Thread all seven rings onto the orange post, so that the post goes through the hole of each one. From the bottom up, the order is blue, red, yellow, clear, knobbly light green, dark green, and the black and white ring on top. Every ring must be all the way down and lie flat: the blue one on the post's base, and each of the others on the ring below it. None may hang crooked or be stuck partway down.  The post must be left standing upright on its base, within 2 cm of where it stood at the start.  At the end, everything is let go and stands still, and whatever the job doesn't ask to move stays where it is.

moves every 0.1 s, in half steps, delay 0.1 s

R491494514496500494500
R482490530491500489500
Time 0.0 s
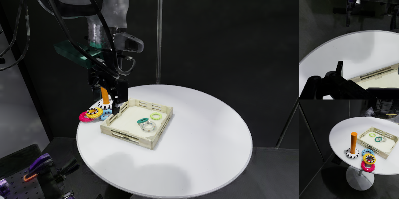C530 R466567347486599494426494567088e376461296

R474500554491500489486
R470510572492500491486
R466522577496500492489
R467530580498502493500
R467538582500504494500
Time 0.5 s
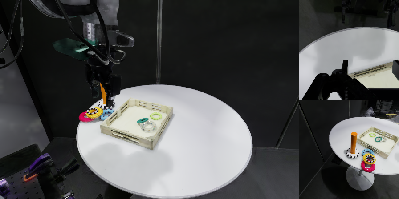C530 R460568359491599490425500566073e376461298

R464542585
R463544587503504497500
R463544587
R463544587504504499500
R462544589504504499500
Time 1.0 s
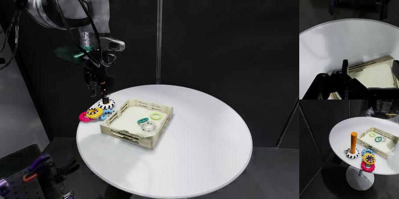C530 R453575374494599491425501566073e379461303

R462546589504504499500
R462546589504504499500
R462546589
R462544591504504499500
R463544593
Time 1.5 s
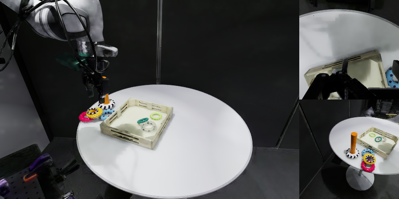C530 R445584388495600493425501566073e383461310

R464542596504504499500
R464544596
R464544596504504499500
R464546596
R464546596
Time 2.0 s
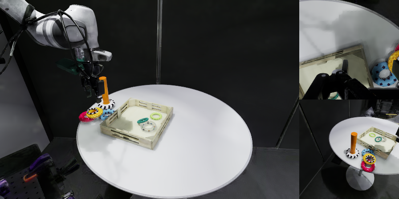C530 R437592403497600495425501566073e387463319

R466546596503504499500
R466546596
R469546595503504497500
R469546593
R473544588502502494500
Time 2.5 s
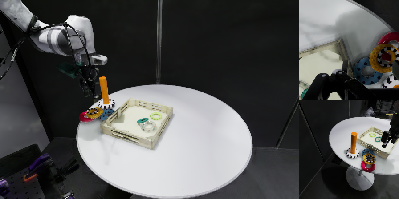C530 R428599418497600498426499567073e392466329

R478540581
R484532568
R487526559501502496500
R492520550
R494516544
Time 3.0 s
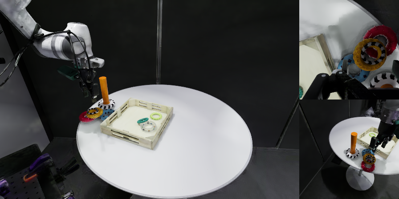C530 R423605428498600498426499567073e395470337

R496514539501500496500
R497510535
R493506529
R490504524501502496500
R488500523
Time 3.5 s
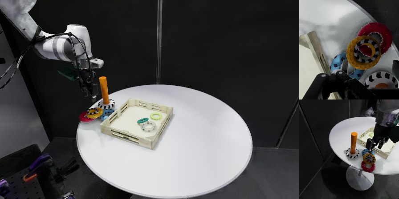C530 R421607431498600499426499567073e395471340

R489500520
R494500517
R499500515
R504500514
R506500515
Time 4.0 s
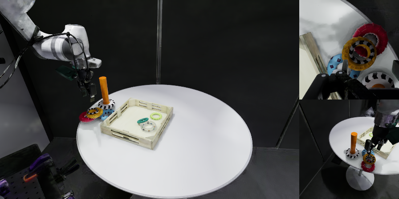C530 R419606432498600499426499567073e395472340

R504502512
R501502509
R500502506
hold
hold
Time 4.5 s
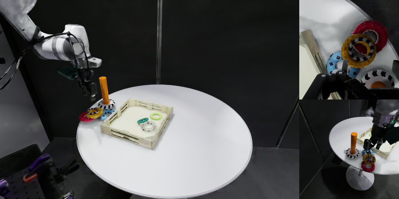C530 R420607434500600499426500568073e395472341

hold
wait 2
R505522497501492498500
R509546499500484500500
R509566499500476500500
R509576497501472503500
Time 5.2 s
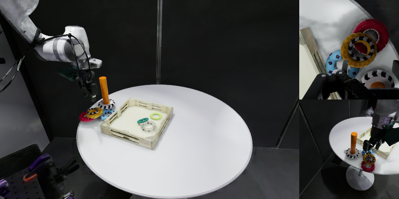C530 R420611434500600499423501564073e397474343

R509574497502472501500
R512562496502474501500
R514550496500478500500
R514530496500484500500
R513522498500488500500
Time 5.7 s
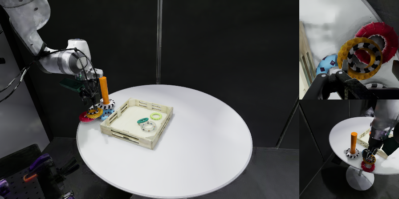C530 R420622434500600499415501553073e400479349

R513518500502492501500
R513518500502494501500
R513518498
R513518498
R513516498
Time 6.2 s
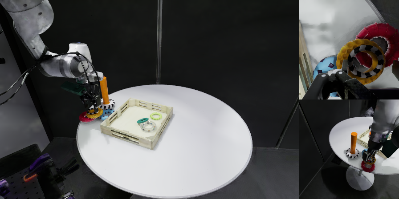C530 R420626434500600500415500552073e401480351

R512510496
R511504493
R511500493
R510498495
R510498495
R510498495
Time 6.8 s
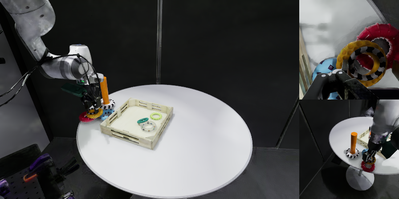C530 R420627434500600500414500552073e402481351

R508498494
R506498494
R502498494
R499498496
R497500495
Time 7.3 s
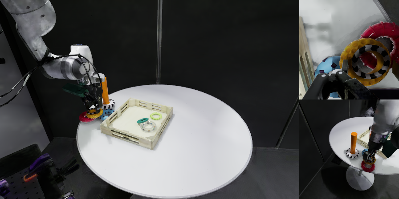C530 R422627434500600500414500550073e402481351

R495500496
R495498496
R497498497
R497498497
R496496499
R498496499
R498496499
R498496499500500500473
R498496499500500500473
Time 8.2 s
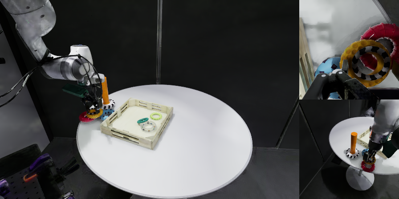C530 R421627433500600500413500550071e402481351

R498498499500500500475
R498500499499502502486
R498502499499502502486
R498502499499502502486
hold
hold
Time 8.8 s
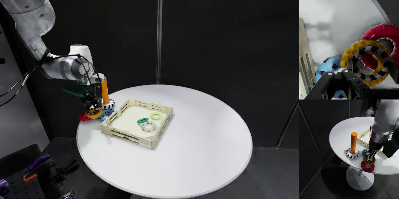C530 R421627433500600500414500550060e402480351

hold
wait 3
R497492495
R497482491
R497468489
R498456487
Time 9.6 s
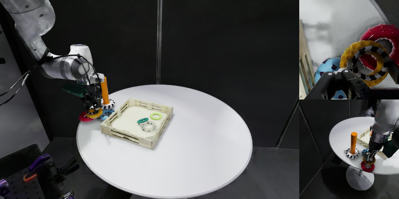C530 R421626433499600500414499551060e402480350

R499446485499484497490
R502440482499470497490
R501442473499460497490
R501446465498454499490
R501454458500450500490
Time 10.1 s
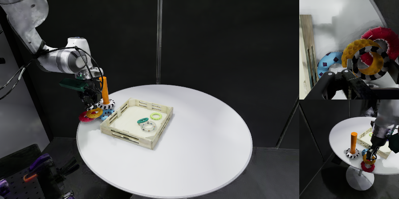C530 R421617431500600500407500536060e400475344

R500460456500450500490
R501468452501448498490
R499472451499448497490
R499478451499448497490
R500484454501448498490
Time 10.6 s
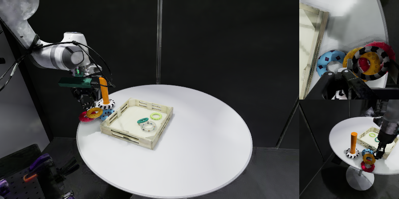C530 R421612423499600500400499504060e398471338

R502492454501450498490
R504500457501450498490
R506518464503448499490
R505534472504448499490
R509556480504448499490
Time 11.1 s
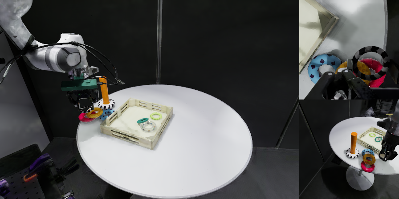C530 R421614415499600498404499471060e398470335

R513572485504448499490
R516584497503452497490
R520592504503458497490
R518586510503468499490
R518580514503478499490
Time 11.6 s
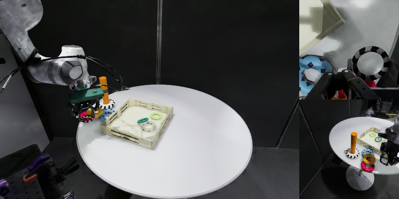C530 R422627410499600498415498447060e403473339

R517556520503486499490
R516546522503490497490
R513540523503492497490
R511532523504494495490
R510534522504494495490
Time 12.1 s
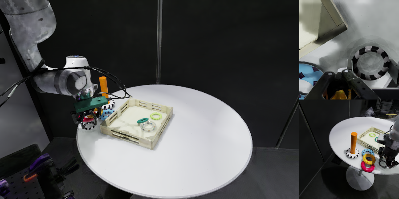C530 R423634410498600498418497443060e408478343

R508532520504496495490
R508528520504496495490
R508526520
R508524520
R508512515
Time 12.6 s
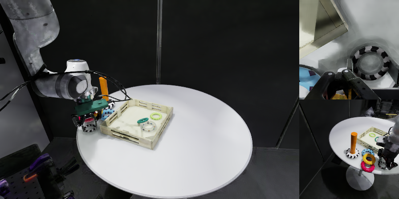C530 R423638410498600499419498442060e409480345

R505502510
R505500510503500497514
R505500510503500497514
R505498510503500497514
R505498510503500497506
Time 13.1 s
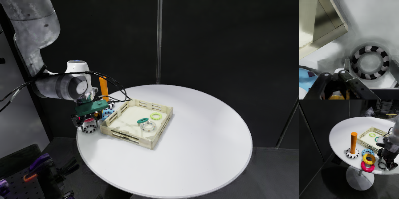C530 R423638409498600499419498442074e409480346

R505500510
R506500508
R504500506
R505500504
R503502503
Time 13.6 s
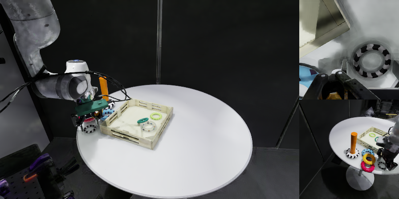C530 R423638410499600500419499442074e409480346

hold
hold
hold
hold
hold
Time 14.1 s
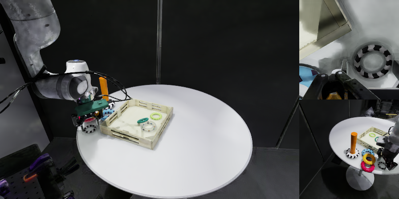C530 R423638411500600500419500442074e409480346

hold
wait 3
R499480491
R497456484
R494432487498512499500
R491410489498526499500
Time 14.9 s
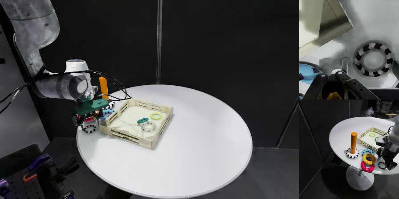C530 R424636412500600501418500442074e408479345

R487408506497536501470
R482416522497542501470
R477432537497544501472
R474446553497544503482
R470460560497542503492
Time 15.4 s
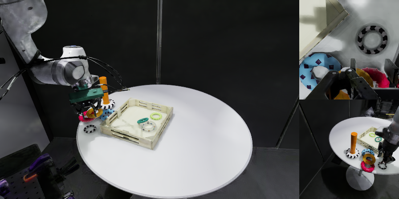C530 R422623419502600501407502464043e402474341

R470468558497536503500
R474478546496530505500
R481488538496526505500
R486496531496522505500
R487500525496520505500
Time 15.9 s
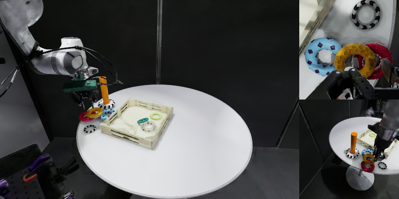C530 R419618429502600502402503482043e400474342

R487502521496516505500
R488502517496514505500
R487498515496512505500
R484496511496512505500
R482494511496512505500
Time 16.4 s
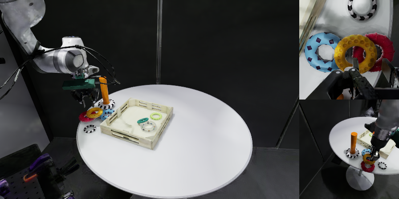C530 R418618433502600502401503490043e400475345

R483494507496510505500
R487496502496506505500
R490498499496504507500
R493500496496504507500
R493500496496502505500
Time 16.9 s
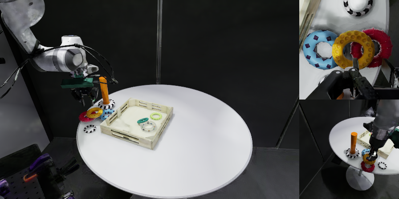C530 R416617434502600502400502493043e399476345

R493500496496502505500
R493500496
R494500498
hold
hold
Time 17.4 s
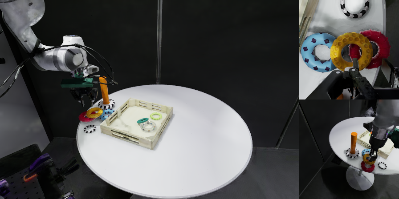C530 R416617433500600500400500495043e399476345

hold
hold
hold
R499520504
R497540508
R499540510
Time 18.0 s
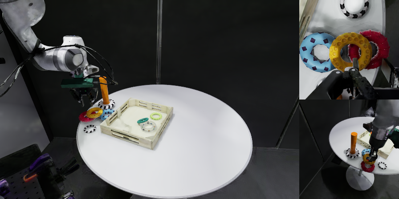C530 R415619433499600499400499493043e400477346

R501546511
R504546512
R507540511
R510536509
R510530509504500495500
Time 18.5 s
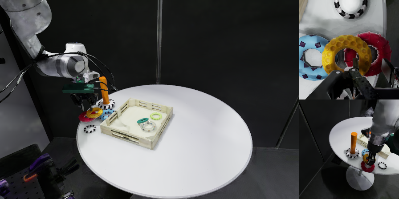C530 R414626434497600498400497494043e401480351

R512526508504500495500
R510520508504500495500
R510518508504500493500
R510518508504500493500
R509512505504500493500
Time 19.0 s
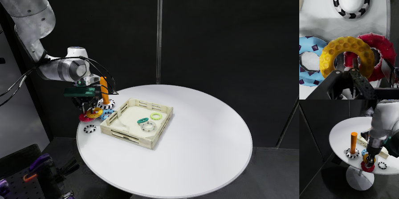C530 R414630434497600498400497493043e402482353

R506506500504502495500
R508502501504502495500
R508500501504502495500
R508500501504502495500
R508500501504502495500
R508500501504502495500
R506500500504502495500
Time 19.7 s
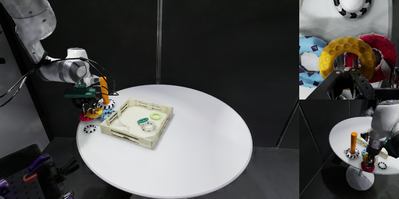C530 R414631434498600499400498493043e403483353

hold
R499502496
R499500496
R499500496
hold
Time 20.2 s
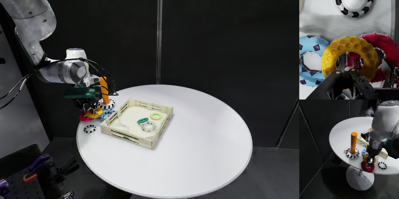C530 R415631434500600500400500494043e403483353

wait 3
R499498497
R499498497498500499460
R499498497498500499460
R499498497498500499460
R495500496498500499470
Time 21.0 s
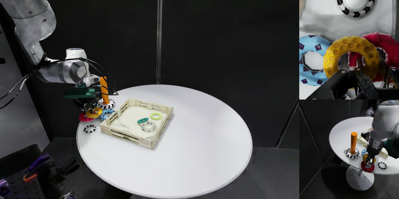C530 R415631434500600500400500494021e402483353

R497500497498500499480
R499498502500500500484
R501496503500500500484
R503496503500500500485
R503496503
R503496503
R503496503
R503498503
R504498501
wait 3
R499490496
R497480491
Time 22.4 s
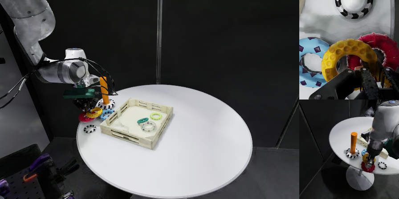C530 R415631433500600500400500494016e402482353

R497468489
R496458488
R497450463
R499444439501496503490
R502448418501488504490
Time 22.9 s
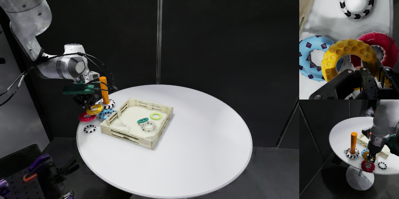C530 R416624432502600500400502494016e400478348

R503452406501478504490
R505460401501472504490
R503466400501470504490
R503472400501468504490
R505476403503468503490
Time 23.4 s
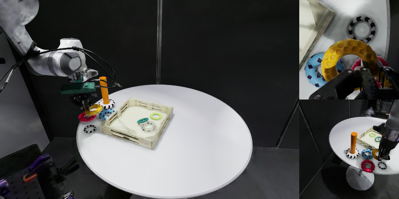C530 R420617416501600498402501478015e397471337

R506480405503468503490
R508484406506468502490
R509490408506466502490
R511496409508466503490
R512504411508464501490
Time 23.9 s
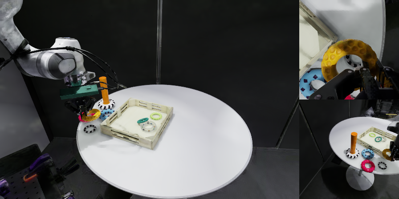C530 R423615400500600497409498459015e393466328

R514510414508464501490
R516528421506462500490
R519544428506462500490
R520564446506462500490
R522578459506464500490
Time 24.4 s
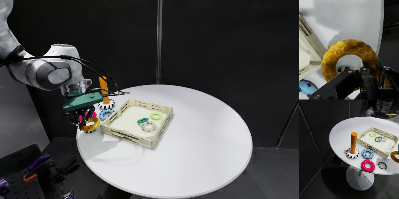C530 R426620385500600498421499439015e393465324

R514566477504474499490
R511568493504480501490
R509564505506484502490
R507550511506488502490
R504548514506492502490
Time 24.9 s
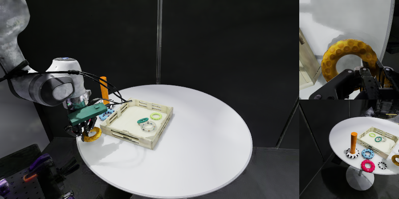C530 R428629381500600498428499430015e400468329

R503546516504494501490
R501538515
R501538515
R499536515
R500530513
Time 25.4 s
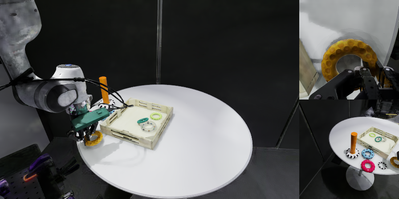C530 R429634381500600498430498428015e404471333

R498526512
R498524512
R497512508
R497500503
R496498505506502500528
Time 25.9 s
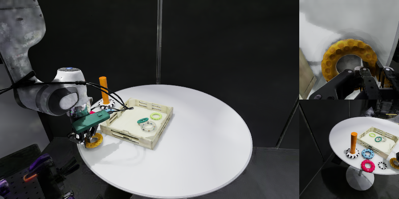C530 R429636380500600497430498428015e406472335

R496498505506502500528
R496498505506502500528
R496498505506502500519
R496498505506502500509
R496500501
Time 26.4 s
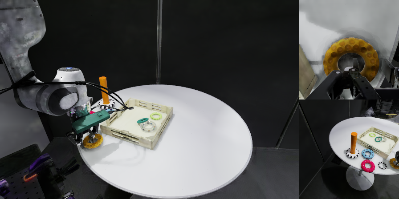C530 R429636381500600499430499428044e406472335

R496500499
R497500497
hold
hold
hold
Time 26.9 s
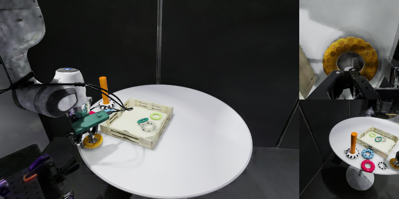C530 R428636381500600500430500429043e406472334

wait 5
R498474493
R496450488
R489430501
R487418513
R487430540497494497507
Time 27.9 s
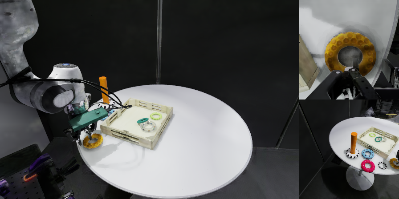C530 R427629383499600502428501430043e402469330

R486448561496494499507
R493472580496496499505
R498492594
R502504604
R507512607495498503500
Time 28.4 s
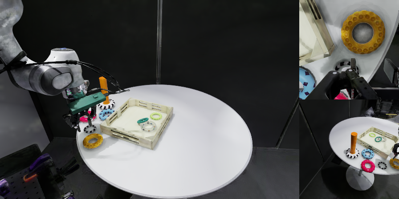C530 R425621395502600503429503429050e397467328

R513518607494498504500
R519522607492498504500
R524524605493498502500
R527528604493498502500
R521528576493498502500
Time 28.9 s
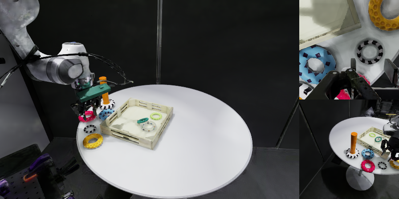C530 R427620413500600503429502429050e402471335

R524530569494498500500
R524530561494498500500
R525528559492498499500
R519526544492498497500
R520526540492498497500
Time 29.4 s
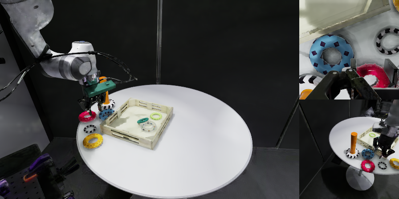C530 R429621424499600503429501429050e406475341

R518526533494498498500
R519526532494498498500
R520524530492498497500
R518524527492496497500
R516522522492496497500
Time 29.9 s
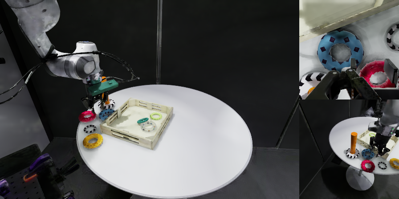C530 R431622428499600503429501429050e408478343

R518518521492498497500
R522512518493498496500
R520512515495498496500
R515514511495496496500
R511516506492496497500
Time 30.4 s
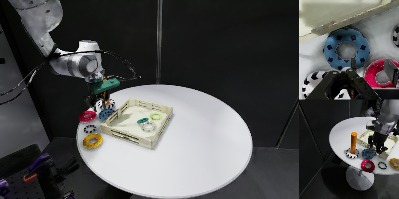C530 R433621430499600503429501430050e409479345

R511518506492496497500
R511518506492496497500
R511518506494496498500
R508518507494498498500
R505514504
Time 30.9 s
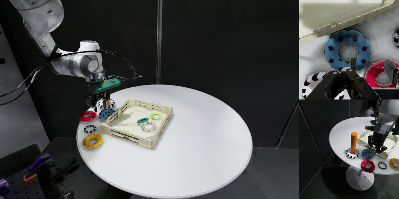C530 R433623431499600501430500429050e409480346

R503508503
hold
hold
R501494498
R499494497
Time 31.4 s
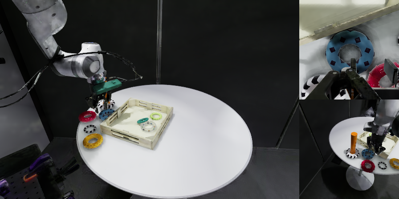C530 R434624431500600499430499429050e410481348

R499496497
R499496496
R499496496
R499496496
R499496496
R499496496
R498518499
R497538503
R497540503
R496552505
R497556509
R499554515
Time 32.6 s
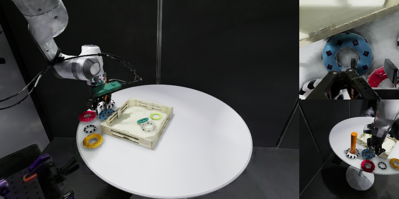C530 R433628430500600498430498429050e410483349

R501550517
R503544518
R502540520
R502534520
R502532520
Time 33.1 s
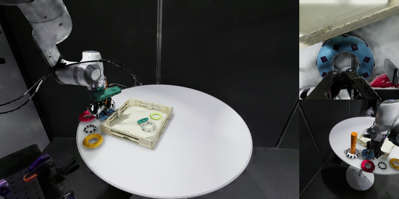C530 R433634430500600497430498429050e412486352

R503532518
R501524515
R501518511
R501514511
R501514511
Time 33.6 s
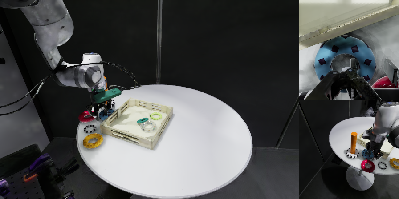C530 R433636430500600497430498429050e412487353

R501514511
R501514511
R501514511
R501514511
R499514508
R500510506
R500506506
R501502504
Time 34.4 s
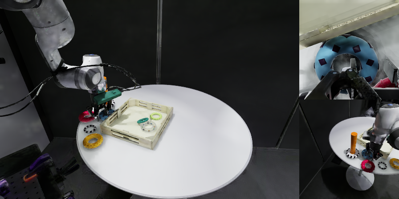C530 R433637430500600499430499429050e413488353

R503498505
R501498503
hold
hold
hold
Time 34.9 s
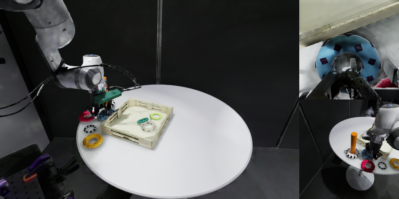C530 R433637431500600500430500429050e413488354

hold
R500500500500500500460
R500500500500500500460
R500500500500500500460
R500500500500500500463
R500500500500500500470
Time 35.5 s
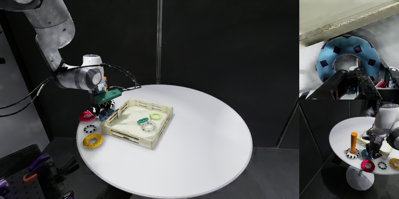C530 R433637431500600500430500429030e413488353

R500500500500500500470
R500500500500500500470
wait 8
R496480492
R494460485
R485436482
R474412477
R468398458
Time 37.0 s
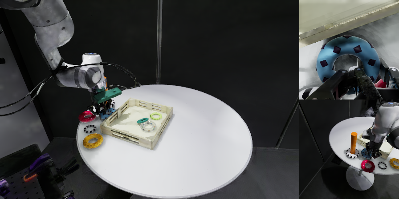C530 R433633432501600501430501428030e411485351

R465392440
R473402417
R479414403
R490432391
R495446387
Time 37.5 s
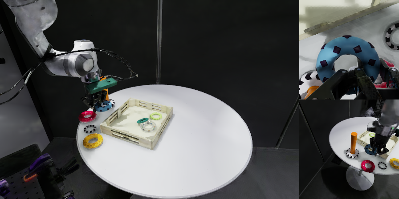C530 R430619425501600501429501429030e405476341

R500460384
R502468385
R506474386
R509480389
R510484392
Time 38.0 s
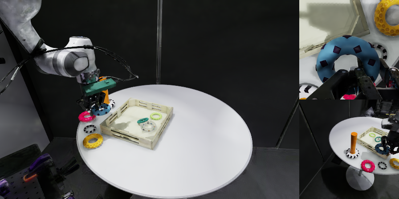C530 R433615408500600498429499429030e400469332

R512490392
R514494395504496501490
R515498396504494499490
R519502397503492499490
R522504396503490499490
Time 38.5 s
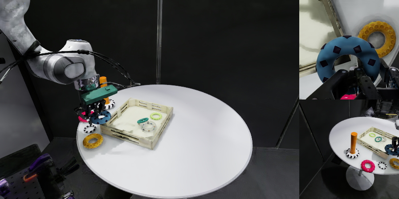C530 R437616392500600499431499428030e397466325

R523510398503488499490
R522514400504488499490
R524520403504486499490
R525524405504486501490
R526530408502484501490
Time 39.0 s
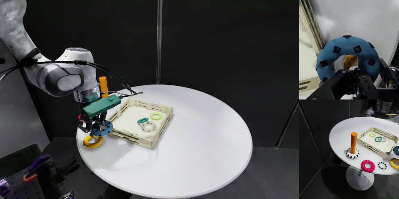C530 R442620376500600499436499423030e398465322

R527536412502484501490
R527544418503484499490
R527550425502482501490
R527552437502484501490
R525552449502486501490
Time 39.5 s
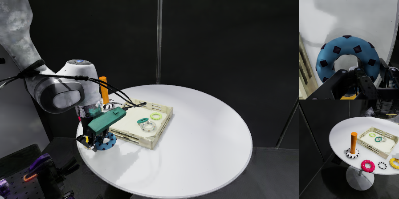C530 R448627363500600499443499418030e403467322

R516538465502490501490
R509538480502494501490
R505534491
R504530495
R503528497
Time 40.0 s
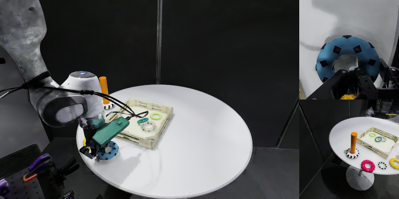C530 R450634359500600500445500416030e411470324

R501526498
R501520498
R499516497
R499514497
R496502494
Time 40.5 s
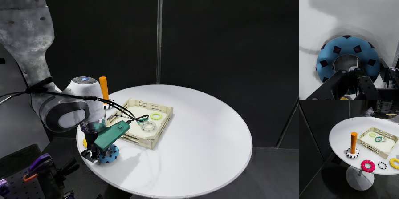C530 R450637359500600500446499416030e414472326

R492490491
R492488491500500500520
R492488491500500500520
R492488491500500500520
R492488491500500500514
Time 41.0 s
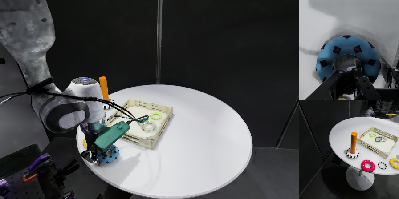C530 R450637359500600500446500416046e414472326

R492488491
R492490491
R492490491
R494494492
R496496492
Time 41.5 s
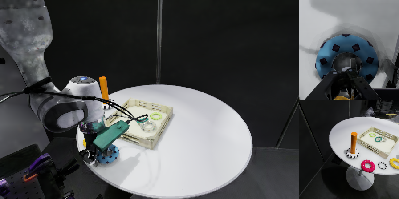C530 R449636359500600500446500416050e413472326

R499498496
hold
hold
hold
hold
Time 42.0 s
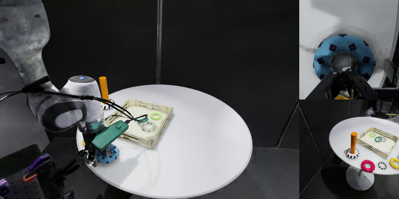C530 R449635358500600500446500416050e412470324

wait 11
R497478495
R492454491
R501442503494500487500
R510436514487500475500
R506454532480502464537
R500476546479504461537
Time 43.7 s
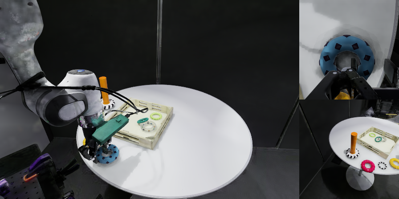C530 R451629359508600494449499414053e407468323

R498490544485506470535
R501502542487506470525
R502510539487506475516
R499516535487506475507
R498518533490504480500
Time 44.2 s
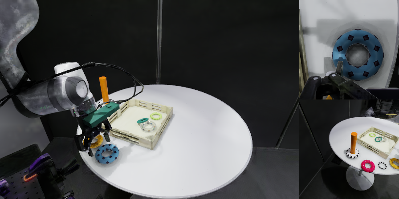C530 R450627365525595483448499415088e402468328

R493516527491504482500
R491514520491502482500
R486510516491502482500
R482508517494502481500
R482506517495502484500
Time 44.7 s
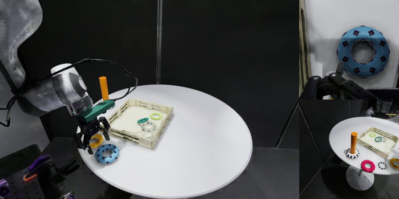C530 R449629368535591476447498415088e400470334

R485506514497502489500
R490506511499502491500
R495506509
R495506509
R493506508
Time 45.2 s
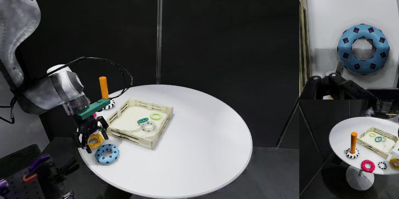C530 R448629369539588474447499415088e398470336

R494506506
R494504504
hold
hold
hold
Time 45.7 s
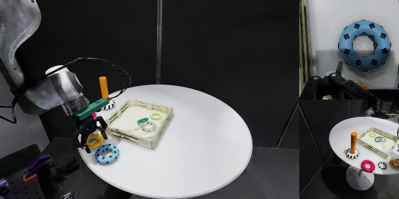C530 R447630370540588475447500415088e398471337

hold
hold
hold
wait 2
R503522505501496503500
R505540510501494503500
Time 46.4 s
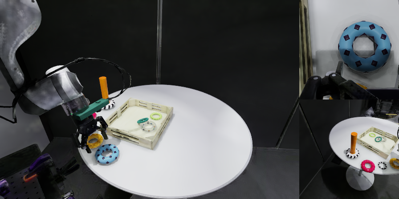C530 R447630370541588475447500415088e399471338

R504548512501494503500
R503552511
R499550510
R499542510
R497532508
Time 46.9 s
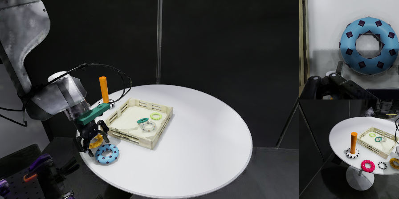C530 R448636370541588475450499414088e401475343

R499518504
R500508500
R503502499
R504502499
R504502499
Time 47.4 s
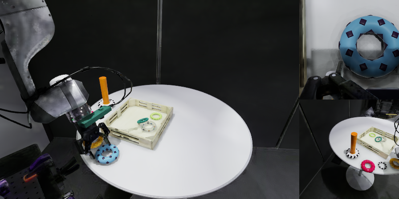C530 R449638369542587475450499414088e402476345

R507502498
R507504498
R507504498
R502502501
R497502501
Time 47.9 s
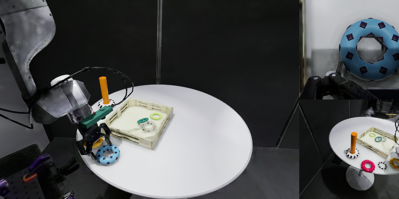C530 R451638368542587475449499414088e402476345

R495502503
R495502503
R495502503
R495502503
hold
hold
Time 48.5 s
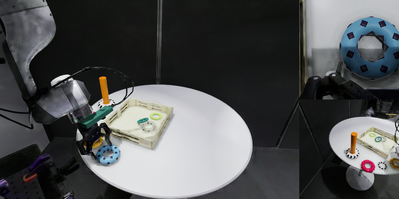C530 R451638369541588476449500414088e403476345

hold
hold
R496500499
R496500499
R496500499
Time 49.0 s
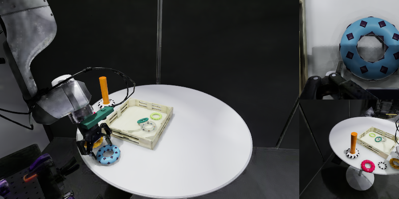C530 R451638369540588476449500414088e403476344

R496500499
hold
hold
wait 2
R508498496
R512496496
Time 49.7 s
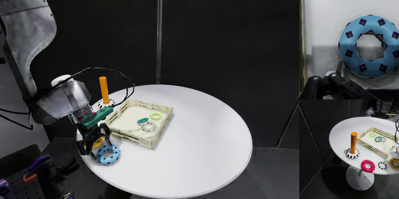C530 R450638369540588476449500414088e403476344

R512496496
R511496497
R508498501
R505496504
R503496503
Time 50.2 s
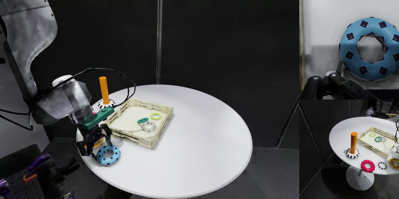C530 R452638368540588476449499414088e404476344

R503496503
R503496503
R503496503
R503496503
R501498503
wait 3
R499500502500500500488
R499500502500500500488
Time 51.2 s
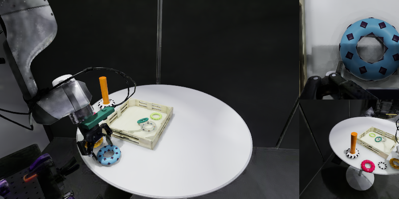C530 R452638368540588476449500414087e404476344

R497500501500500500489
hold
hold
hold
hold
hold
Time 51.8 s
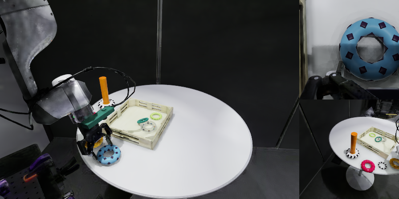C530 R452637369540588476450500414087e403475342

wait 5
R496478492
R491454489
R487430496
R482410503498498499490
R479408518
R476412534498494499490
R477422545496494499490
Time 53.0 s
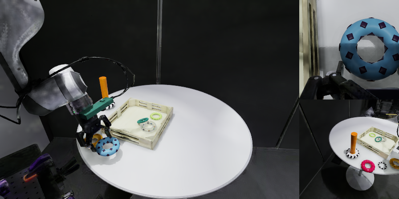C530 R451626373541589478451501413087e398470335

R477432551496494499490
R477440556496496499490
R481444563
R486446569496496499490
R487450572494496500490
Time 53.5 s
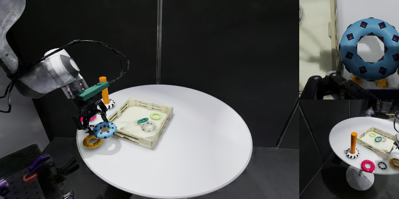C530 R446615385542589481454502411087e392466329

R486452573494496500490
R486454575494496500490
R483456577494496500490
R483458578
R482462580
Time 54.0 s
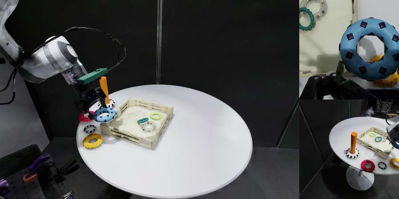C530 R444606399543589482457502410087e390466330

R481464582496498501490
R483470585493498502490
R483472585493498502490
R482474587493498502490
R481476589493498502490
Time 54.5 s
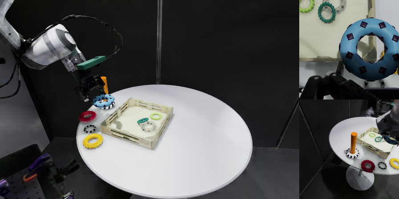C530 R440597414544588484460503409086e389467333

R479478590493498502490
R478478592492498504490
R478480592492498504490
R478480594492498504490
R478484594492500504490
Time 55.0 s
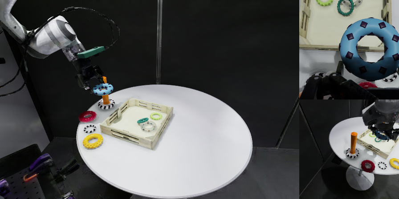C530 R437590430545588485463503407086e388470340

R477484596492500504490
R476488597492500504490
R476490599492498504490
R476492599494498504490
R476496599494500504490
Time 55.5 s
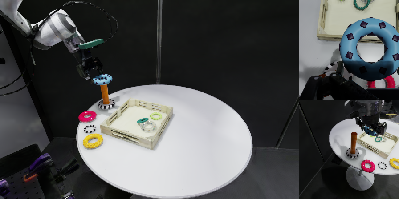C530 R433585446546588486465503406086e388475348

R482502574494500504490
R484506568492502504490
R484508562492502506490
R484508560494502506490
R485510546494502506490
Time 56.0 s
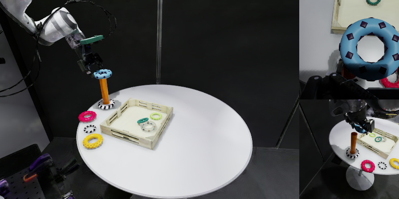C530 R431583458546588486466503406086e389481356

R487512540494502504490
R486512535494502504490
R487512534494502504490
R486512529494504506490
R487512527494504506490
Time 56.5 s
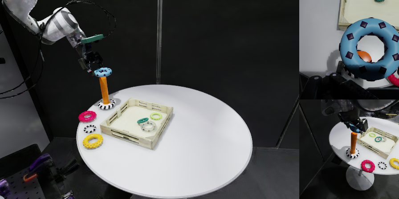C530 R429583464547587486466503406086e388486360

R488512523496504507490
R485512520496502505490
R480512517496502505490
R482512511494502504490
R485512508494502504490
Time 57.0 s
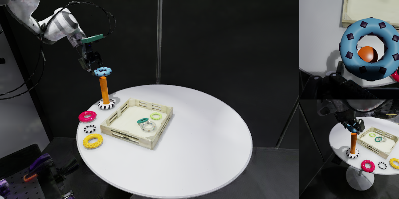C530 R428584467546588486466503406086e388488362

R490510505494504504490
R492510504496504505490
R493510502496504505490
R493510502496504505490
R493510502496502505490
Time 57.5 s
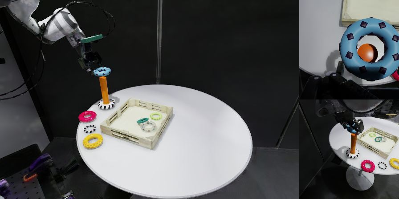C530 R427584467546588485466502406086e388489363

R496508505
R499504504
hold
hold
hold
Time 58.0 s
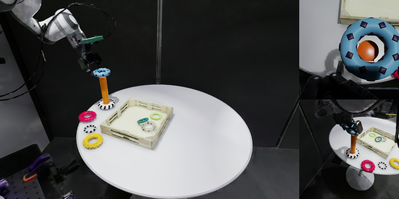C530 R427585468544588484465500406086e388490365

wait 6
R501508498
R502516501
R502526501
R502534501
R502536501
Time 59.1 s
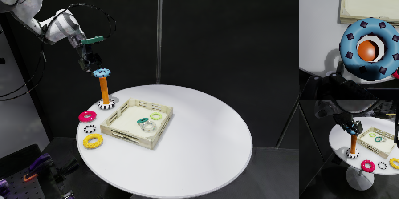C530 R426587468544588483465499406086e389491365

R501536503
R503536505
R503534505
R504534506
R504534506
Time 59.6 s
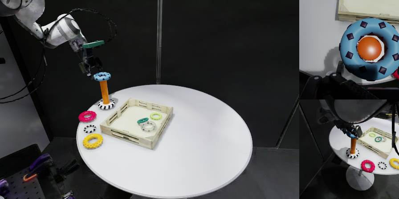C530 R426592467543588482466497406086e389493367

R505542504505502497490
R505548504505502497490
R507562504506502496490
R507570504506502496490
R509582505506502496490
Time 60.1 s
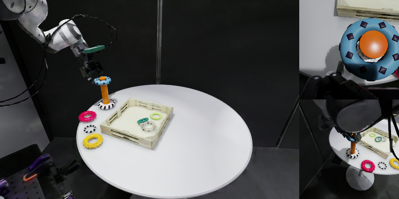C530 R426600467542589481466497406086e390496369

R511590506506502496490
R511594506506500494490
R510594508506500494490
R510588508505500491490
R512578508505500491490
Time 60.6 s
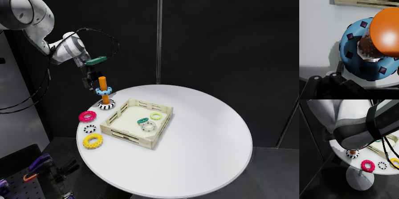C530 R425617467541589481465496406086e391502372

R511564510505500491490
R512540515507500492490
R511532516507498492490
R511526516507498492490
R512526515507498492490
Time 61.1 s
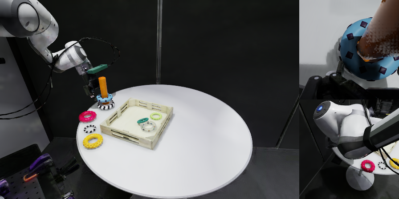C530 R425626466540590481465496407086e391507375

R512526515505500491490
R512526515505500491490
R512526515506500489490
R511522516508498490490
R511518516508498490490
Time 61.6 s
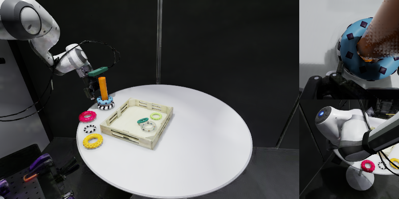C530 R425629466540589481464496407086e392509376

R512514515505498491490
R511510512505498491490
R511506510505498491490
R511504512505498491514
R511504512505498491500
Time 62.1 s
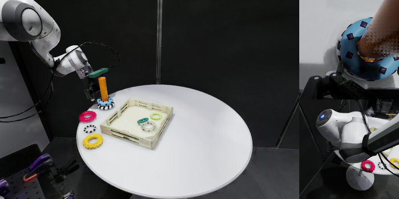C530 R425631466540589481464496407086e392510376

R511504512505498491500
R511504512505498491500
R508506509505498491500
R504506508504500495500
R501504503
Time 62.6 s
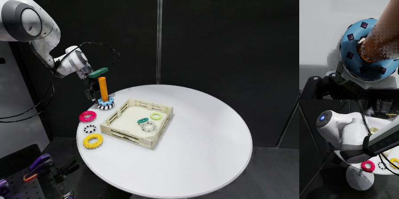C530 R427631467543588483465499406088e391510376

hold
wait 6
R492494504
R485490506
R467472504
R450456498
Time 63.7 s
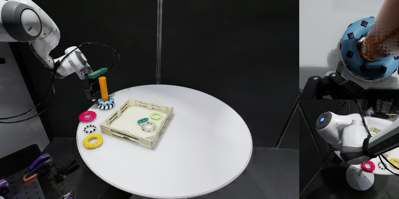C530 R426631468544588484465500406088e390509376

R442446470499498502500
R440440438497494501500
R447452411497492503500
R453464394496490505500
R459478389498490506500
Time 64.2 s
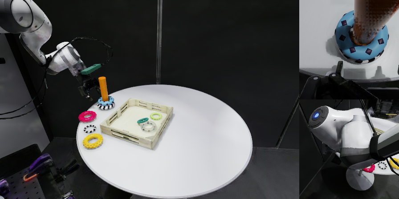C530 R417624464544589487469501405088e387502372

R462488386498490506500
R464496387500490506500
R463498389500490506500
R466502392500490506500
R468500399500490506500
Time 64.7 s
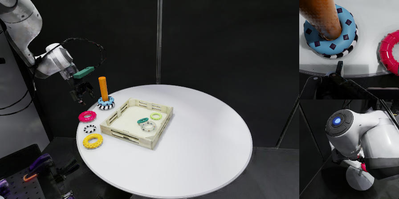C530 R411625450543590489475500403088e386491365

R476498420501492504500
R479498430501494504500
R482498439501494504500
R485500444499494504500
R488498454
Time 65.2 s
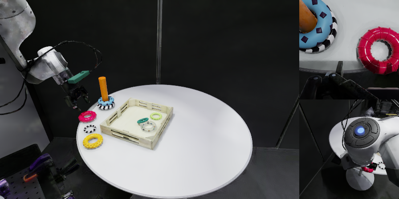C530 R408627440541591492480500402088e386486361

R489500463
R491504470501498503500
R490508472
R490510472501496503500
R492512474
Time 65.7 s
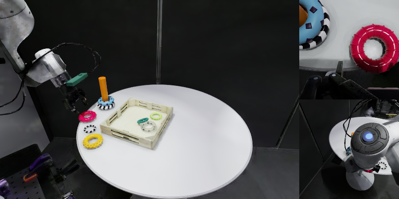C530 R406629438541591493482500402088e385485360

R493508477
R496504480
R497500482
R499500485
R499500485
R499498485
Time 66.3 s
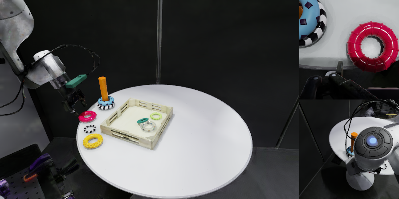C530 R406630436541591493483500401088e386485360

R500496487
R499494491
R499492497
R498494499
hold
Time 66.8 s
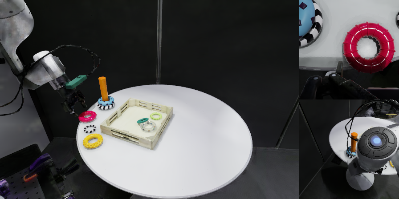C530 R406630435540591493483500402088e386484359

hold
hold
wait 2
R501524498500492500500
R499542496500486500500
R499548496499486502500
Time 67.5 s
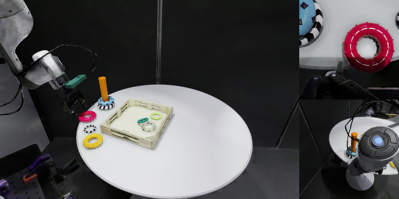C530 R405631434541591495486500401088e386484359

R500552500499490502500
R504550508
R504542512
R506534515
R508520513
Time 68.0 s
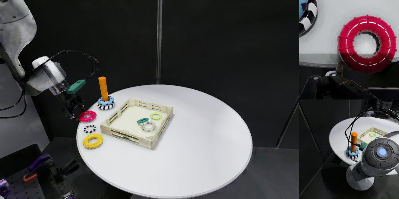C530 R405637432540592495490499400088e387486361

R511510512
R515508513
R517508512
R519508513
R520508511
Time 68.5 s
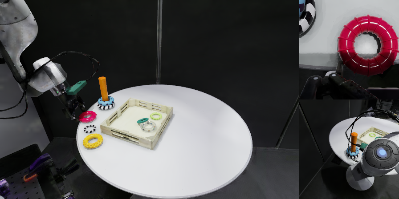C530 R406637432540591496490500401088e387487362

R520508511
R518508510
R513508511
R509508511
R507508511
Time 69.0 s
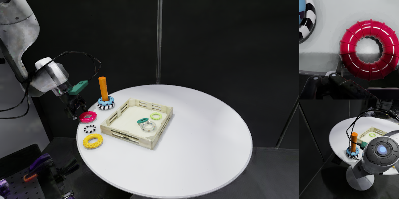C530 R408637432540591496489500401088e388487362

R505508510
R505508510
R503508509
R501508509
R499506508
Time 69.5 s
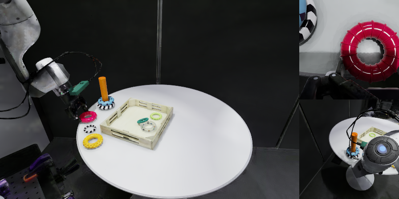C530 R409638433540592496490500401088e388487362

R498504506
hold
hold
hold
hold
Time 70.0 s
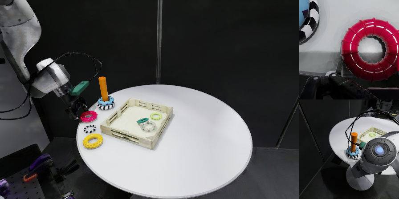C530 R409639434540591496491500400088e388488363

R501498496
R501498496
R501498498
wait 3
R499498497500502500488
R499498497500502500488
R499498497500502500490
R499498497498502499492
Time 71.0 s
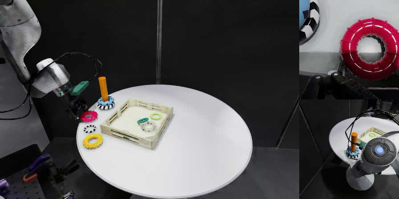C530 R409639434540591496491500400084e388488363

R499498497498502499492
R499498497498502499492
hold
hold
hold
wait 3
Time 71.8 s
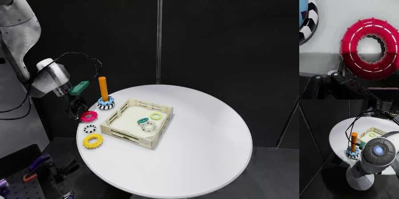C530 R409639433541591495490499401084e387488363

R498478493
R499458485
R501434485502498501490
R502414486500496500490
R508404490499494502490
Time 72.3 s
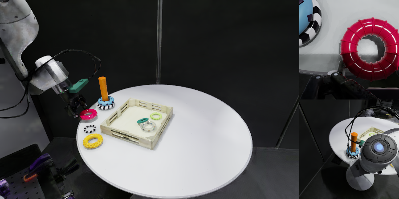C530 R409633434541591496489500401084e387485360

R511400493499492502490
R513402498499492502490
R516406501499492502490
R518410504499490502490
R518412508499490502490
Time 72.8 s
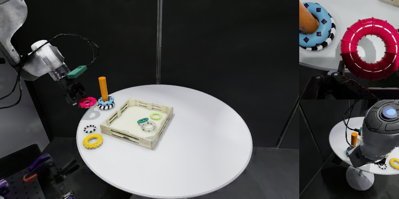C530 R410615438542591497493500400083e386477351

R521414513499490502490
R521414520499492502490
R524416529499492502490
R526418536499492502490
R529422545499490502490
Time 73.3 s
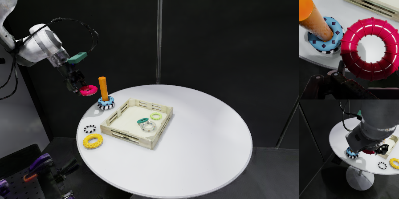C530 R413598442541591499498500400083e386473344

R534426551499490502490
R539436561499490502490
R542444571499490502490
R543462575500490500490
R541482574499492502490
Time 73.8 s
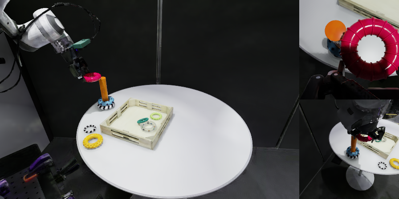C530 R418584452541591502504501400083e386472344

R538500569497494501490
R531510554
R529518547
R526520542
R525518538
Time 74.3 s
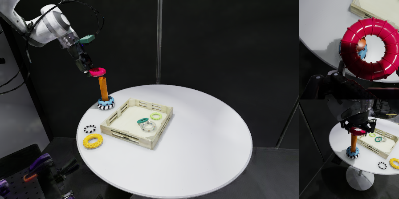C530 R422583460541591502506500400083e388476349

R526516536
R525514533
R524514529499498502490
R524516523
R527520515
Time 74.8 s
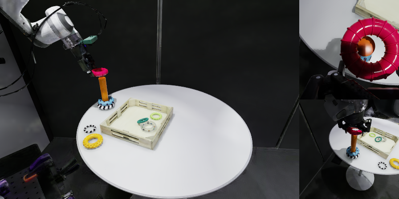C530 R424585464541591502507499400083e389478352

R523518512
R520514511
R517510512
R515508513
R515506513
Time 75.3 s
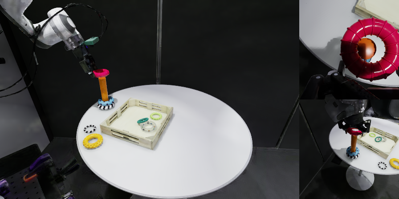C530 R425586464541591501506499400083e390479353

R515508513
R513508513
R510506509
R504504508
R500502506
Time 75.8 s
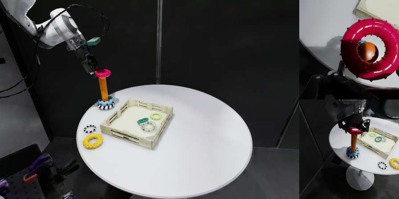C530 R427587465540591502507499400083e391480354

R497500503
hold
hold
hold
hold
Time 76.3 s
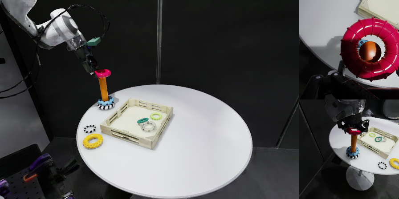C530 R426587466540592502507499400083e391481355

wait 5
R498508499
R496516501
R496524501
R496530499
R496534499
R499534497
R499532497
R501532498
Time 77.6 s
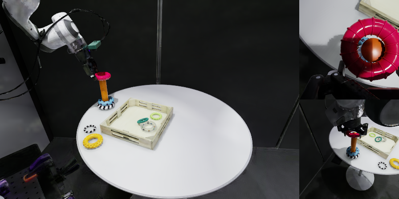C530 R426593466539592502508499400083e392482356

R503538499
R503544499
R503558499
R503568499
R503580499
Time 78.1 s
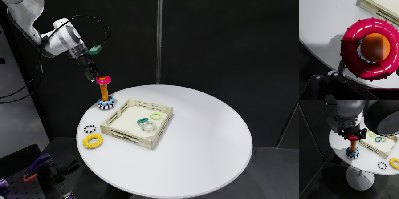C530 R426600466539592502508499400083e393485359

R503588499
R502588501
R502580501
R501568503
R501552504504502495490
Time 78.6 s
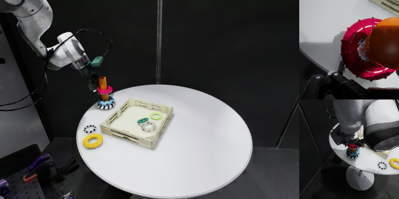C530 R426616465538592502508499400083e395491364

R500540506504502495490
R500532506502502494490
R503524505502502494490
R502520507502502494490
R502520507503502492490
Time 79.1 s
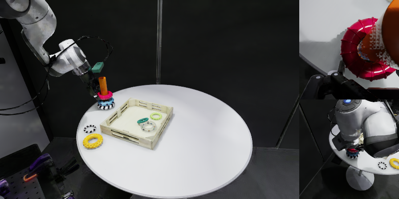C530 R425622465538593502508499400083e395494366

R504516508503500492490
R502514507502500494490
R502512507502502494490
R503508503502502494490
R502506501502502494490
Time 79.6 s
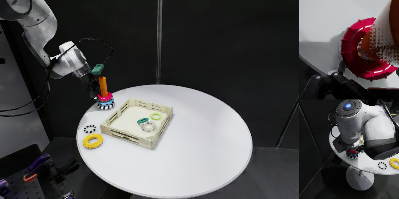C530 R425624464538592502508499400083e395495367

R502504501502502494514
R502504501502502494500
R502502501502502494500
R502502501502502494500
hold
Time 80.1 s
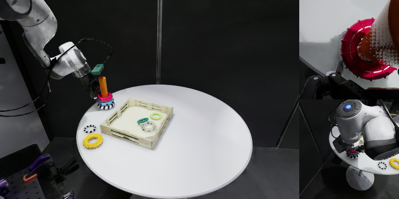C530 R426624464540592502508499400087e395495367

hold
hold
hold
hold
hold
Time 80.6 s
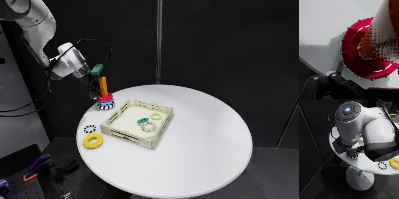C530 R426625464541591503507500400087e393494367

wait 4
R492492493
R484486486
R466470481
R451454476
R451442452500494500500
R459436426498490499500
R475446403499488497500
R484460394499488497500
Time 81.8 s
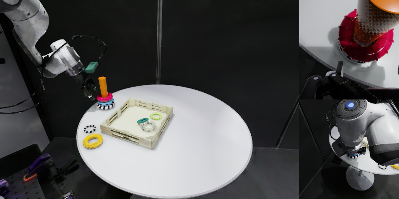C530 R419619460541591505512500401087e391489362

R491476387500490500500
R495484387500492500500
R501490389500492500500
R502490391500492500500
R503492394500492500500
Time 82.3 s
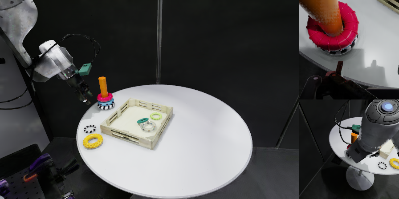C530 R417618443541591507518500402087e389479353

R505492396500494500500
R507494397502494501500
R507494397502494501500
R509496398
R510498400502496501500
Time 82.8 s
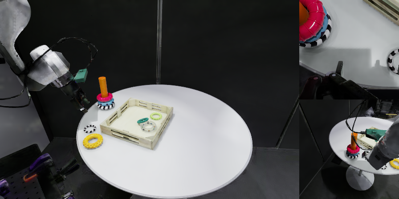C530 R418621426541591509523499403087e389474346

R513498403502496501500
R515500404502496501500
R517502404502496501500
R518504407502496501500
R519506409
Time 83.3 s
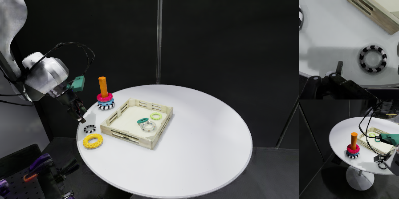C530 R421624410541591511527499404087e390471341

R521506412502498501500
R521508416
R521506425
R517502442
R515500454
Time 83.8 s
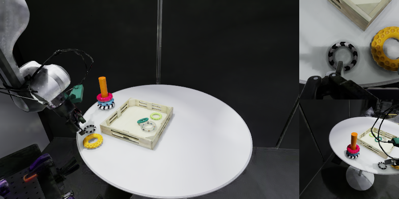C530 R424628395541591511529499404087e392470339

R514498465
R514498469
R513498473
R511494480
R509494484
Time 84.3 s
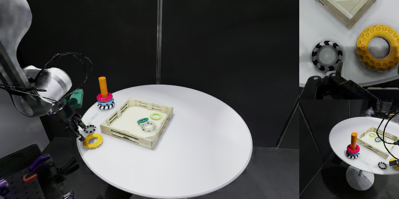C530 R426630389541591511529499404087e394470338

R511496485
R512496483
R513498481
R512498483
R508496488
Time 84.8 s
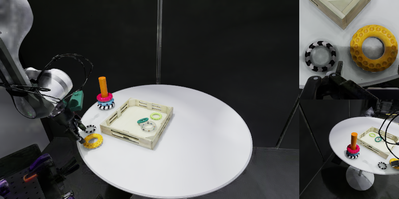C530 R427630386541591511529499404087e394470338

R506494494
R506494496
R505494497
R505494497
R505494497
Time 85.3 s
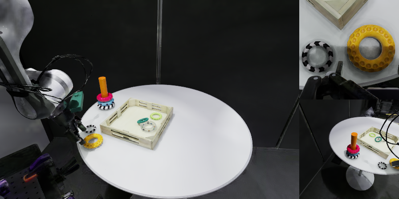C530 R427631385541591511528499404087e395470337

R503494499
R502494501
R499494502
R497496501
R497496501
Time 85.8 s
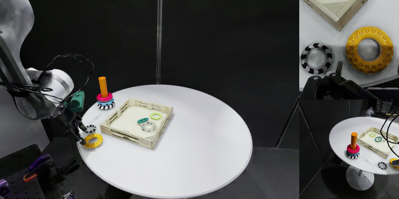C530 R428630385540591512528500404087e395470337

hold
hold
hold
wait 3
R505528497
R506548494
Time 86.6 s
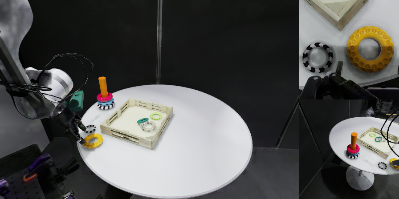C530 R428630385540591512528501404087e395470337

R508552494
R510556501
R510554509
R508548513
R508542515
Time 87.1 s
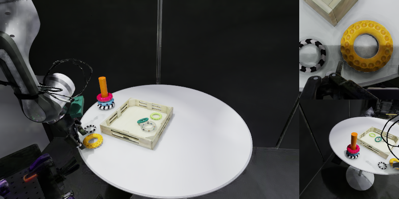C530 R427636383540591512528501404087e397473341

R513532513
R517522512
R523516512
R525514513
R527516513
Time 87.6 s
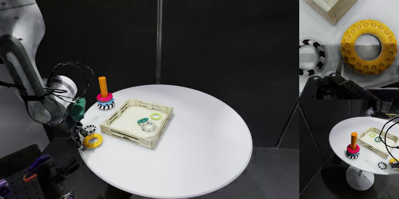C530 R429637384540591512527501404087e398474344

R527516513
R523518512
R522518511
R522518511
R518514508
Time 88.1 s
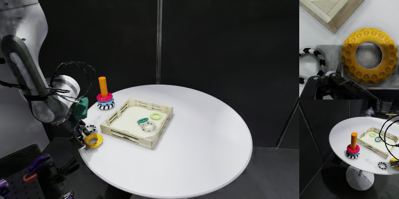C530 R432637385541590513527501404087e399475344

R515510507
R511510506
R509510505
R509510505
R509510505
R509510505
R507510504
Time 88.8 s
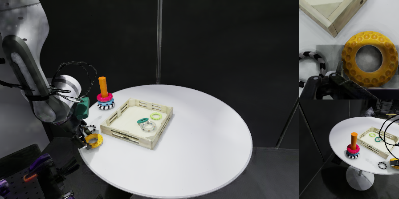C530 R433637385541590512527501404087e400475344

R503510503
R499510502
R497506501
R497504501
hold
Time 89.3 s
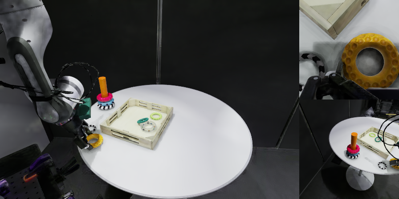C530 R434639386540591512528500404087e401476345

R497498501
R497496501
R497496501
hold
hold
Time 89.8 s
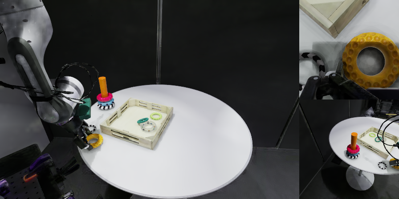C530 R433639386540591512528500404087e401476346

hold
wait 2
R500496500500502500476
R500496500500502500476
R500496500500500500479
R501498498500500500484
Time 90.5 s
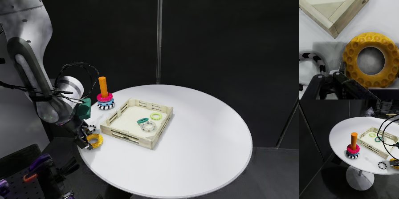C530 R433639386540591512527500404080e400476345

R501498498500498500484
R501498498500498500484
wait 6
R499474491
R498448487
R492420485
R485402487
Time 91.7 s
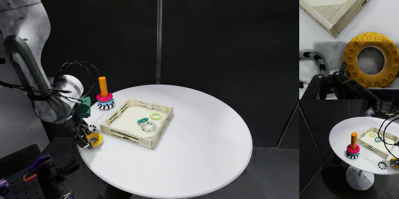C530 R434635385540591511529499404080e399473341

R480400504
R475404519
R477416537501498498490
R482426547
R490436556
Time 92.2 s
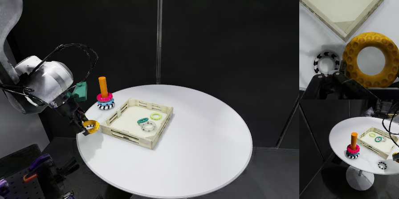C530 R431618391539591514530502405080e392465327

R493444561
R495450566
R499454573495500496490
R503458581495500496490
R503462585
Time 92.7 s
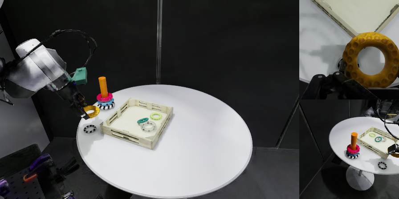C530 R430607404539591515531502405080e388463321

R503466587495500496490
R502470589
R502474591494500498490
R501478593494500500490
R500482597492500499490
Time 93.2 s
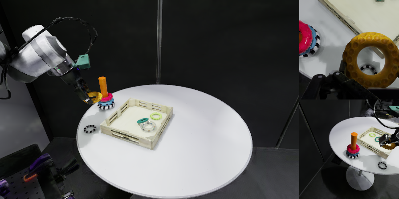C530 R431596419540590517533503406080e387464323

R499484599491502501490
R497488600491502501490
R496490602491502501490
R496492602491502501490
R495494604491502501490
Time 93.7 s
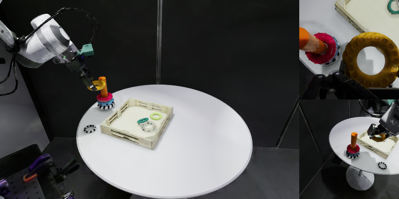C530 R432588436541590518535503406080e387466329

R495496606492500504490
R495500606492500504490
R493512580492502504490
R491518573491502503490
R488522568491502503490
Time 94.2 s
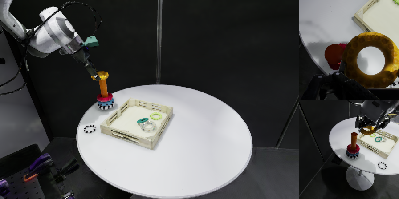C530 R433583451541589519536503407080e388469337

R486520567492502504490
R486520554492504504490
R486524548492504506490
R486528542492504506490
R485528539492502506490
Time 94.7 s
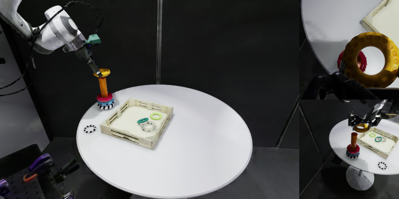C530 R433582459541589518537502407080e389472343

R484528535492502504490
R483528532492502504490
R482528530492504504490
R479532525492504506490
R475534519492504506490
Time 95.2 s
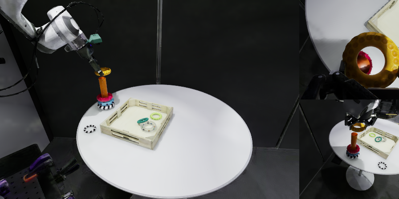C530 R433583463541589519537502407080e390474345

R476534515492502506490
R477532511492504506490
R480528510494504504490
R482526509494504504490
R482526509494504504490
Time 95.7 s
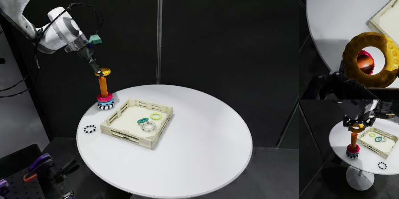C530 R433584464541589518538502407080e390475347

R482526509494504504490
R485522508494504504490
R489516507
R496508505
hold
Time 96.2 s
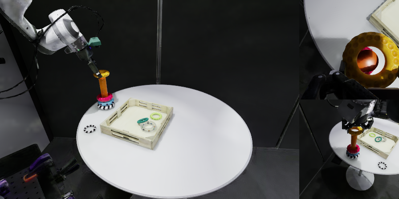C530 R430587465539591515536500407080e390476349

hold
R501496496
R501496496
R501498496
R501498496
R501498496
R501498496
R501498496
R501498496
R502506501
R501516504
R501524503
R501530503
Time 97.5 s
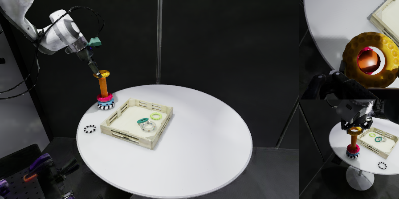C530 R430588465539591515536500407080e390477350

R503536505
R502538507
R503538509
R503536509
R504542512
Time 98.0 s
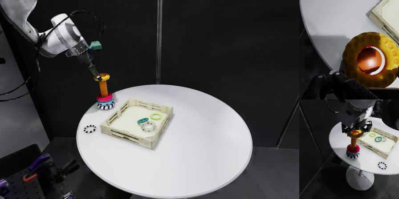C530 R430593464539591513536498407080e390479352

R504550514
R504564514505500497490
R506574515506500496490
R506582515506500496490
R505580516506500496490
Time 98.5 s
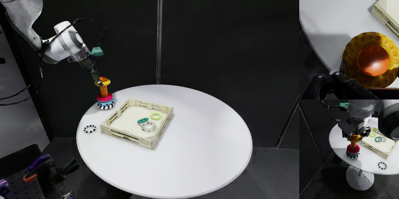C530 R430602464538592513536498407080e391482356

R503572518506500496490
R503560518506500496490
R503548518508500496490
R503540518508500496490
R503532518506500494490
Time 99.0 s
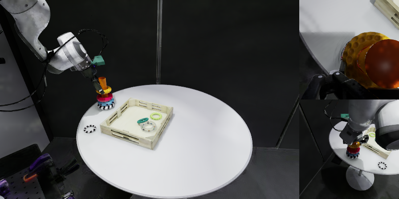C530 R430613464537592513536498407080e392486360

R501528515506500494490
R501528515506500496490
R501524515506500496490
R501522515506500496490
R501518515506500496490
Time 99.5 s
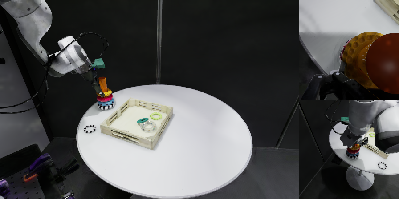C530 R430616464538592513536498407080e393488362

R500514513506500496490
R499512508506500496490
R499510508506498496514
R499510508506498496508
R499510508506498496508
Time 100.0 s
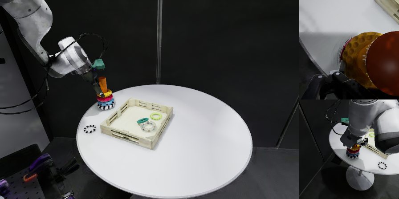C530 R430617463538592512536498407086e393488362

R499510508508500496500
R499510508508500496500
R499512508506500496500
R497512503
R497508501
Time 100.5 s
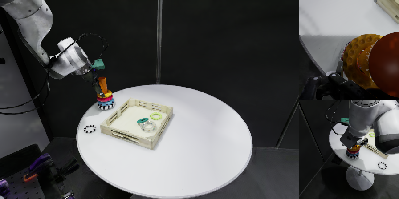C530 R431617464539591514536499407088e392489362

R497504501
hold
hold
hold
hold
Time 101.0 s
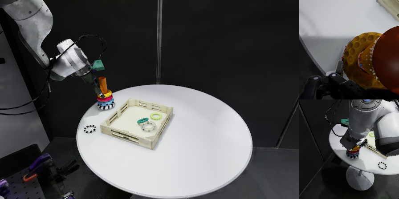C530 R430618465540591515536500407088e391488362

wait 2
R491490489
R484482478
R467466466
R455450458
R453440438
R455438418
R478448402
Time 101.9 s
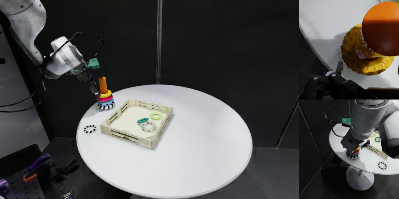C530 R424613460539590516537501407088e389483358

R496456396
R521468399
R535476406
R552484412501512503500
R561490417501522503500
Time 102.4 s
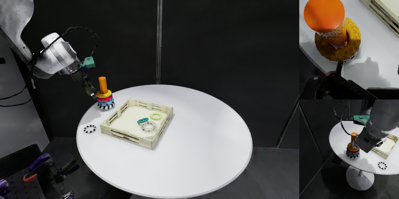C530 R427609444540590514535499406088e389476348

R566494427501532503500
R567496436501536503500
R568500440499538502500
R572502442499542502500
R573504444497544501500
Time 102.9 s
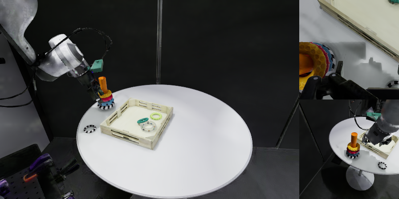C530 R441610433542590507514501401088e392474345

R574508447497546503500
R575512451497546503500
R578516456499546504500
R581518464499548504500
R584520469497548503500
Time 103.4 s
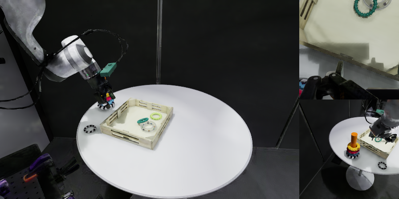C530 R455611423542591496487502401088e395475345

R587522472497548503500
R586524476497548503500
R587526478497550503500
R588528481497550503500
R589530485499552504500
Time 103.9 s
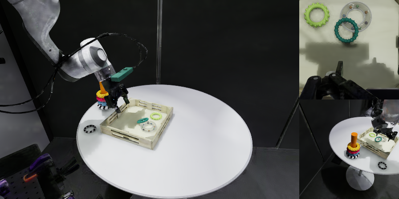C530 R472614416539591484459502409088e401479349

R588532489498552506500
R563526495498538506500
R556526502498536506500
R549524506498534506500
R546522507498534506500
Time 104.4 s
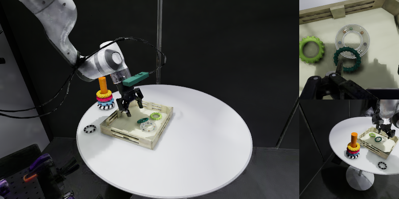C530 R485617413534591475437502422088e407485354

R535518509498526506500
R530520510498524506500
R524518510498522506500
R522518511498522506500
R520516511498520506500
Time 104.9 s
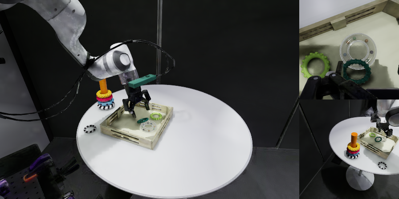C530 R491619413531591471427502431088e410490357

R518516510498518506500
R516514509499516508500
R515510507499518508500
R513506504499520508500
R509504505499516508500
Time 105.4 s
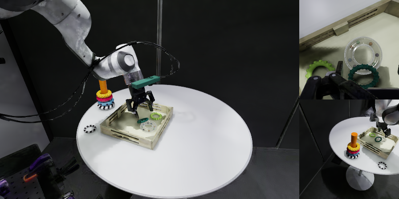C530 R495620413528591468422502438088e412493359

R502506507500512506500
R497506508499508508500
R494508506499506508500
R494506506499506508500
R494506506499506508500
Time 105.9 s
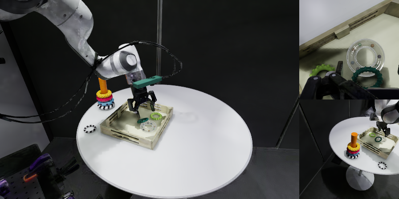C530 R496620413527591467420502441088e413495359

R496506507500504506500
R496504505
R497504503
hold
hold
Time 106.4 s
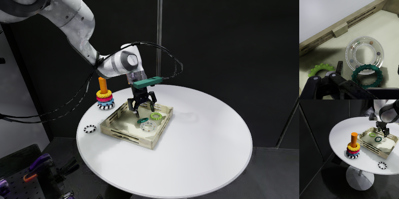C530 R495621414524591467418500443088e414496360

hold
hold
hold
hold
R502524501500496500500
R504550501500492500500
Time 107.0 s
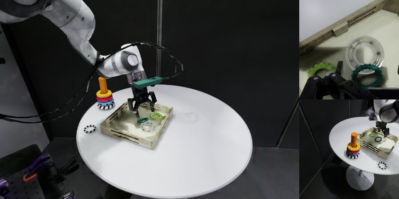C530 R495622414523591467419500442088e415497360

R506570502500488500500
R507578504501486498500
R509562505501488496500
R513550506501492496500
R514538509501494496500
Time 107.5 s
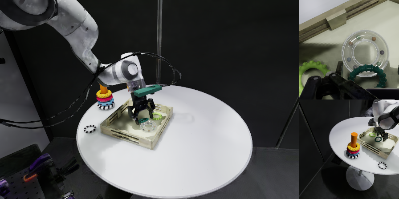C530 R494633413523592467421498438088e416501363

R516526509502494494500
R516522508502494494500
R517522506502496494500
R515514499502496494500
R517508493502496494500
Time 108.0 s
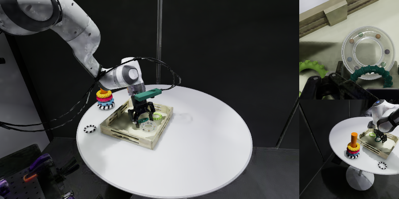C530 R494637413523592467422497438088e417504364

R515502492502496494500
R516498490502496494500
R515496488502496494500
R513498492502494494500
R510500495502494494500
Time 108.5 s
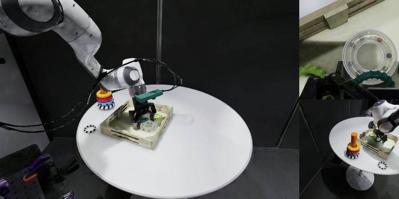C530 R496638412523592468421498438088e418504364

R508500496502494494500
R506500496499494496500
R506500496499494496500
R506500494499496496500
R506500496500496494500
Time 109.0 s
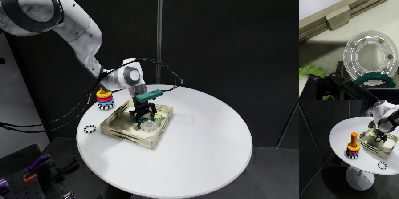C530 R496637412523592468422498437088e418504363

R504500495
R502500494
R499498496
R501496496
R499494497
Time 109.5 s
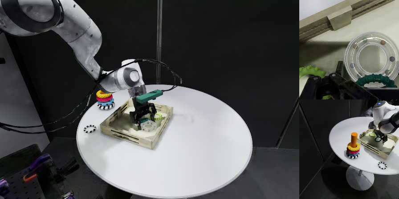C530 R497638412526591468423500436088e418504363

R499494497
R499494497
R498494499
R498494499
R498496499
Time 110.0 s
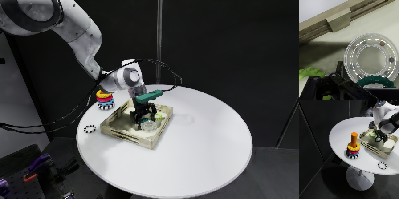C530 R497638412526591468423500437088e418504363

hold
hold
hold
hold
R499500502500500500476
R499500502500500500476
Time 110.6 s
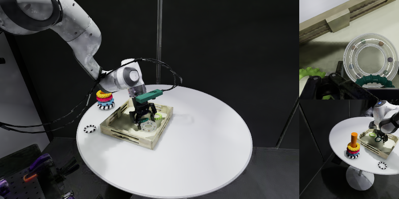C530 R496637412526591468423500436085e418503363

R502500501500500500479
R500502500499500502481
R502502501500500500481
R502502501500500500481
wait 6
R496496492
R491488482
R490486473
R488486467
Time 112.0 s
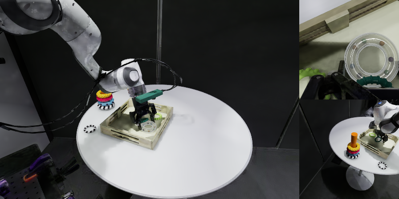C530 R496637410526591468423500437083e417503363

R487484462
R488482460
R487478462
R487474464
R486462472
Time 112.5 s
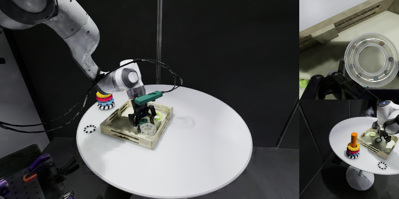C530 R496636404526591468423500437083e416499360

R486450479
R485430493502496501490
R482416503502494501490
R472408514499490502490
R462404519497486503490
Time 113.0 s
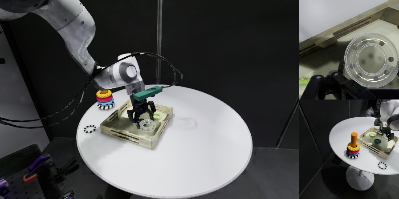C530 R495626404527591470423502436083e414492357

R453410529497484503490
R447416533497484503490
R444424536497484503490
R441430538495482503490
R441436539495482503490
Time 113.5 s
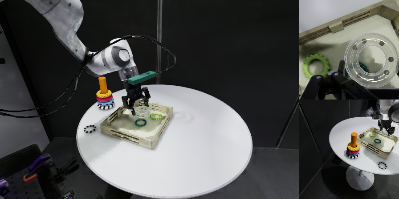C530 R488612413530591473429502430083e408485353

R440438541495484503490
R439442543495484503490
R441442546495484503490
R443444551495484503490
R445446553495484503490
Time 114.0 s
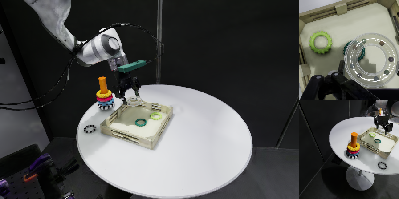C530 R476603423532592475435502424083e403481352

R445448558496484501490
R443450559496486501490
R443454559496486501490
R442454561496486501490
R442456561496486501490
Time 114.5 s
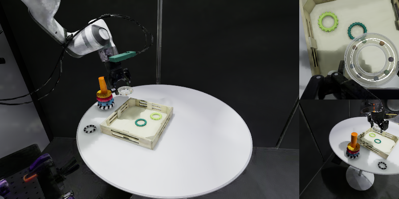C530 R465596434534592478442502419083e398480352

R441458563496488501490
R441460565496488501490
R440464567496488501490
R440470569496490501490
R439476570496492501490
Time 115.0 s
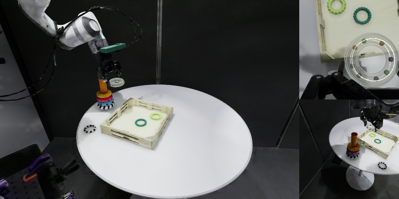C530 R452589445535591480448502415083e395481354

R440482575495496503490
R439484577
R439490577
R443494572
R451500558
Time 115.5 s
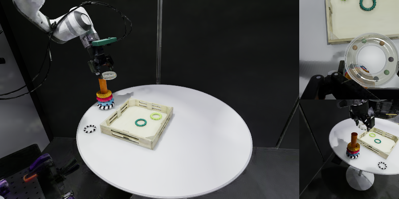C530 R441585457537591481451501413083e392484358

R458502549
R463504543499504504490
R467504537498504506490
R468504534498504506490
R472504527498504506490
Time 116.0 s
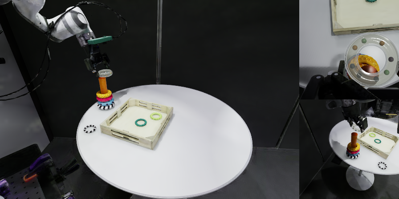C530 R436585463538591481451502413083e390488363

R474508521498504506490
R474510515498504506490
R472510510498504506490
R470510509498504506490
R472508508498504506490
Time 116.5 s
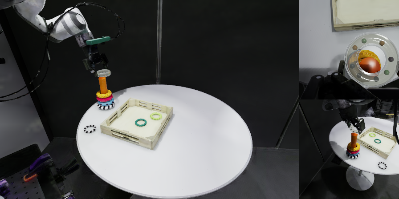C530 R433586465538590481451502413083e389490364

R477506507498504506490
R484504505498504506490
R485504506498504506490
R488504504498504506490
R489502507498502506490
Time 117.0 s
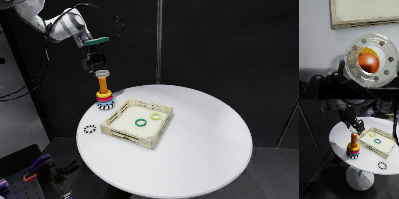C530 R431586465537591480450501413083e389490365

R492502506
R496502505
hold
hold
hold
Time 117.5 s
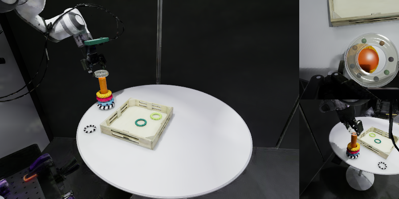C530 R430587466535591479449500414083e389492366

hold
hold
hold
hold
hold
hold
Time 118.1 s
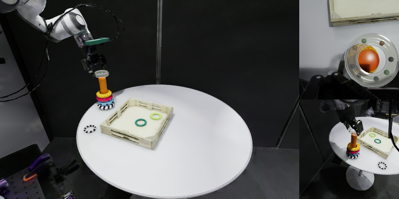C530 R430587466535591479449500414083e389492366

hold
R499508502
R500516506
R501524504
R500530506
R502534507
R501534509
R503534509
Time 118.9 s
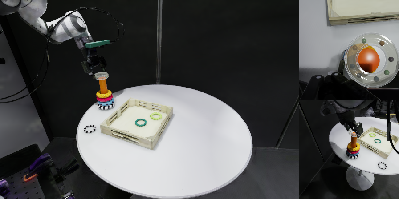C530 R430591465535591478450498414083e390493367

R503534509
R503540509
R503546509
R504558508
R502566507
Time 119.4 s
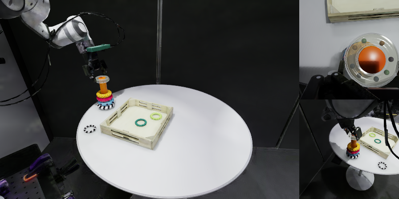C530 R430597466534591478451497413083e390496368

R503554505505504497490
R503550505505504497490
R503544505506504496490
R504540506506502496490
R505538504506502496490
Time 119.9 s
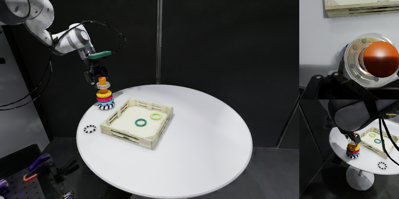C530 R430606466534592478450497413083e391499371

R505534504504502495490
R506526502504502495490
R506522502504502495490
R505522504506502496490
R505520504506502496490
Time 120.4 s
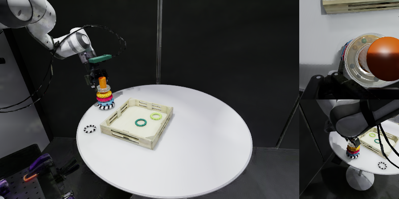C530 R429610466533592477450497413083e391501372

R506518502506502496490
R506516502504502495490
R504512499504502495490
R503510497504502495490
R505508497504502495514
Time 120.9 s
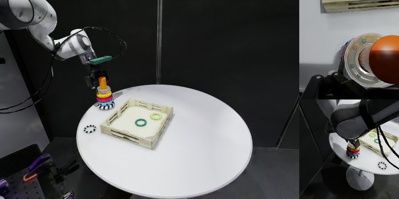C530 R429612466533592478450497413083e391502372

R504508499504502493505
R504508499504502493505
R504508499504502495500
R504508499504502495500
R505506497504500495500
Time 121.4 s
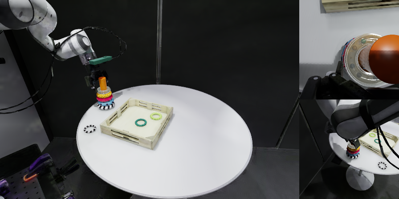C530 R429612466533592478449498414087e391502372

R505504497504500495500
R503500497
R503496497
R501492496
R501490496
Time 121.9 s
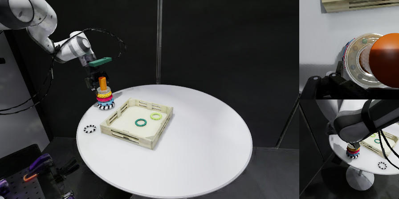C530 R430614466535592479449500414087e391502372

R499490496
R499494497
R499496497
hold
hold
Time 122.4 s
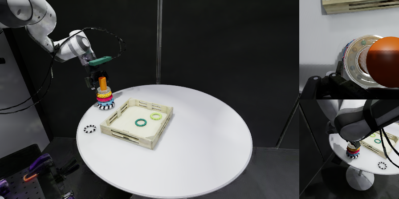C530 R430612466535591480449500414087e391501372

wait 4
R495500509
R489498515
R475484523
R465468530
R455446529499508502500
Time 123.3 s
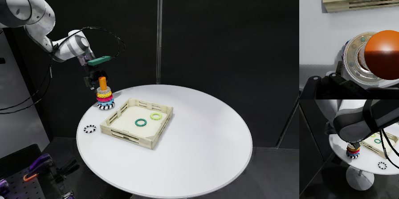C530 R428611467536591481450501413087e390500371

R451428522499516504500
R458418512501530511491
R467414504505542516491
R492420491506550519493
R513428479508552520500
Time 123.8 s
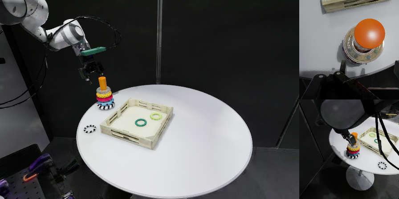C530 R422597469531593478437503423078e389498370

R535442470509554518500
R550454464509554518500
R557466462509552518500
R560474459510548516500
R562482459508546515500
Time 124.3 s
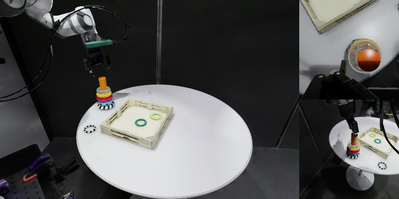C530 R434587464518596478415504447078e394494366

R562488459508544513500
R561494463508542513500
R562498466511542512500
R565502469511540512500
R566506471511538510500
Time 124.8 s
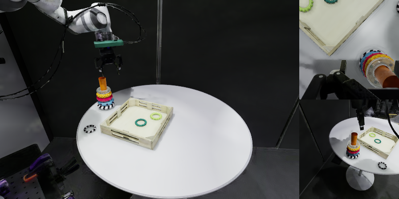C530 R449585457509597479404503472078e400491362

R566510471511538510500
R566512473512536508500
R565516475512536508500
R567516476510536508500
R566520478510536508500
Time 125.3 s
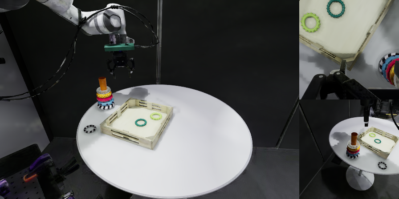C530 R465587450504598483400503494078e406491360

R570524481510534508500
R571532483512534508500
R572540486513534506500
R573546488511534506500
R573548488511534506500
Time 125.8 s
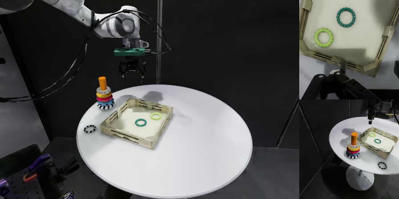C530 R480591444501599488401503516078e412492358

R572552492511534506500
R573554495511532504500
R575558497511532504500
R574560499511532504500
R573564503512532502500
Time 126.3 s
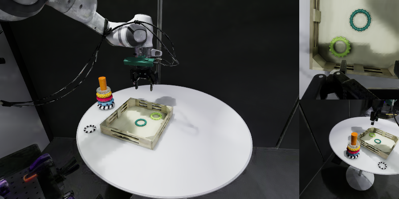C530 R494599437500600492407503536078e418496358

R571568507512532502500
R565572509512530502500
R557570512510528501500
R545560517509522503500
R535552520508518503500
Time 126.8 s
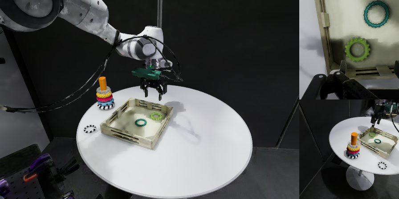C530 R505610434501600496415503552078e423502358

R529546522508516503500
R525540521508514503500
R521536520508512503500
R517530520507508504500
R511526516507504504500
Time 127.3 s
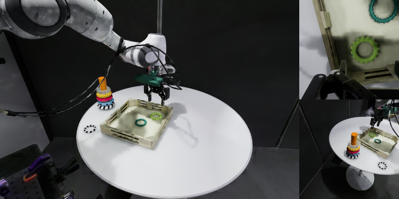C530 R508616434502600497419503558078e425506360

R508526513507504504500
R507526511505502504500
R504528508504502506500
R502526507504502506500
R502522507504502506500
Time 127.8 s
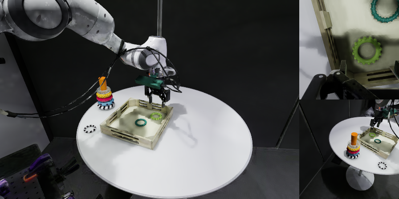C530 R509618433502600497419503559078e426507360

R501518509507502504500
R501516511507502504500
R499514510504502506500
R499512510504502506500
R499512510504502506500
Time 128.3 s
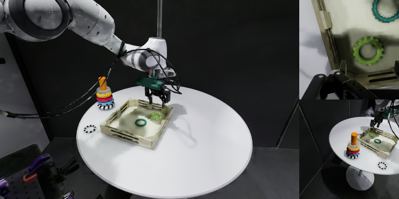C530 R509619433502600498419503559078e426508360

R499512508504500506500
R501510509
R503506509
R503500509
R502498507
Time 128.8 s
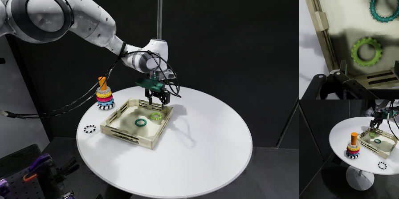C530 R509621434500600500420500560078e427509360

R501498504
hold
hold
R497500497
R497500497
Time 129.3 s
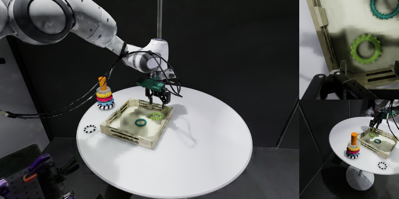C530 R509621435500600500419500559078e427510360

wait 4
R501518503
R504536506
R504550508
R506558508
R508560509
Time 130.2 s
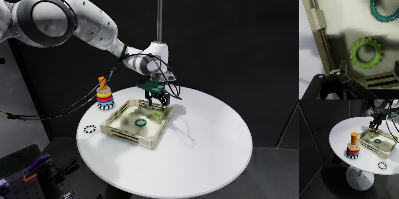C530 R508626434498600499419499559078e428512361

R509554511
R511540512
R511532512
R511526512
R509522511
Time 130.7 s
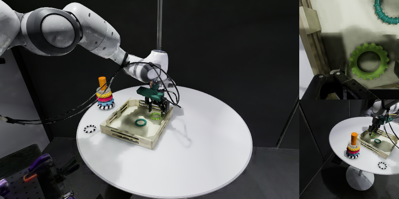C530 R508634434498600498419499559078e429517362

R510520509
R510518509
R510518509
R506512506
R503508503
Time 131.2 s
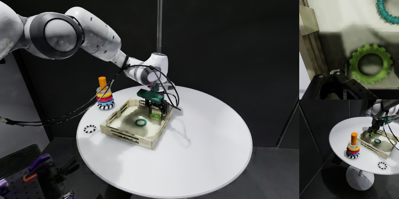C530 R508637434498600498419499559078e430519362

R503504503
R501502503
hold
hold
hold
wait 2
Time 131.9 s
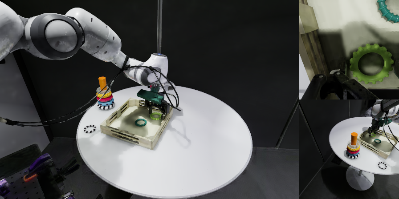C530 R509637435499600499419499559078e430520362

hold
hold
R497498497
R497498495
R497498495
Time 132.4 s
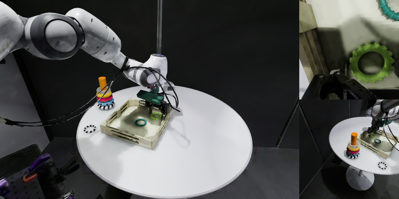C530 R509638435500600500419500559078e430519362

R497498495
R497498497
hold
hold
hold
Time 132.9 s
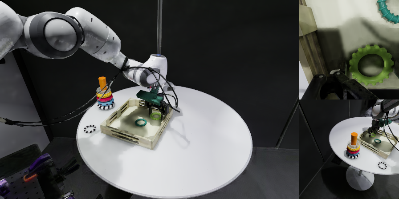C530 R509638435499600500420499559078e430519362

hold
hold
R501498503500500500472
R501498503500500500472
R501498503500500500474
R500500500500500500484
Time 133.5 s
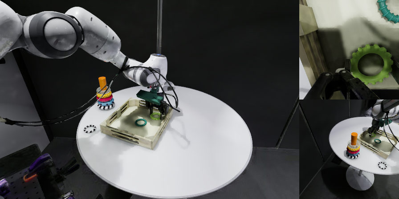C530 R509637435500600500420500559065e430519362

R498502499498500499485
R500502500498500499485
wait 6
R496484492
R490466486
R477442486500502500490
R465422484
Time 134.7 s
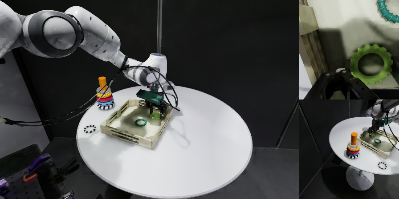C530 R509635435500600500419500559065e428516362

R450410492499506502490
R437410498499506502490
R427416503497506501490
R424424507497506501490
R424430508497506501490
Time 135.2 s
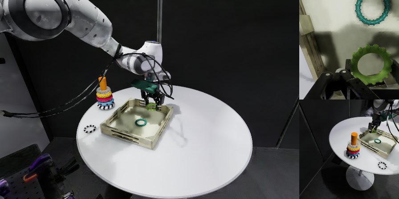C530 R500621438500600501421499561065e423505361

R425432509
R427434510
R428436508496504499490
R427436510497504497490
R427438510497504497490
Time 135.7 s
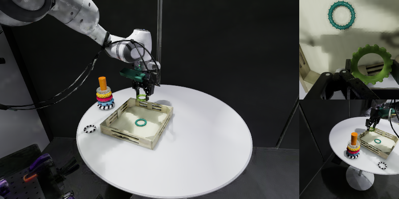C530 R487610444499600501422498563065e415497360

R427440510
R427440510496504499490
R427442510496504499490
R429444512497504497490
R428446514
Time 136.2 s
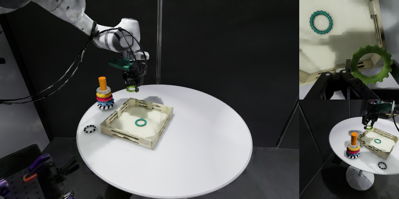C530 R473599450499600501424498565065e408490358

R426448514
R424450515497504497490
R424452515
R423454517
R422456519
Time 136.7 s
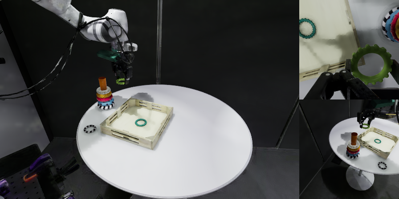C530 R459591456499600501425498566065e402486357

R422460519
R422464521
R422470521
R426476520
R446482512
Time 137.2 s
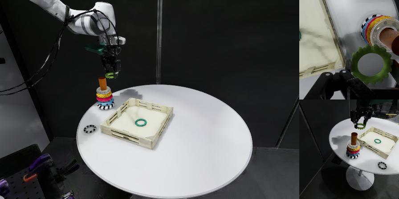C530 R443585462499600501425498566065e397484357

R457490509
R466494506
R469498505
R473498504
R476500503
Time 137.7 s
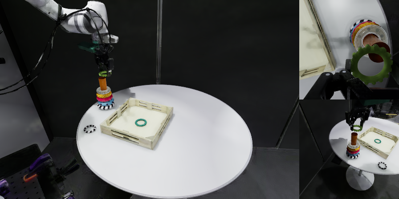C530 R436585464499600501425498566065e394483357

R481502500
R483504501
R484506499
R483508501
R487508500
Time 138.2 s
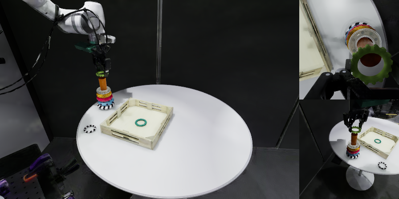C530 R432586465498600500425499566065e393483357

R492506499
R497504501
hold
hold
hold
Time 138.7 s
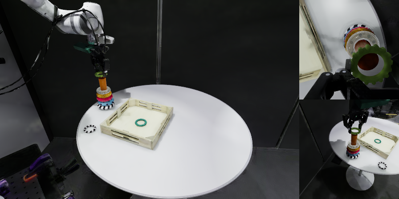C530 R431586465499600500425499566065e392483357

hold
hold
hold
hold
hold
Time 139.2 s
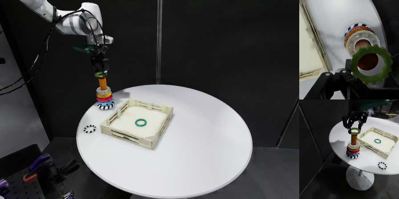C530 R431587465501600500425500566065e392483357

hold
hold
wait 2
R501508503
R504516506
R504524506
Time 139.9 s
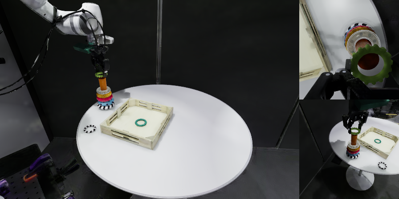C530 R431587465500600500425500566065e393484357

R504530506
R504534506
R502534507
R502538507
R502540507
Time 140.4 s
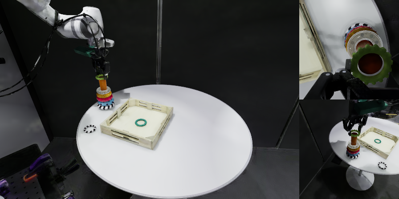C530 R431592465500600500425500566065e393485359

R502548507
R504554508
R504542506
R504540506
R502536507
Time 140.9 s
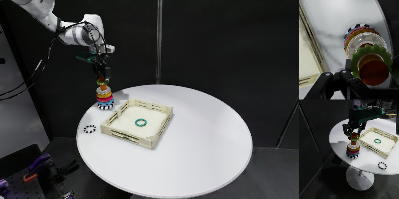C530 R431599465501600500425501566065e394487361

R502534507
R500534506
R502528507
R503526505
R503524505
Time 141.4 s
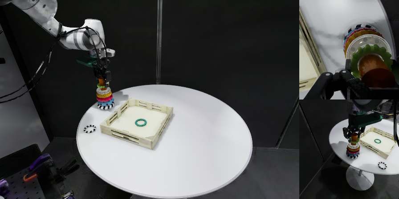C530 R431604466501600500425501566065e394489362

R501522504
R501518504
R501516504
R499512502
R500510500
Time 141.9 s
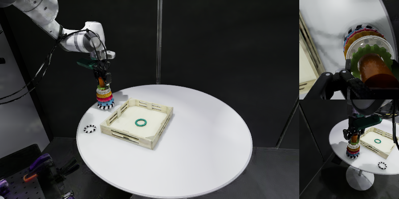C530 R431606465501600500425501566065e394490363

R499508502499500502514
R499506502499500502514
R499506502499500502514
R499506502499500502506
R499506502
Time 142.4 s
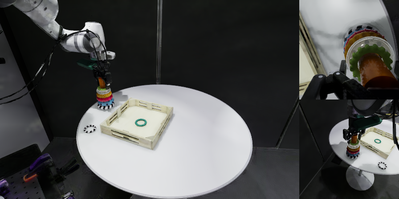C530 R431606465501600500425501566079e394490363

R499506502
R499504502
R501504504
R501502504
R501500504
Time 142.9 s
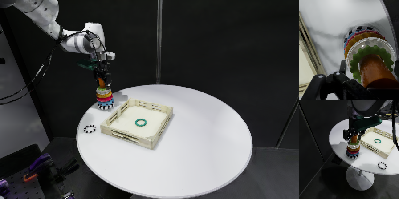C530 R431607465501600499425501566079e394490363

R501500504
R501500504
R501500504
hold
hold
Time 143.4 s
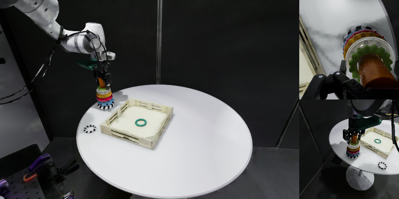C530 R431607466500600500425500566079e394490363

hold
hold
hold
hold
R498484493
R497470489
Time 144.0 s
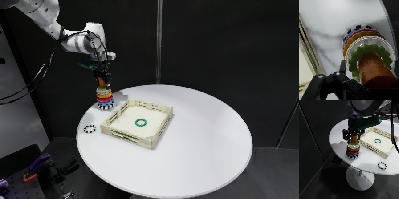C530 R431607466500600500425500566079e394490363

R497448491
R495428490
R495406490
R495392490
R507394479
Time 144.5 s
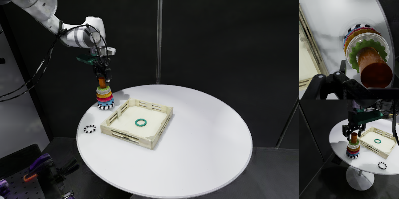C530 R432597466499600499425500566079e394487361

R521404469
R541432452501502498500
R557458441
R567486431500504500500
R568504428
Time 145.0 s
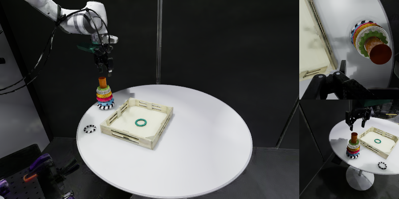C530 R440585461500600500426500567079e395483356

R566516429500504500500
R562522434
R558528439
R555530440504504499500
R555536442504504499500
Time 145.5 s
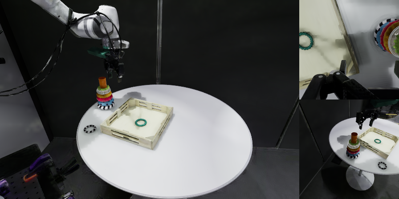C530 R454591450499600498427501569079e400482354

R554538444504504499500
R555544447
R557548449
R556554451
R555558453
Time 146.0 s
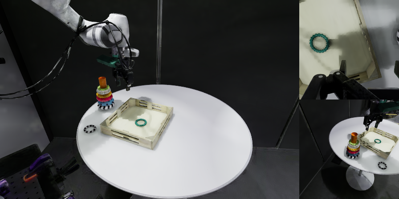C530 R466599440499600498429501570079e404483353

R555560455505502497500
R555560455505502497500
R552562456
R552562456
R549560459
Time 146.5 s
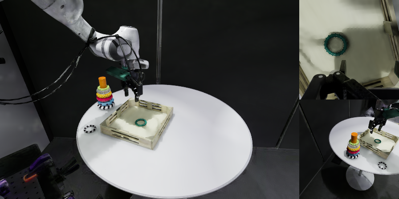C530 R478610432499600498429500571079e410487354

R544556464
R532542473
R524534478503502497500
R518528483
R517524487
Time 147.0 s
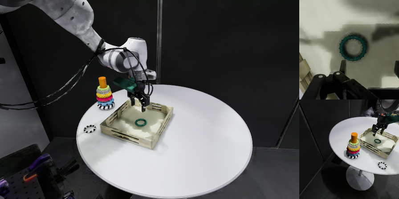C530 R485619425499600498430501571079e414491355

R516520489
R511512493
R509508492505500497500
R507506492505500497500
R506506489505500497500
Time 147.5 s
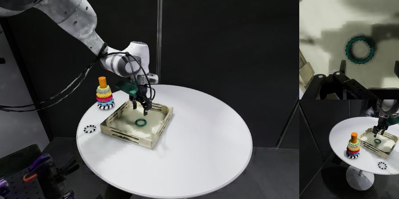C530 R487622423499600498430501571079e416492355

R505508485
R504508482
R501506485
R497504491
R496500494
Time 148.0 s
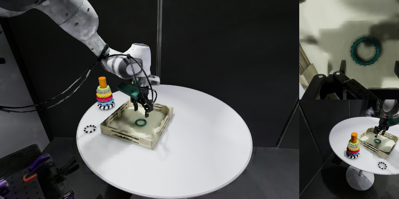C530 R488624421499600498430501571079e417492355

R494500498
R494500498
R494500498
R492498497
R492496497
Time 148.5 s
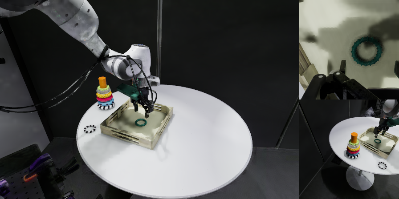C530 R488625421500600499430501571079e417492355

R492492497
R495490496
R497490497
R499492497
hold
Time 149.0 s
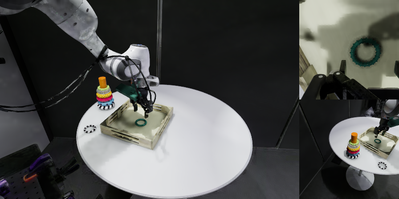C530 R488624421500600500430500571079e417491354

hold
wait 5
R505524504
R506542506
R508544507
R510552508
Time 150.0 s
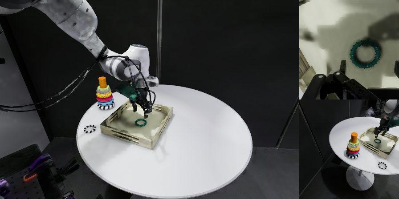C530 R487626420499600499430500571079e417492354

R513552511
R515546513
R514542515
R516536516
R515532518
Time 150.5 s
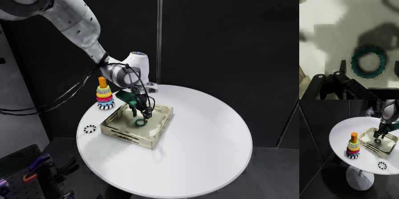C530 R487633419499600499430500571079e419495356

R515528518
R515526518
R513526517
R513520513
R510516509
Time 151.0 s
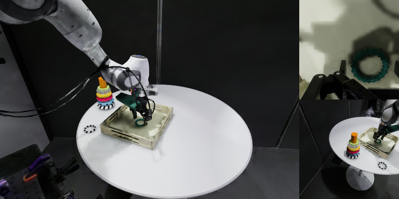C530 R487636419499600499430500571079e419497357

R510512509
R509510511
R509510511
R509510511
R509510511
R509510511
R508510509
R508508509
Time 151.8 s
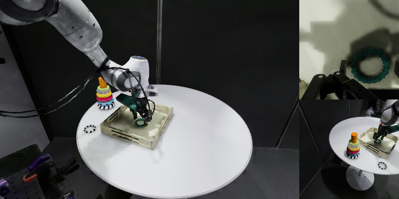C530 R487637420500600499430500571079e420498358

R506504506
R505502504
hold
hold
hold
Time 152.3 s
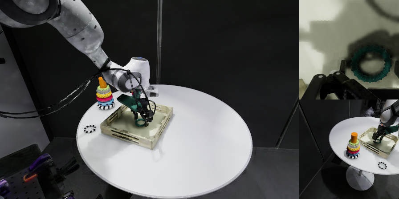C530 R488637421500600500430500571079e420499358

hold
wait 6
R496498499500500500471
R496498499500500500471
R496498499500500500474
R498498499500500500483
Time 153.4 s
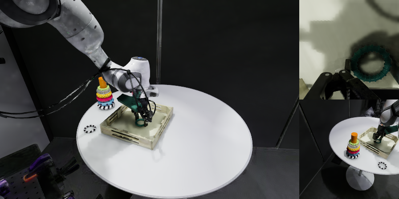C530 R488637421500600500430500571066e420498358

R499498497500500500484
R499498497500500500484
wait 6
R492480491
R488462485
R484438492
R479420499
R470412509
R458412518
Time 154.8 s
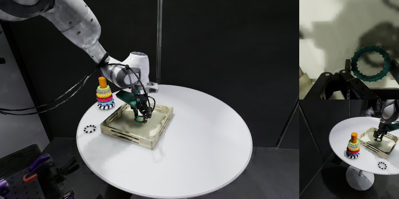C530 R487629422500600502430498571066e418493355

R450418524
R448424525494502498490
R448430525492504497490
R450434524492504497490
R452436524493504496490
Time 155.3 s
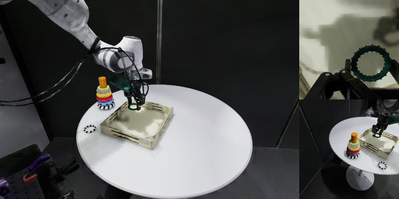C530 R477614429498600503429496570066e411486352

R454436525493504496490
R453438527491504495490
R453438529491504495490
R453438533492504493490
R454440537494504494490
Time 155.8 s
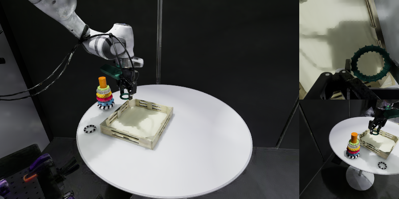C530 R466603437497600503429496570066e405481350

R455442542494504494490
R454444544494504494490
R455448546494504494490
R454450550494504494490
R453454552492504493490
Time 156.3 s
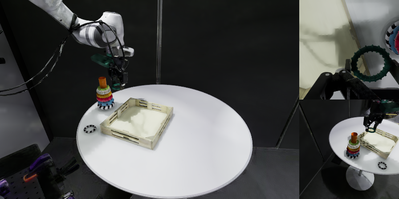C530 R455593445497600503429496570066e400479349

R453456554492504493490
R451460558494504494490
R451464560494504494490
R452474562494504494490
R459484560492504493490
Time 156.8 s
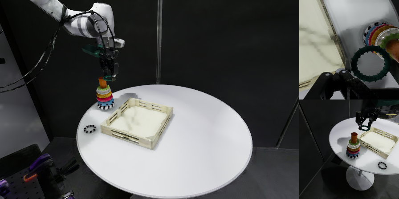C530 R442585455497600503429495570066e397479351

R473496550492504491490
R483506545492504491490
R489514541494506492490
R492514537494506492490
R495512534494506492490
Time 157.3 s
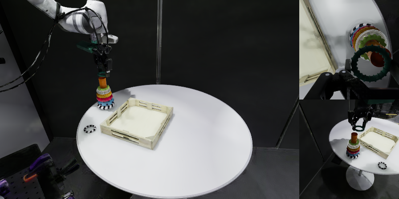C530 R435584462497600503429496570066e395481353

R501510528494504492490
R501508523494504492490
R498510518494504492490
R497510516494504492490
R495510515494504492490
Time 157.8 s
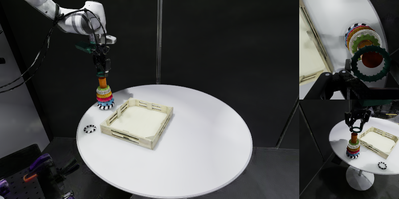C530 R432585464496600503429496570066e394482355

R495510515494504492490
R500510513494504492490
R504510512494504492490
R509508511494506492490
R511508510494506492490
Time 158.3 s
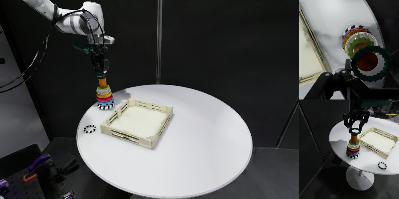C530 R430586464496600502428496570066e394482356

R511506510494504492490
R511506510494504492490
R509506511496504494490
R505504510497502495490
R506502506
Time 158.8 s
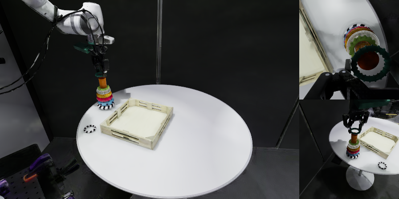C530 R431587466499600500430499571066e394483357

R504500501
R503498499
R503498497
R501498496
hold
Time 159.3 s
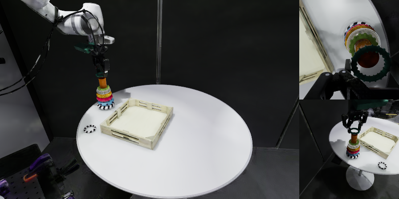C530 R432587466500600500430500571066e394484358

R497498497
R497500497
R497500497
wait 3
R501508498
R502518501
R502524501
R502532501
R501534503
R503536505
R502540507
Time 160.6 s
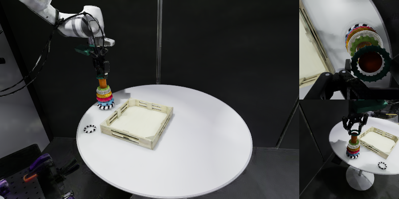C530 R432591465500600498430501571066e394485359

R503546509
R501550509
R501550509
R501546509
R499538510
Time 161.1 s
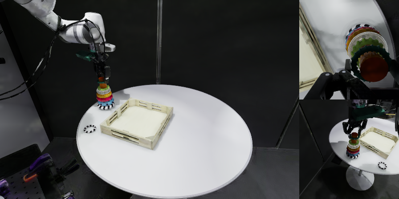C530 R432598465501600498430502571066e394487361

R499530510
R497526508
R497524508
R497522508
R497520508
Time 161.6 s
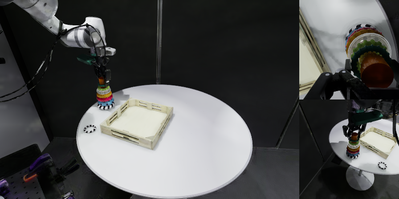C530 R432602465501600498430502571066e395489362

R497518508
R496514505
R495512503
R495510503503500503514
R495508503503500503513
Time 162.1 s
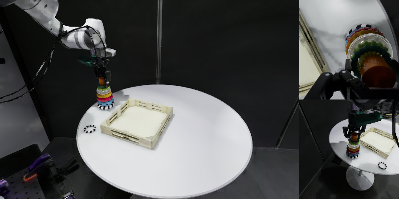C530 R432603465501600498430502571066e395489362

R495508503504500501513
R495508503504500501505
R496506505
R496506505
R496504505
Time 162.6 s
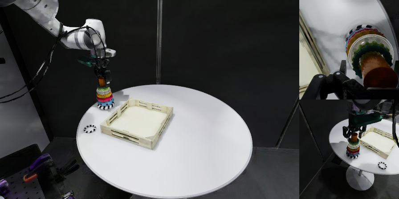C530 R432603465501600498430502571079e395489362

R495504503
R495502503
hold
hold
hold
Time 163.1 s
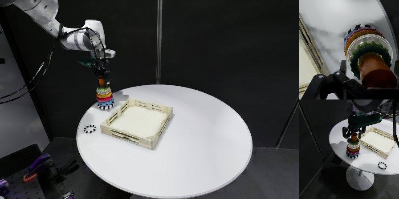C530 R432604466501600499430501571079e395489362

hold
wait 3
R499486496
R499474491
R497456491
R497444489
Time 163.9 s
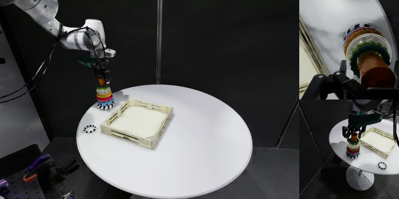C530 R432602466501600501430500572079e395488361

R493428483
R491418476
R478426453495502503500
R464438431496504501500
R457470414496506501495
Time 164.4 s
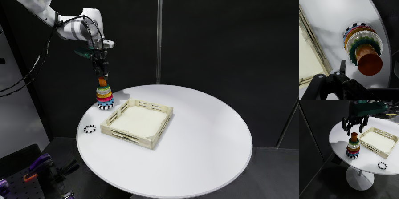C530 R430589464500600502430499572079e393482356

R454496405496508501495
R462520405496510499500
R469534410499510497500
R476544412499508497500
R480546413499508496500
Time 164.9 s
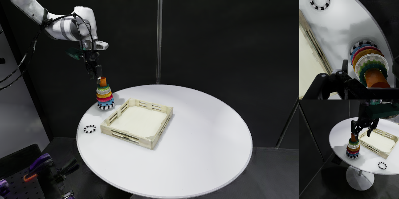C530 R424593449498600500433499574073e391475347

R483548417499506496500
R487548418499506496500
R491548419
R495548418
R499548420
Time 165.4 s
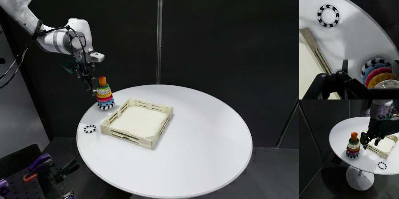C530 R422604436499600500434499575073e390472343

R503548421
R505550422
R507550422
R508550425
R507544433
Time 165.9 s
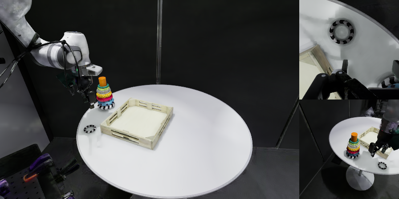C530 R422615422500600500436500576073e390471341

R507532447
R506524458
R505520466
R506518470
R506516475
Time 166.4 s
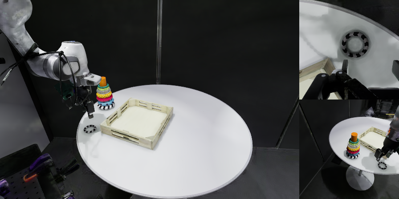C530 R422621414500600500435500576073e391471341

R506510483
R507510485
R507510485
R505510485
R506512483
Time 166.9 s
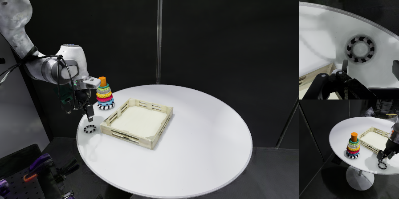C530 R422623411500600500435500576073e391471341

R506512483
R506508489
R504506493
R505504497
R504502499
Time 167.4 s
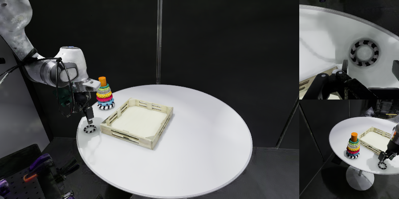C530 R422624409500600500435500576073e391471341

R504502499
R504502499
R504502499
R504502499
R504502499
hold
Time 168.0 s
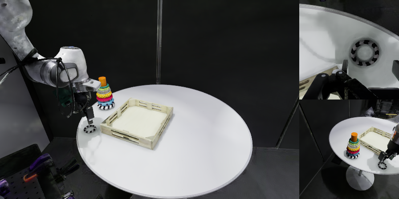C530 R423624409500600500435500576073e392471341

hold
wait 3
R503524505
R503544509
R503544509
R503548511
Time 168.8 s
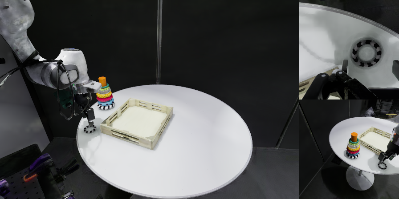C530 R423628408500600500435500576073e392473343

R501546515
R501540517
R499536516
R499530515
R499526515
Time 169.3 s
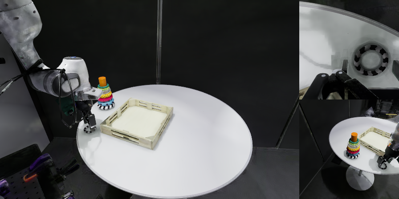C530 R424635408501600500435501576073e394477349

R501520515
R501516517
R499516516
R498510512
R496504507
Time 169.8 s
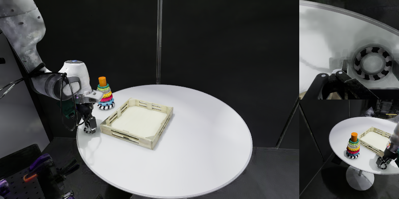C530 R424638408501600499435501576073e395479351

R497500508
R497498509
R497498509
R497498509
R497498509
R497498509
R497498509
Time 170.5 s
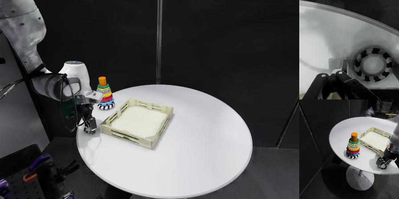C530 R423638408501600500435501576073e395479352

R499498508
R499498504
hold
hold
hold
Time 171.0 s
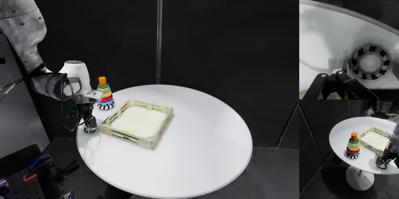C530 R423638409500600500435500576073e395479352

R499500497499500502473
R499500497499500502473
R501500498499500502475
R501500498498500499485
R499500497498500499486
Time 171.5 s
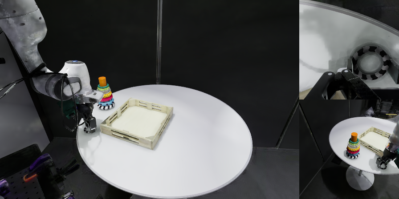C530 R423638410500600501435500576060e396479351

R499500497498500499486
hold
hold
hold
hold
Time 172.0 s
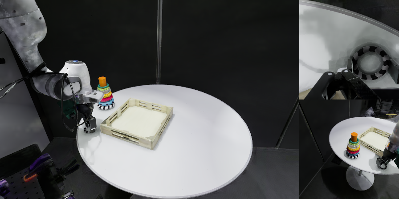C530 R423638409500600500435500576060e396479351

hold
hold
R498480493
R496458486
R492432487
R489408490
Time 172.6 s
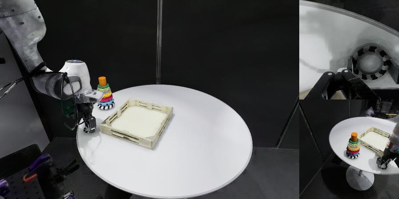C530 R423636409500600499435501576060e394477349

R491398503
R493396515
R498404527
R501410534
R506418546
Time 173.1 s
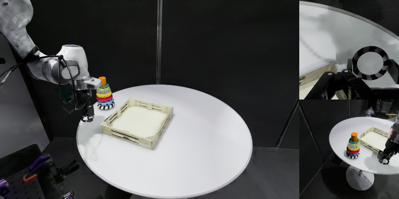C530 R422620413499600499435500576060e391471341

R510422554
R514428559
R517430564
R518434567
R519436570
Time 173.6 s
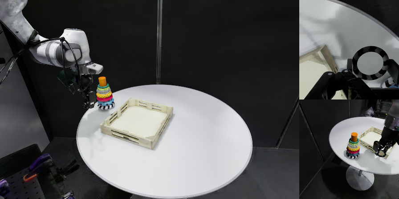C530 R424607424499600500435499576060e390469337

R520438574
R521440576
R522446581
R522452585
R524456588
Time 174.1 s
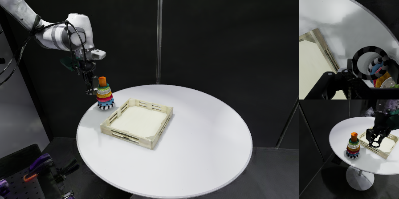C530 R426594436499600500435499576060e390470339

R524460592
R525462597
R525466597
R519480576
R519488571
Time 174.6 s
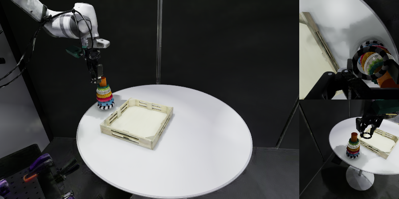C530 R429586450499600500435499576060e391474346

R518492567
R517492564
R514494553
R513498549
R511500544
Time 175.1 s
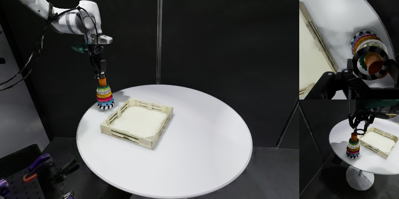C530 R430585458499600499434500576060e392479352

R510502541
R510502539
R509502537
R508502534
R506506527
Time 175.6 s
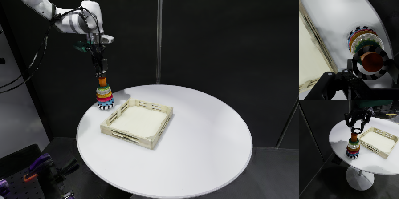C530 R431585463500600499434500575060e393482355

R503510522
R503508518
R503504516
R503500516
R504498514
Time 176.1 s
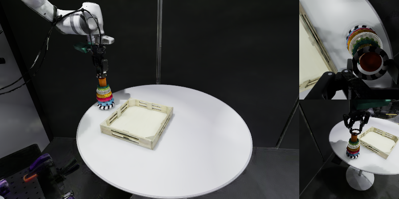C530 R431586464500600499435501576060e393483357

R504500512
R506500508
R505502504
R506502500
hold
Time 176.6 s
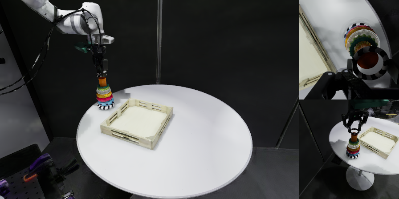C530 R431586466500600500435500576060e394484357

hold
hold
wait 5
R499508502
R499516504
R499524504
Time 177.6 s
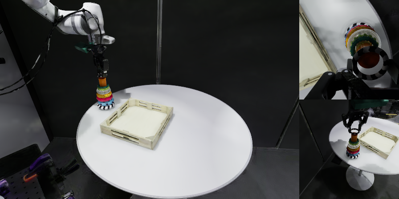C530 R432587466500600499435500576060e394484358

R501530504
R501532504
R502532507
R502534507
R501534504
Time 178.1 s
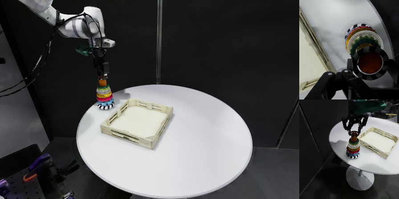C530 R432592466500600498435501576060e395486359

R501536504
R499534504
R499532502
R499526502
R500524500
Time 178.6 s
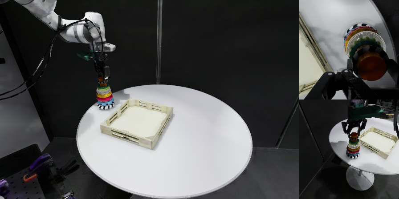C530 R432597466500600498435501576060e395488361

R500522500
R498520499
R499516497
R499514497
R497510495
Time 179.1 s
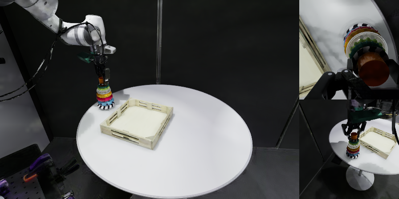C530 R432599466500600498435502576060e395489362

R498508493
R498508493504500501514
R497506495504500501513
R497504495504500501513
R497504495504500501506
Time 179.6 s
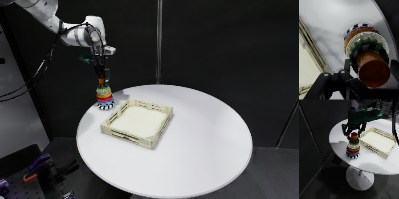C530 R432600466500600498435502576074e395489362

R497504495
R496502494
R496500494
R496496494
R496492494
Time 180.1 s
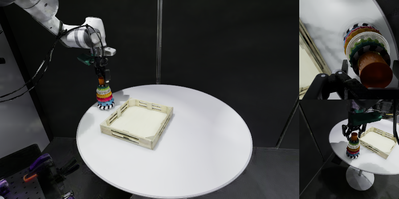C530 R432601466501600499435501576074e395489362

R495492496
R496494499
hold
hold
hold
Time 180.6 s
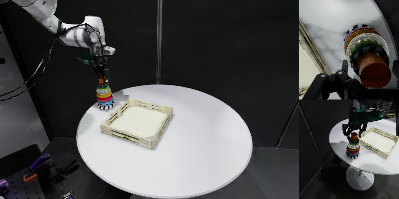C530 R431600465500600500435500576074e395488361

hold
hold
hold
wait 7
R501490503500500500514
R501476503500500500514
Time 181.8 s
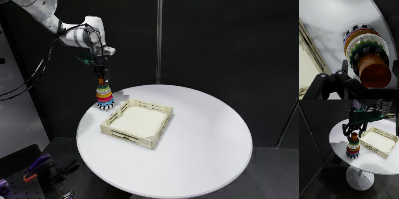C530 R431600465500600500435500576076e395487360

R501450503500500500511
R502424501
R499400496
R500386494
R501392492
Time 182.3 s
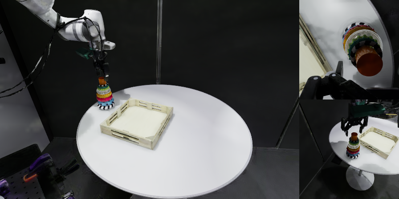C530 R431589467499600501435499576087e395485358

R501402492
R503436492
R503464492
R504486493
R504496493
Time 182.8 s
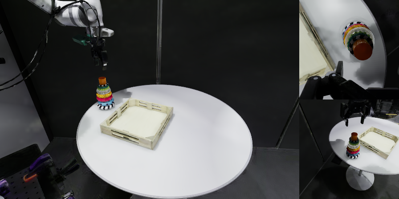C530 R431577466499600502435498576087e394481355

R504496493
R504496493
R506496496
R505494497
R504496499
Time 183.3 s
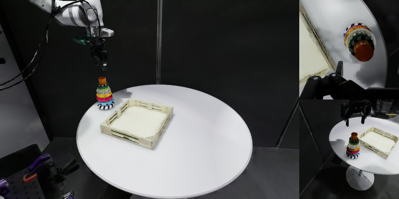C530 R431577465498600500435499576087e394481355

R504498501
hold
hold
hold
hold
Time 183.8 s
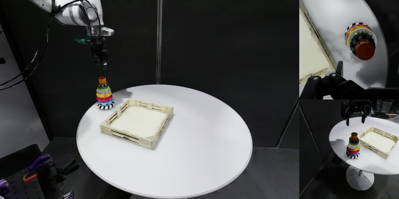C530 R432577465499600500435500576087e394481355

hold
hold
hold
hold
hold
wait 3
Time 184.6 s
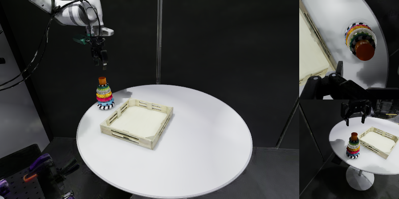C530 R431577465500600500435500576087e394481355

hold
hold
hold
hold
hold
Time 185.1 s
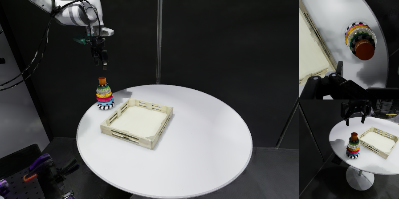C530 R431577466500600500435500576087e394481355

done
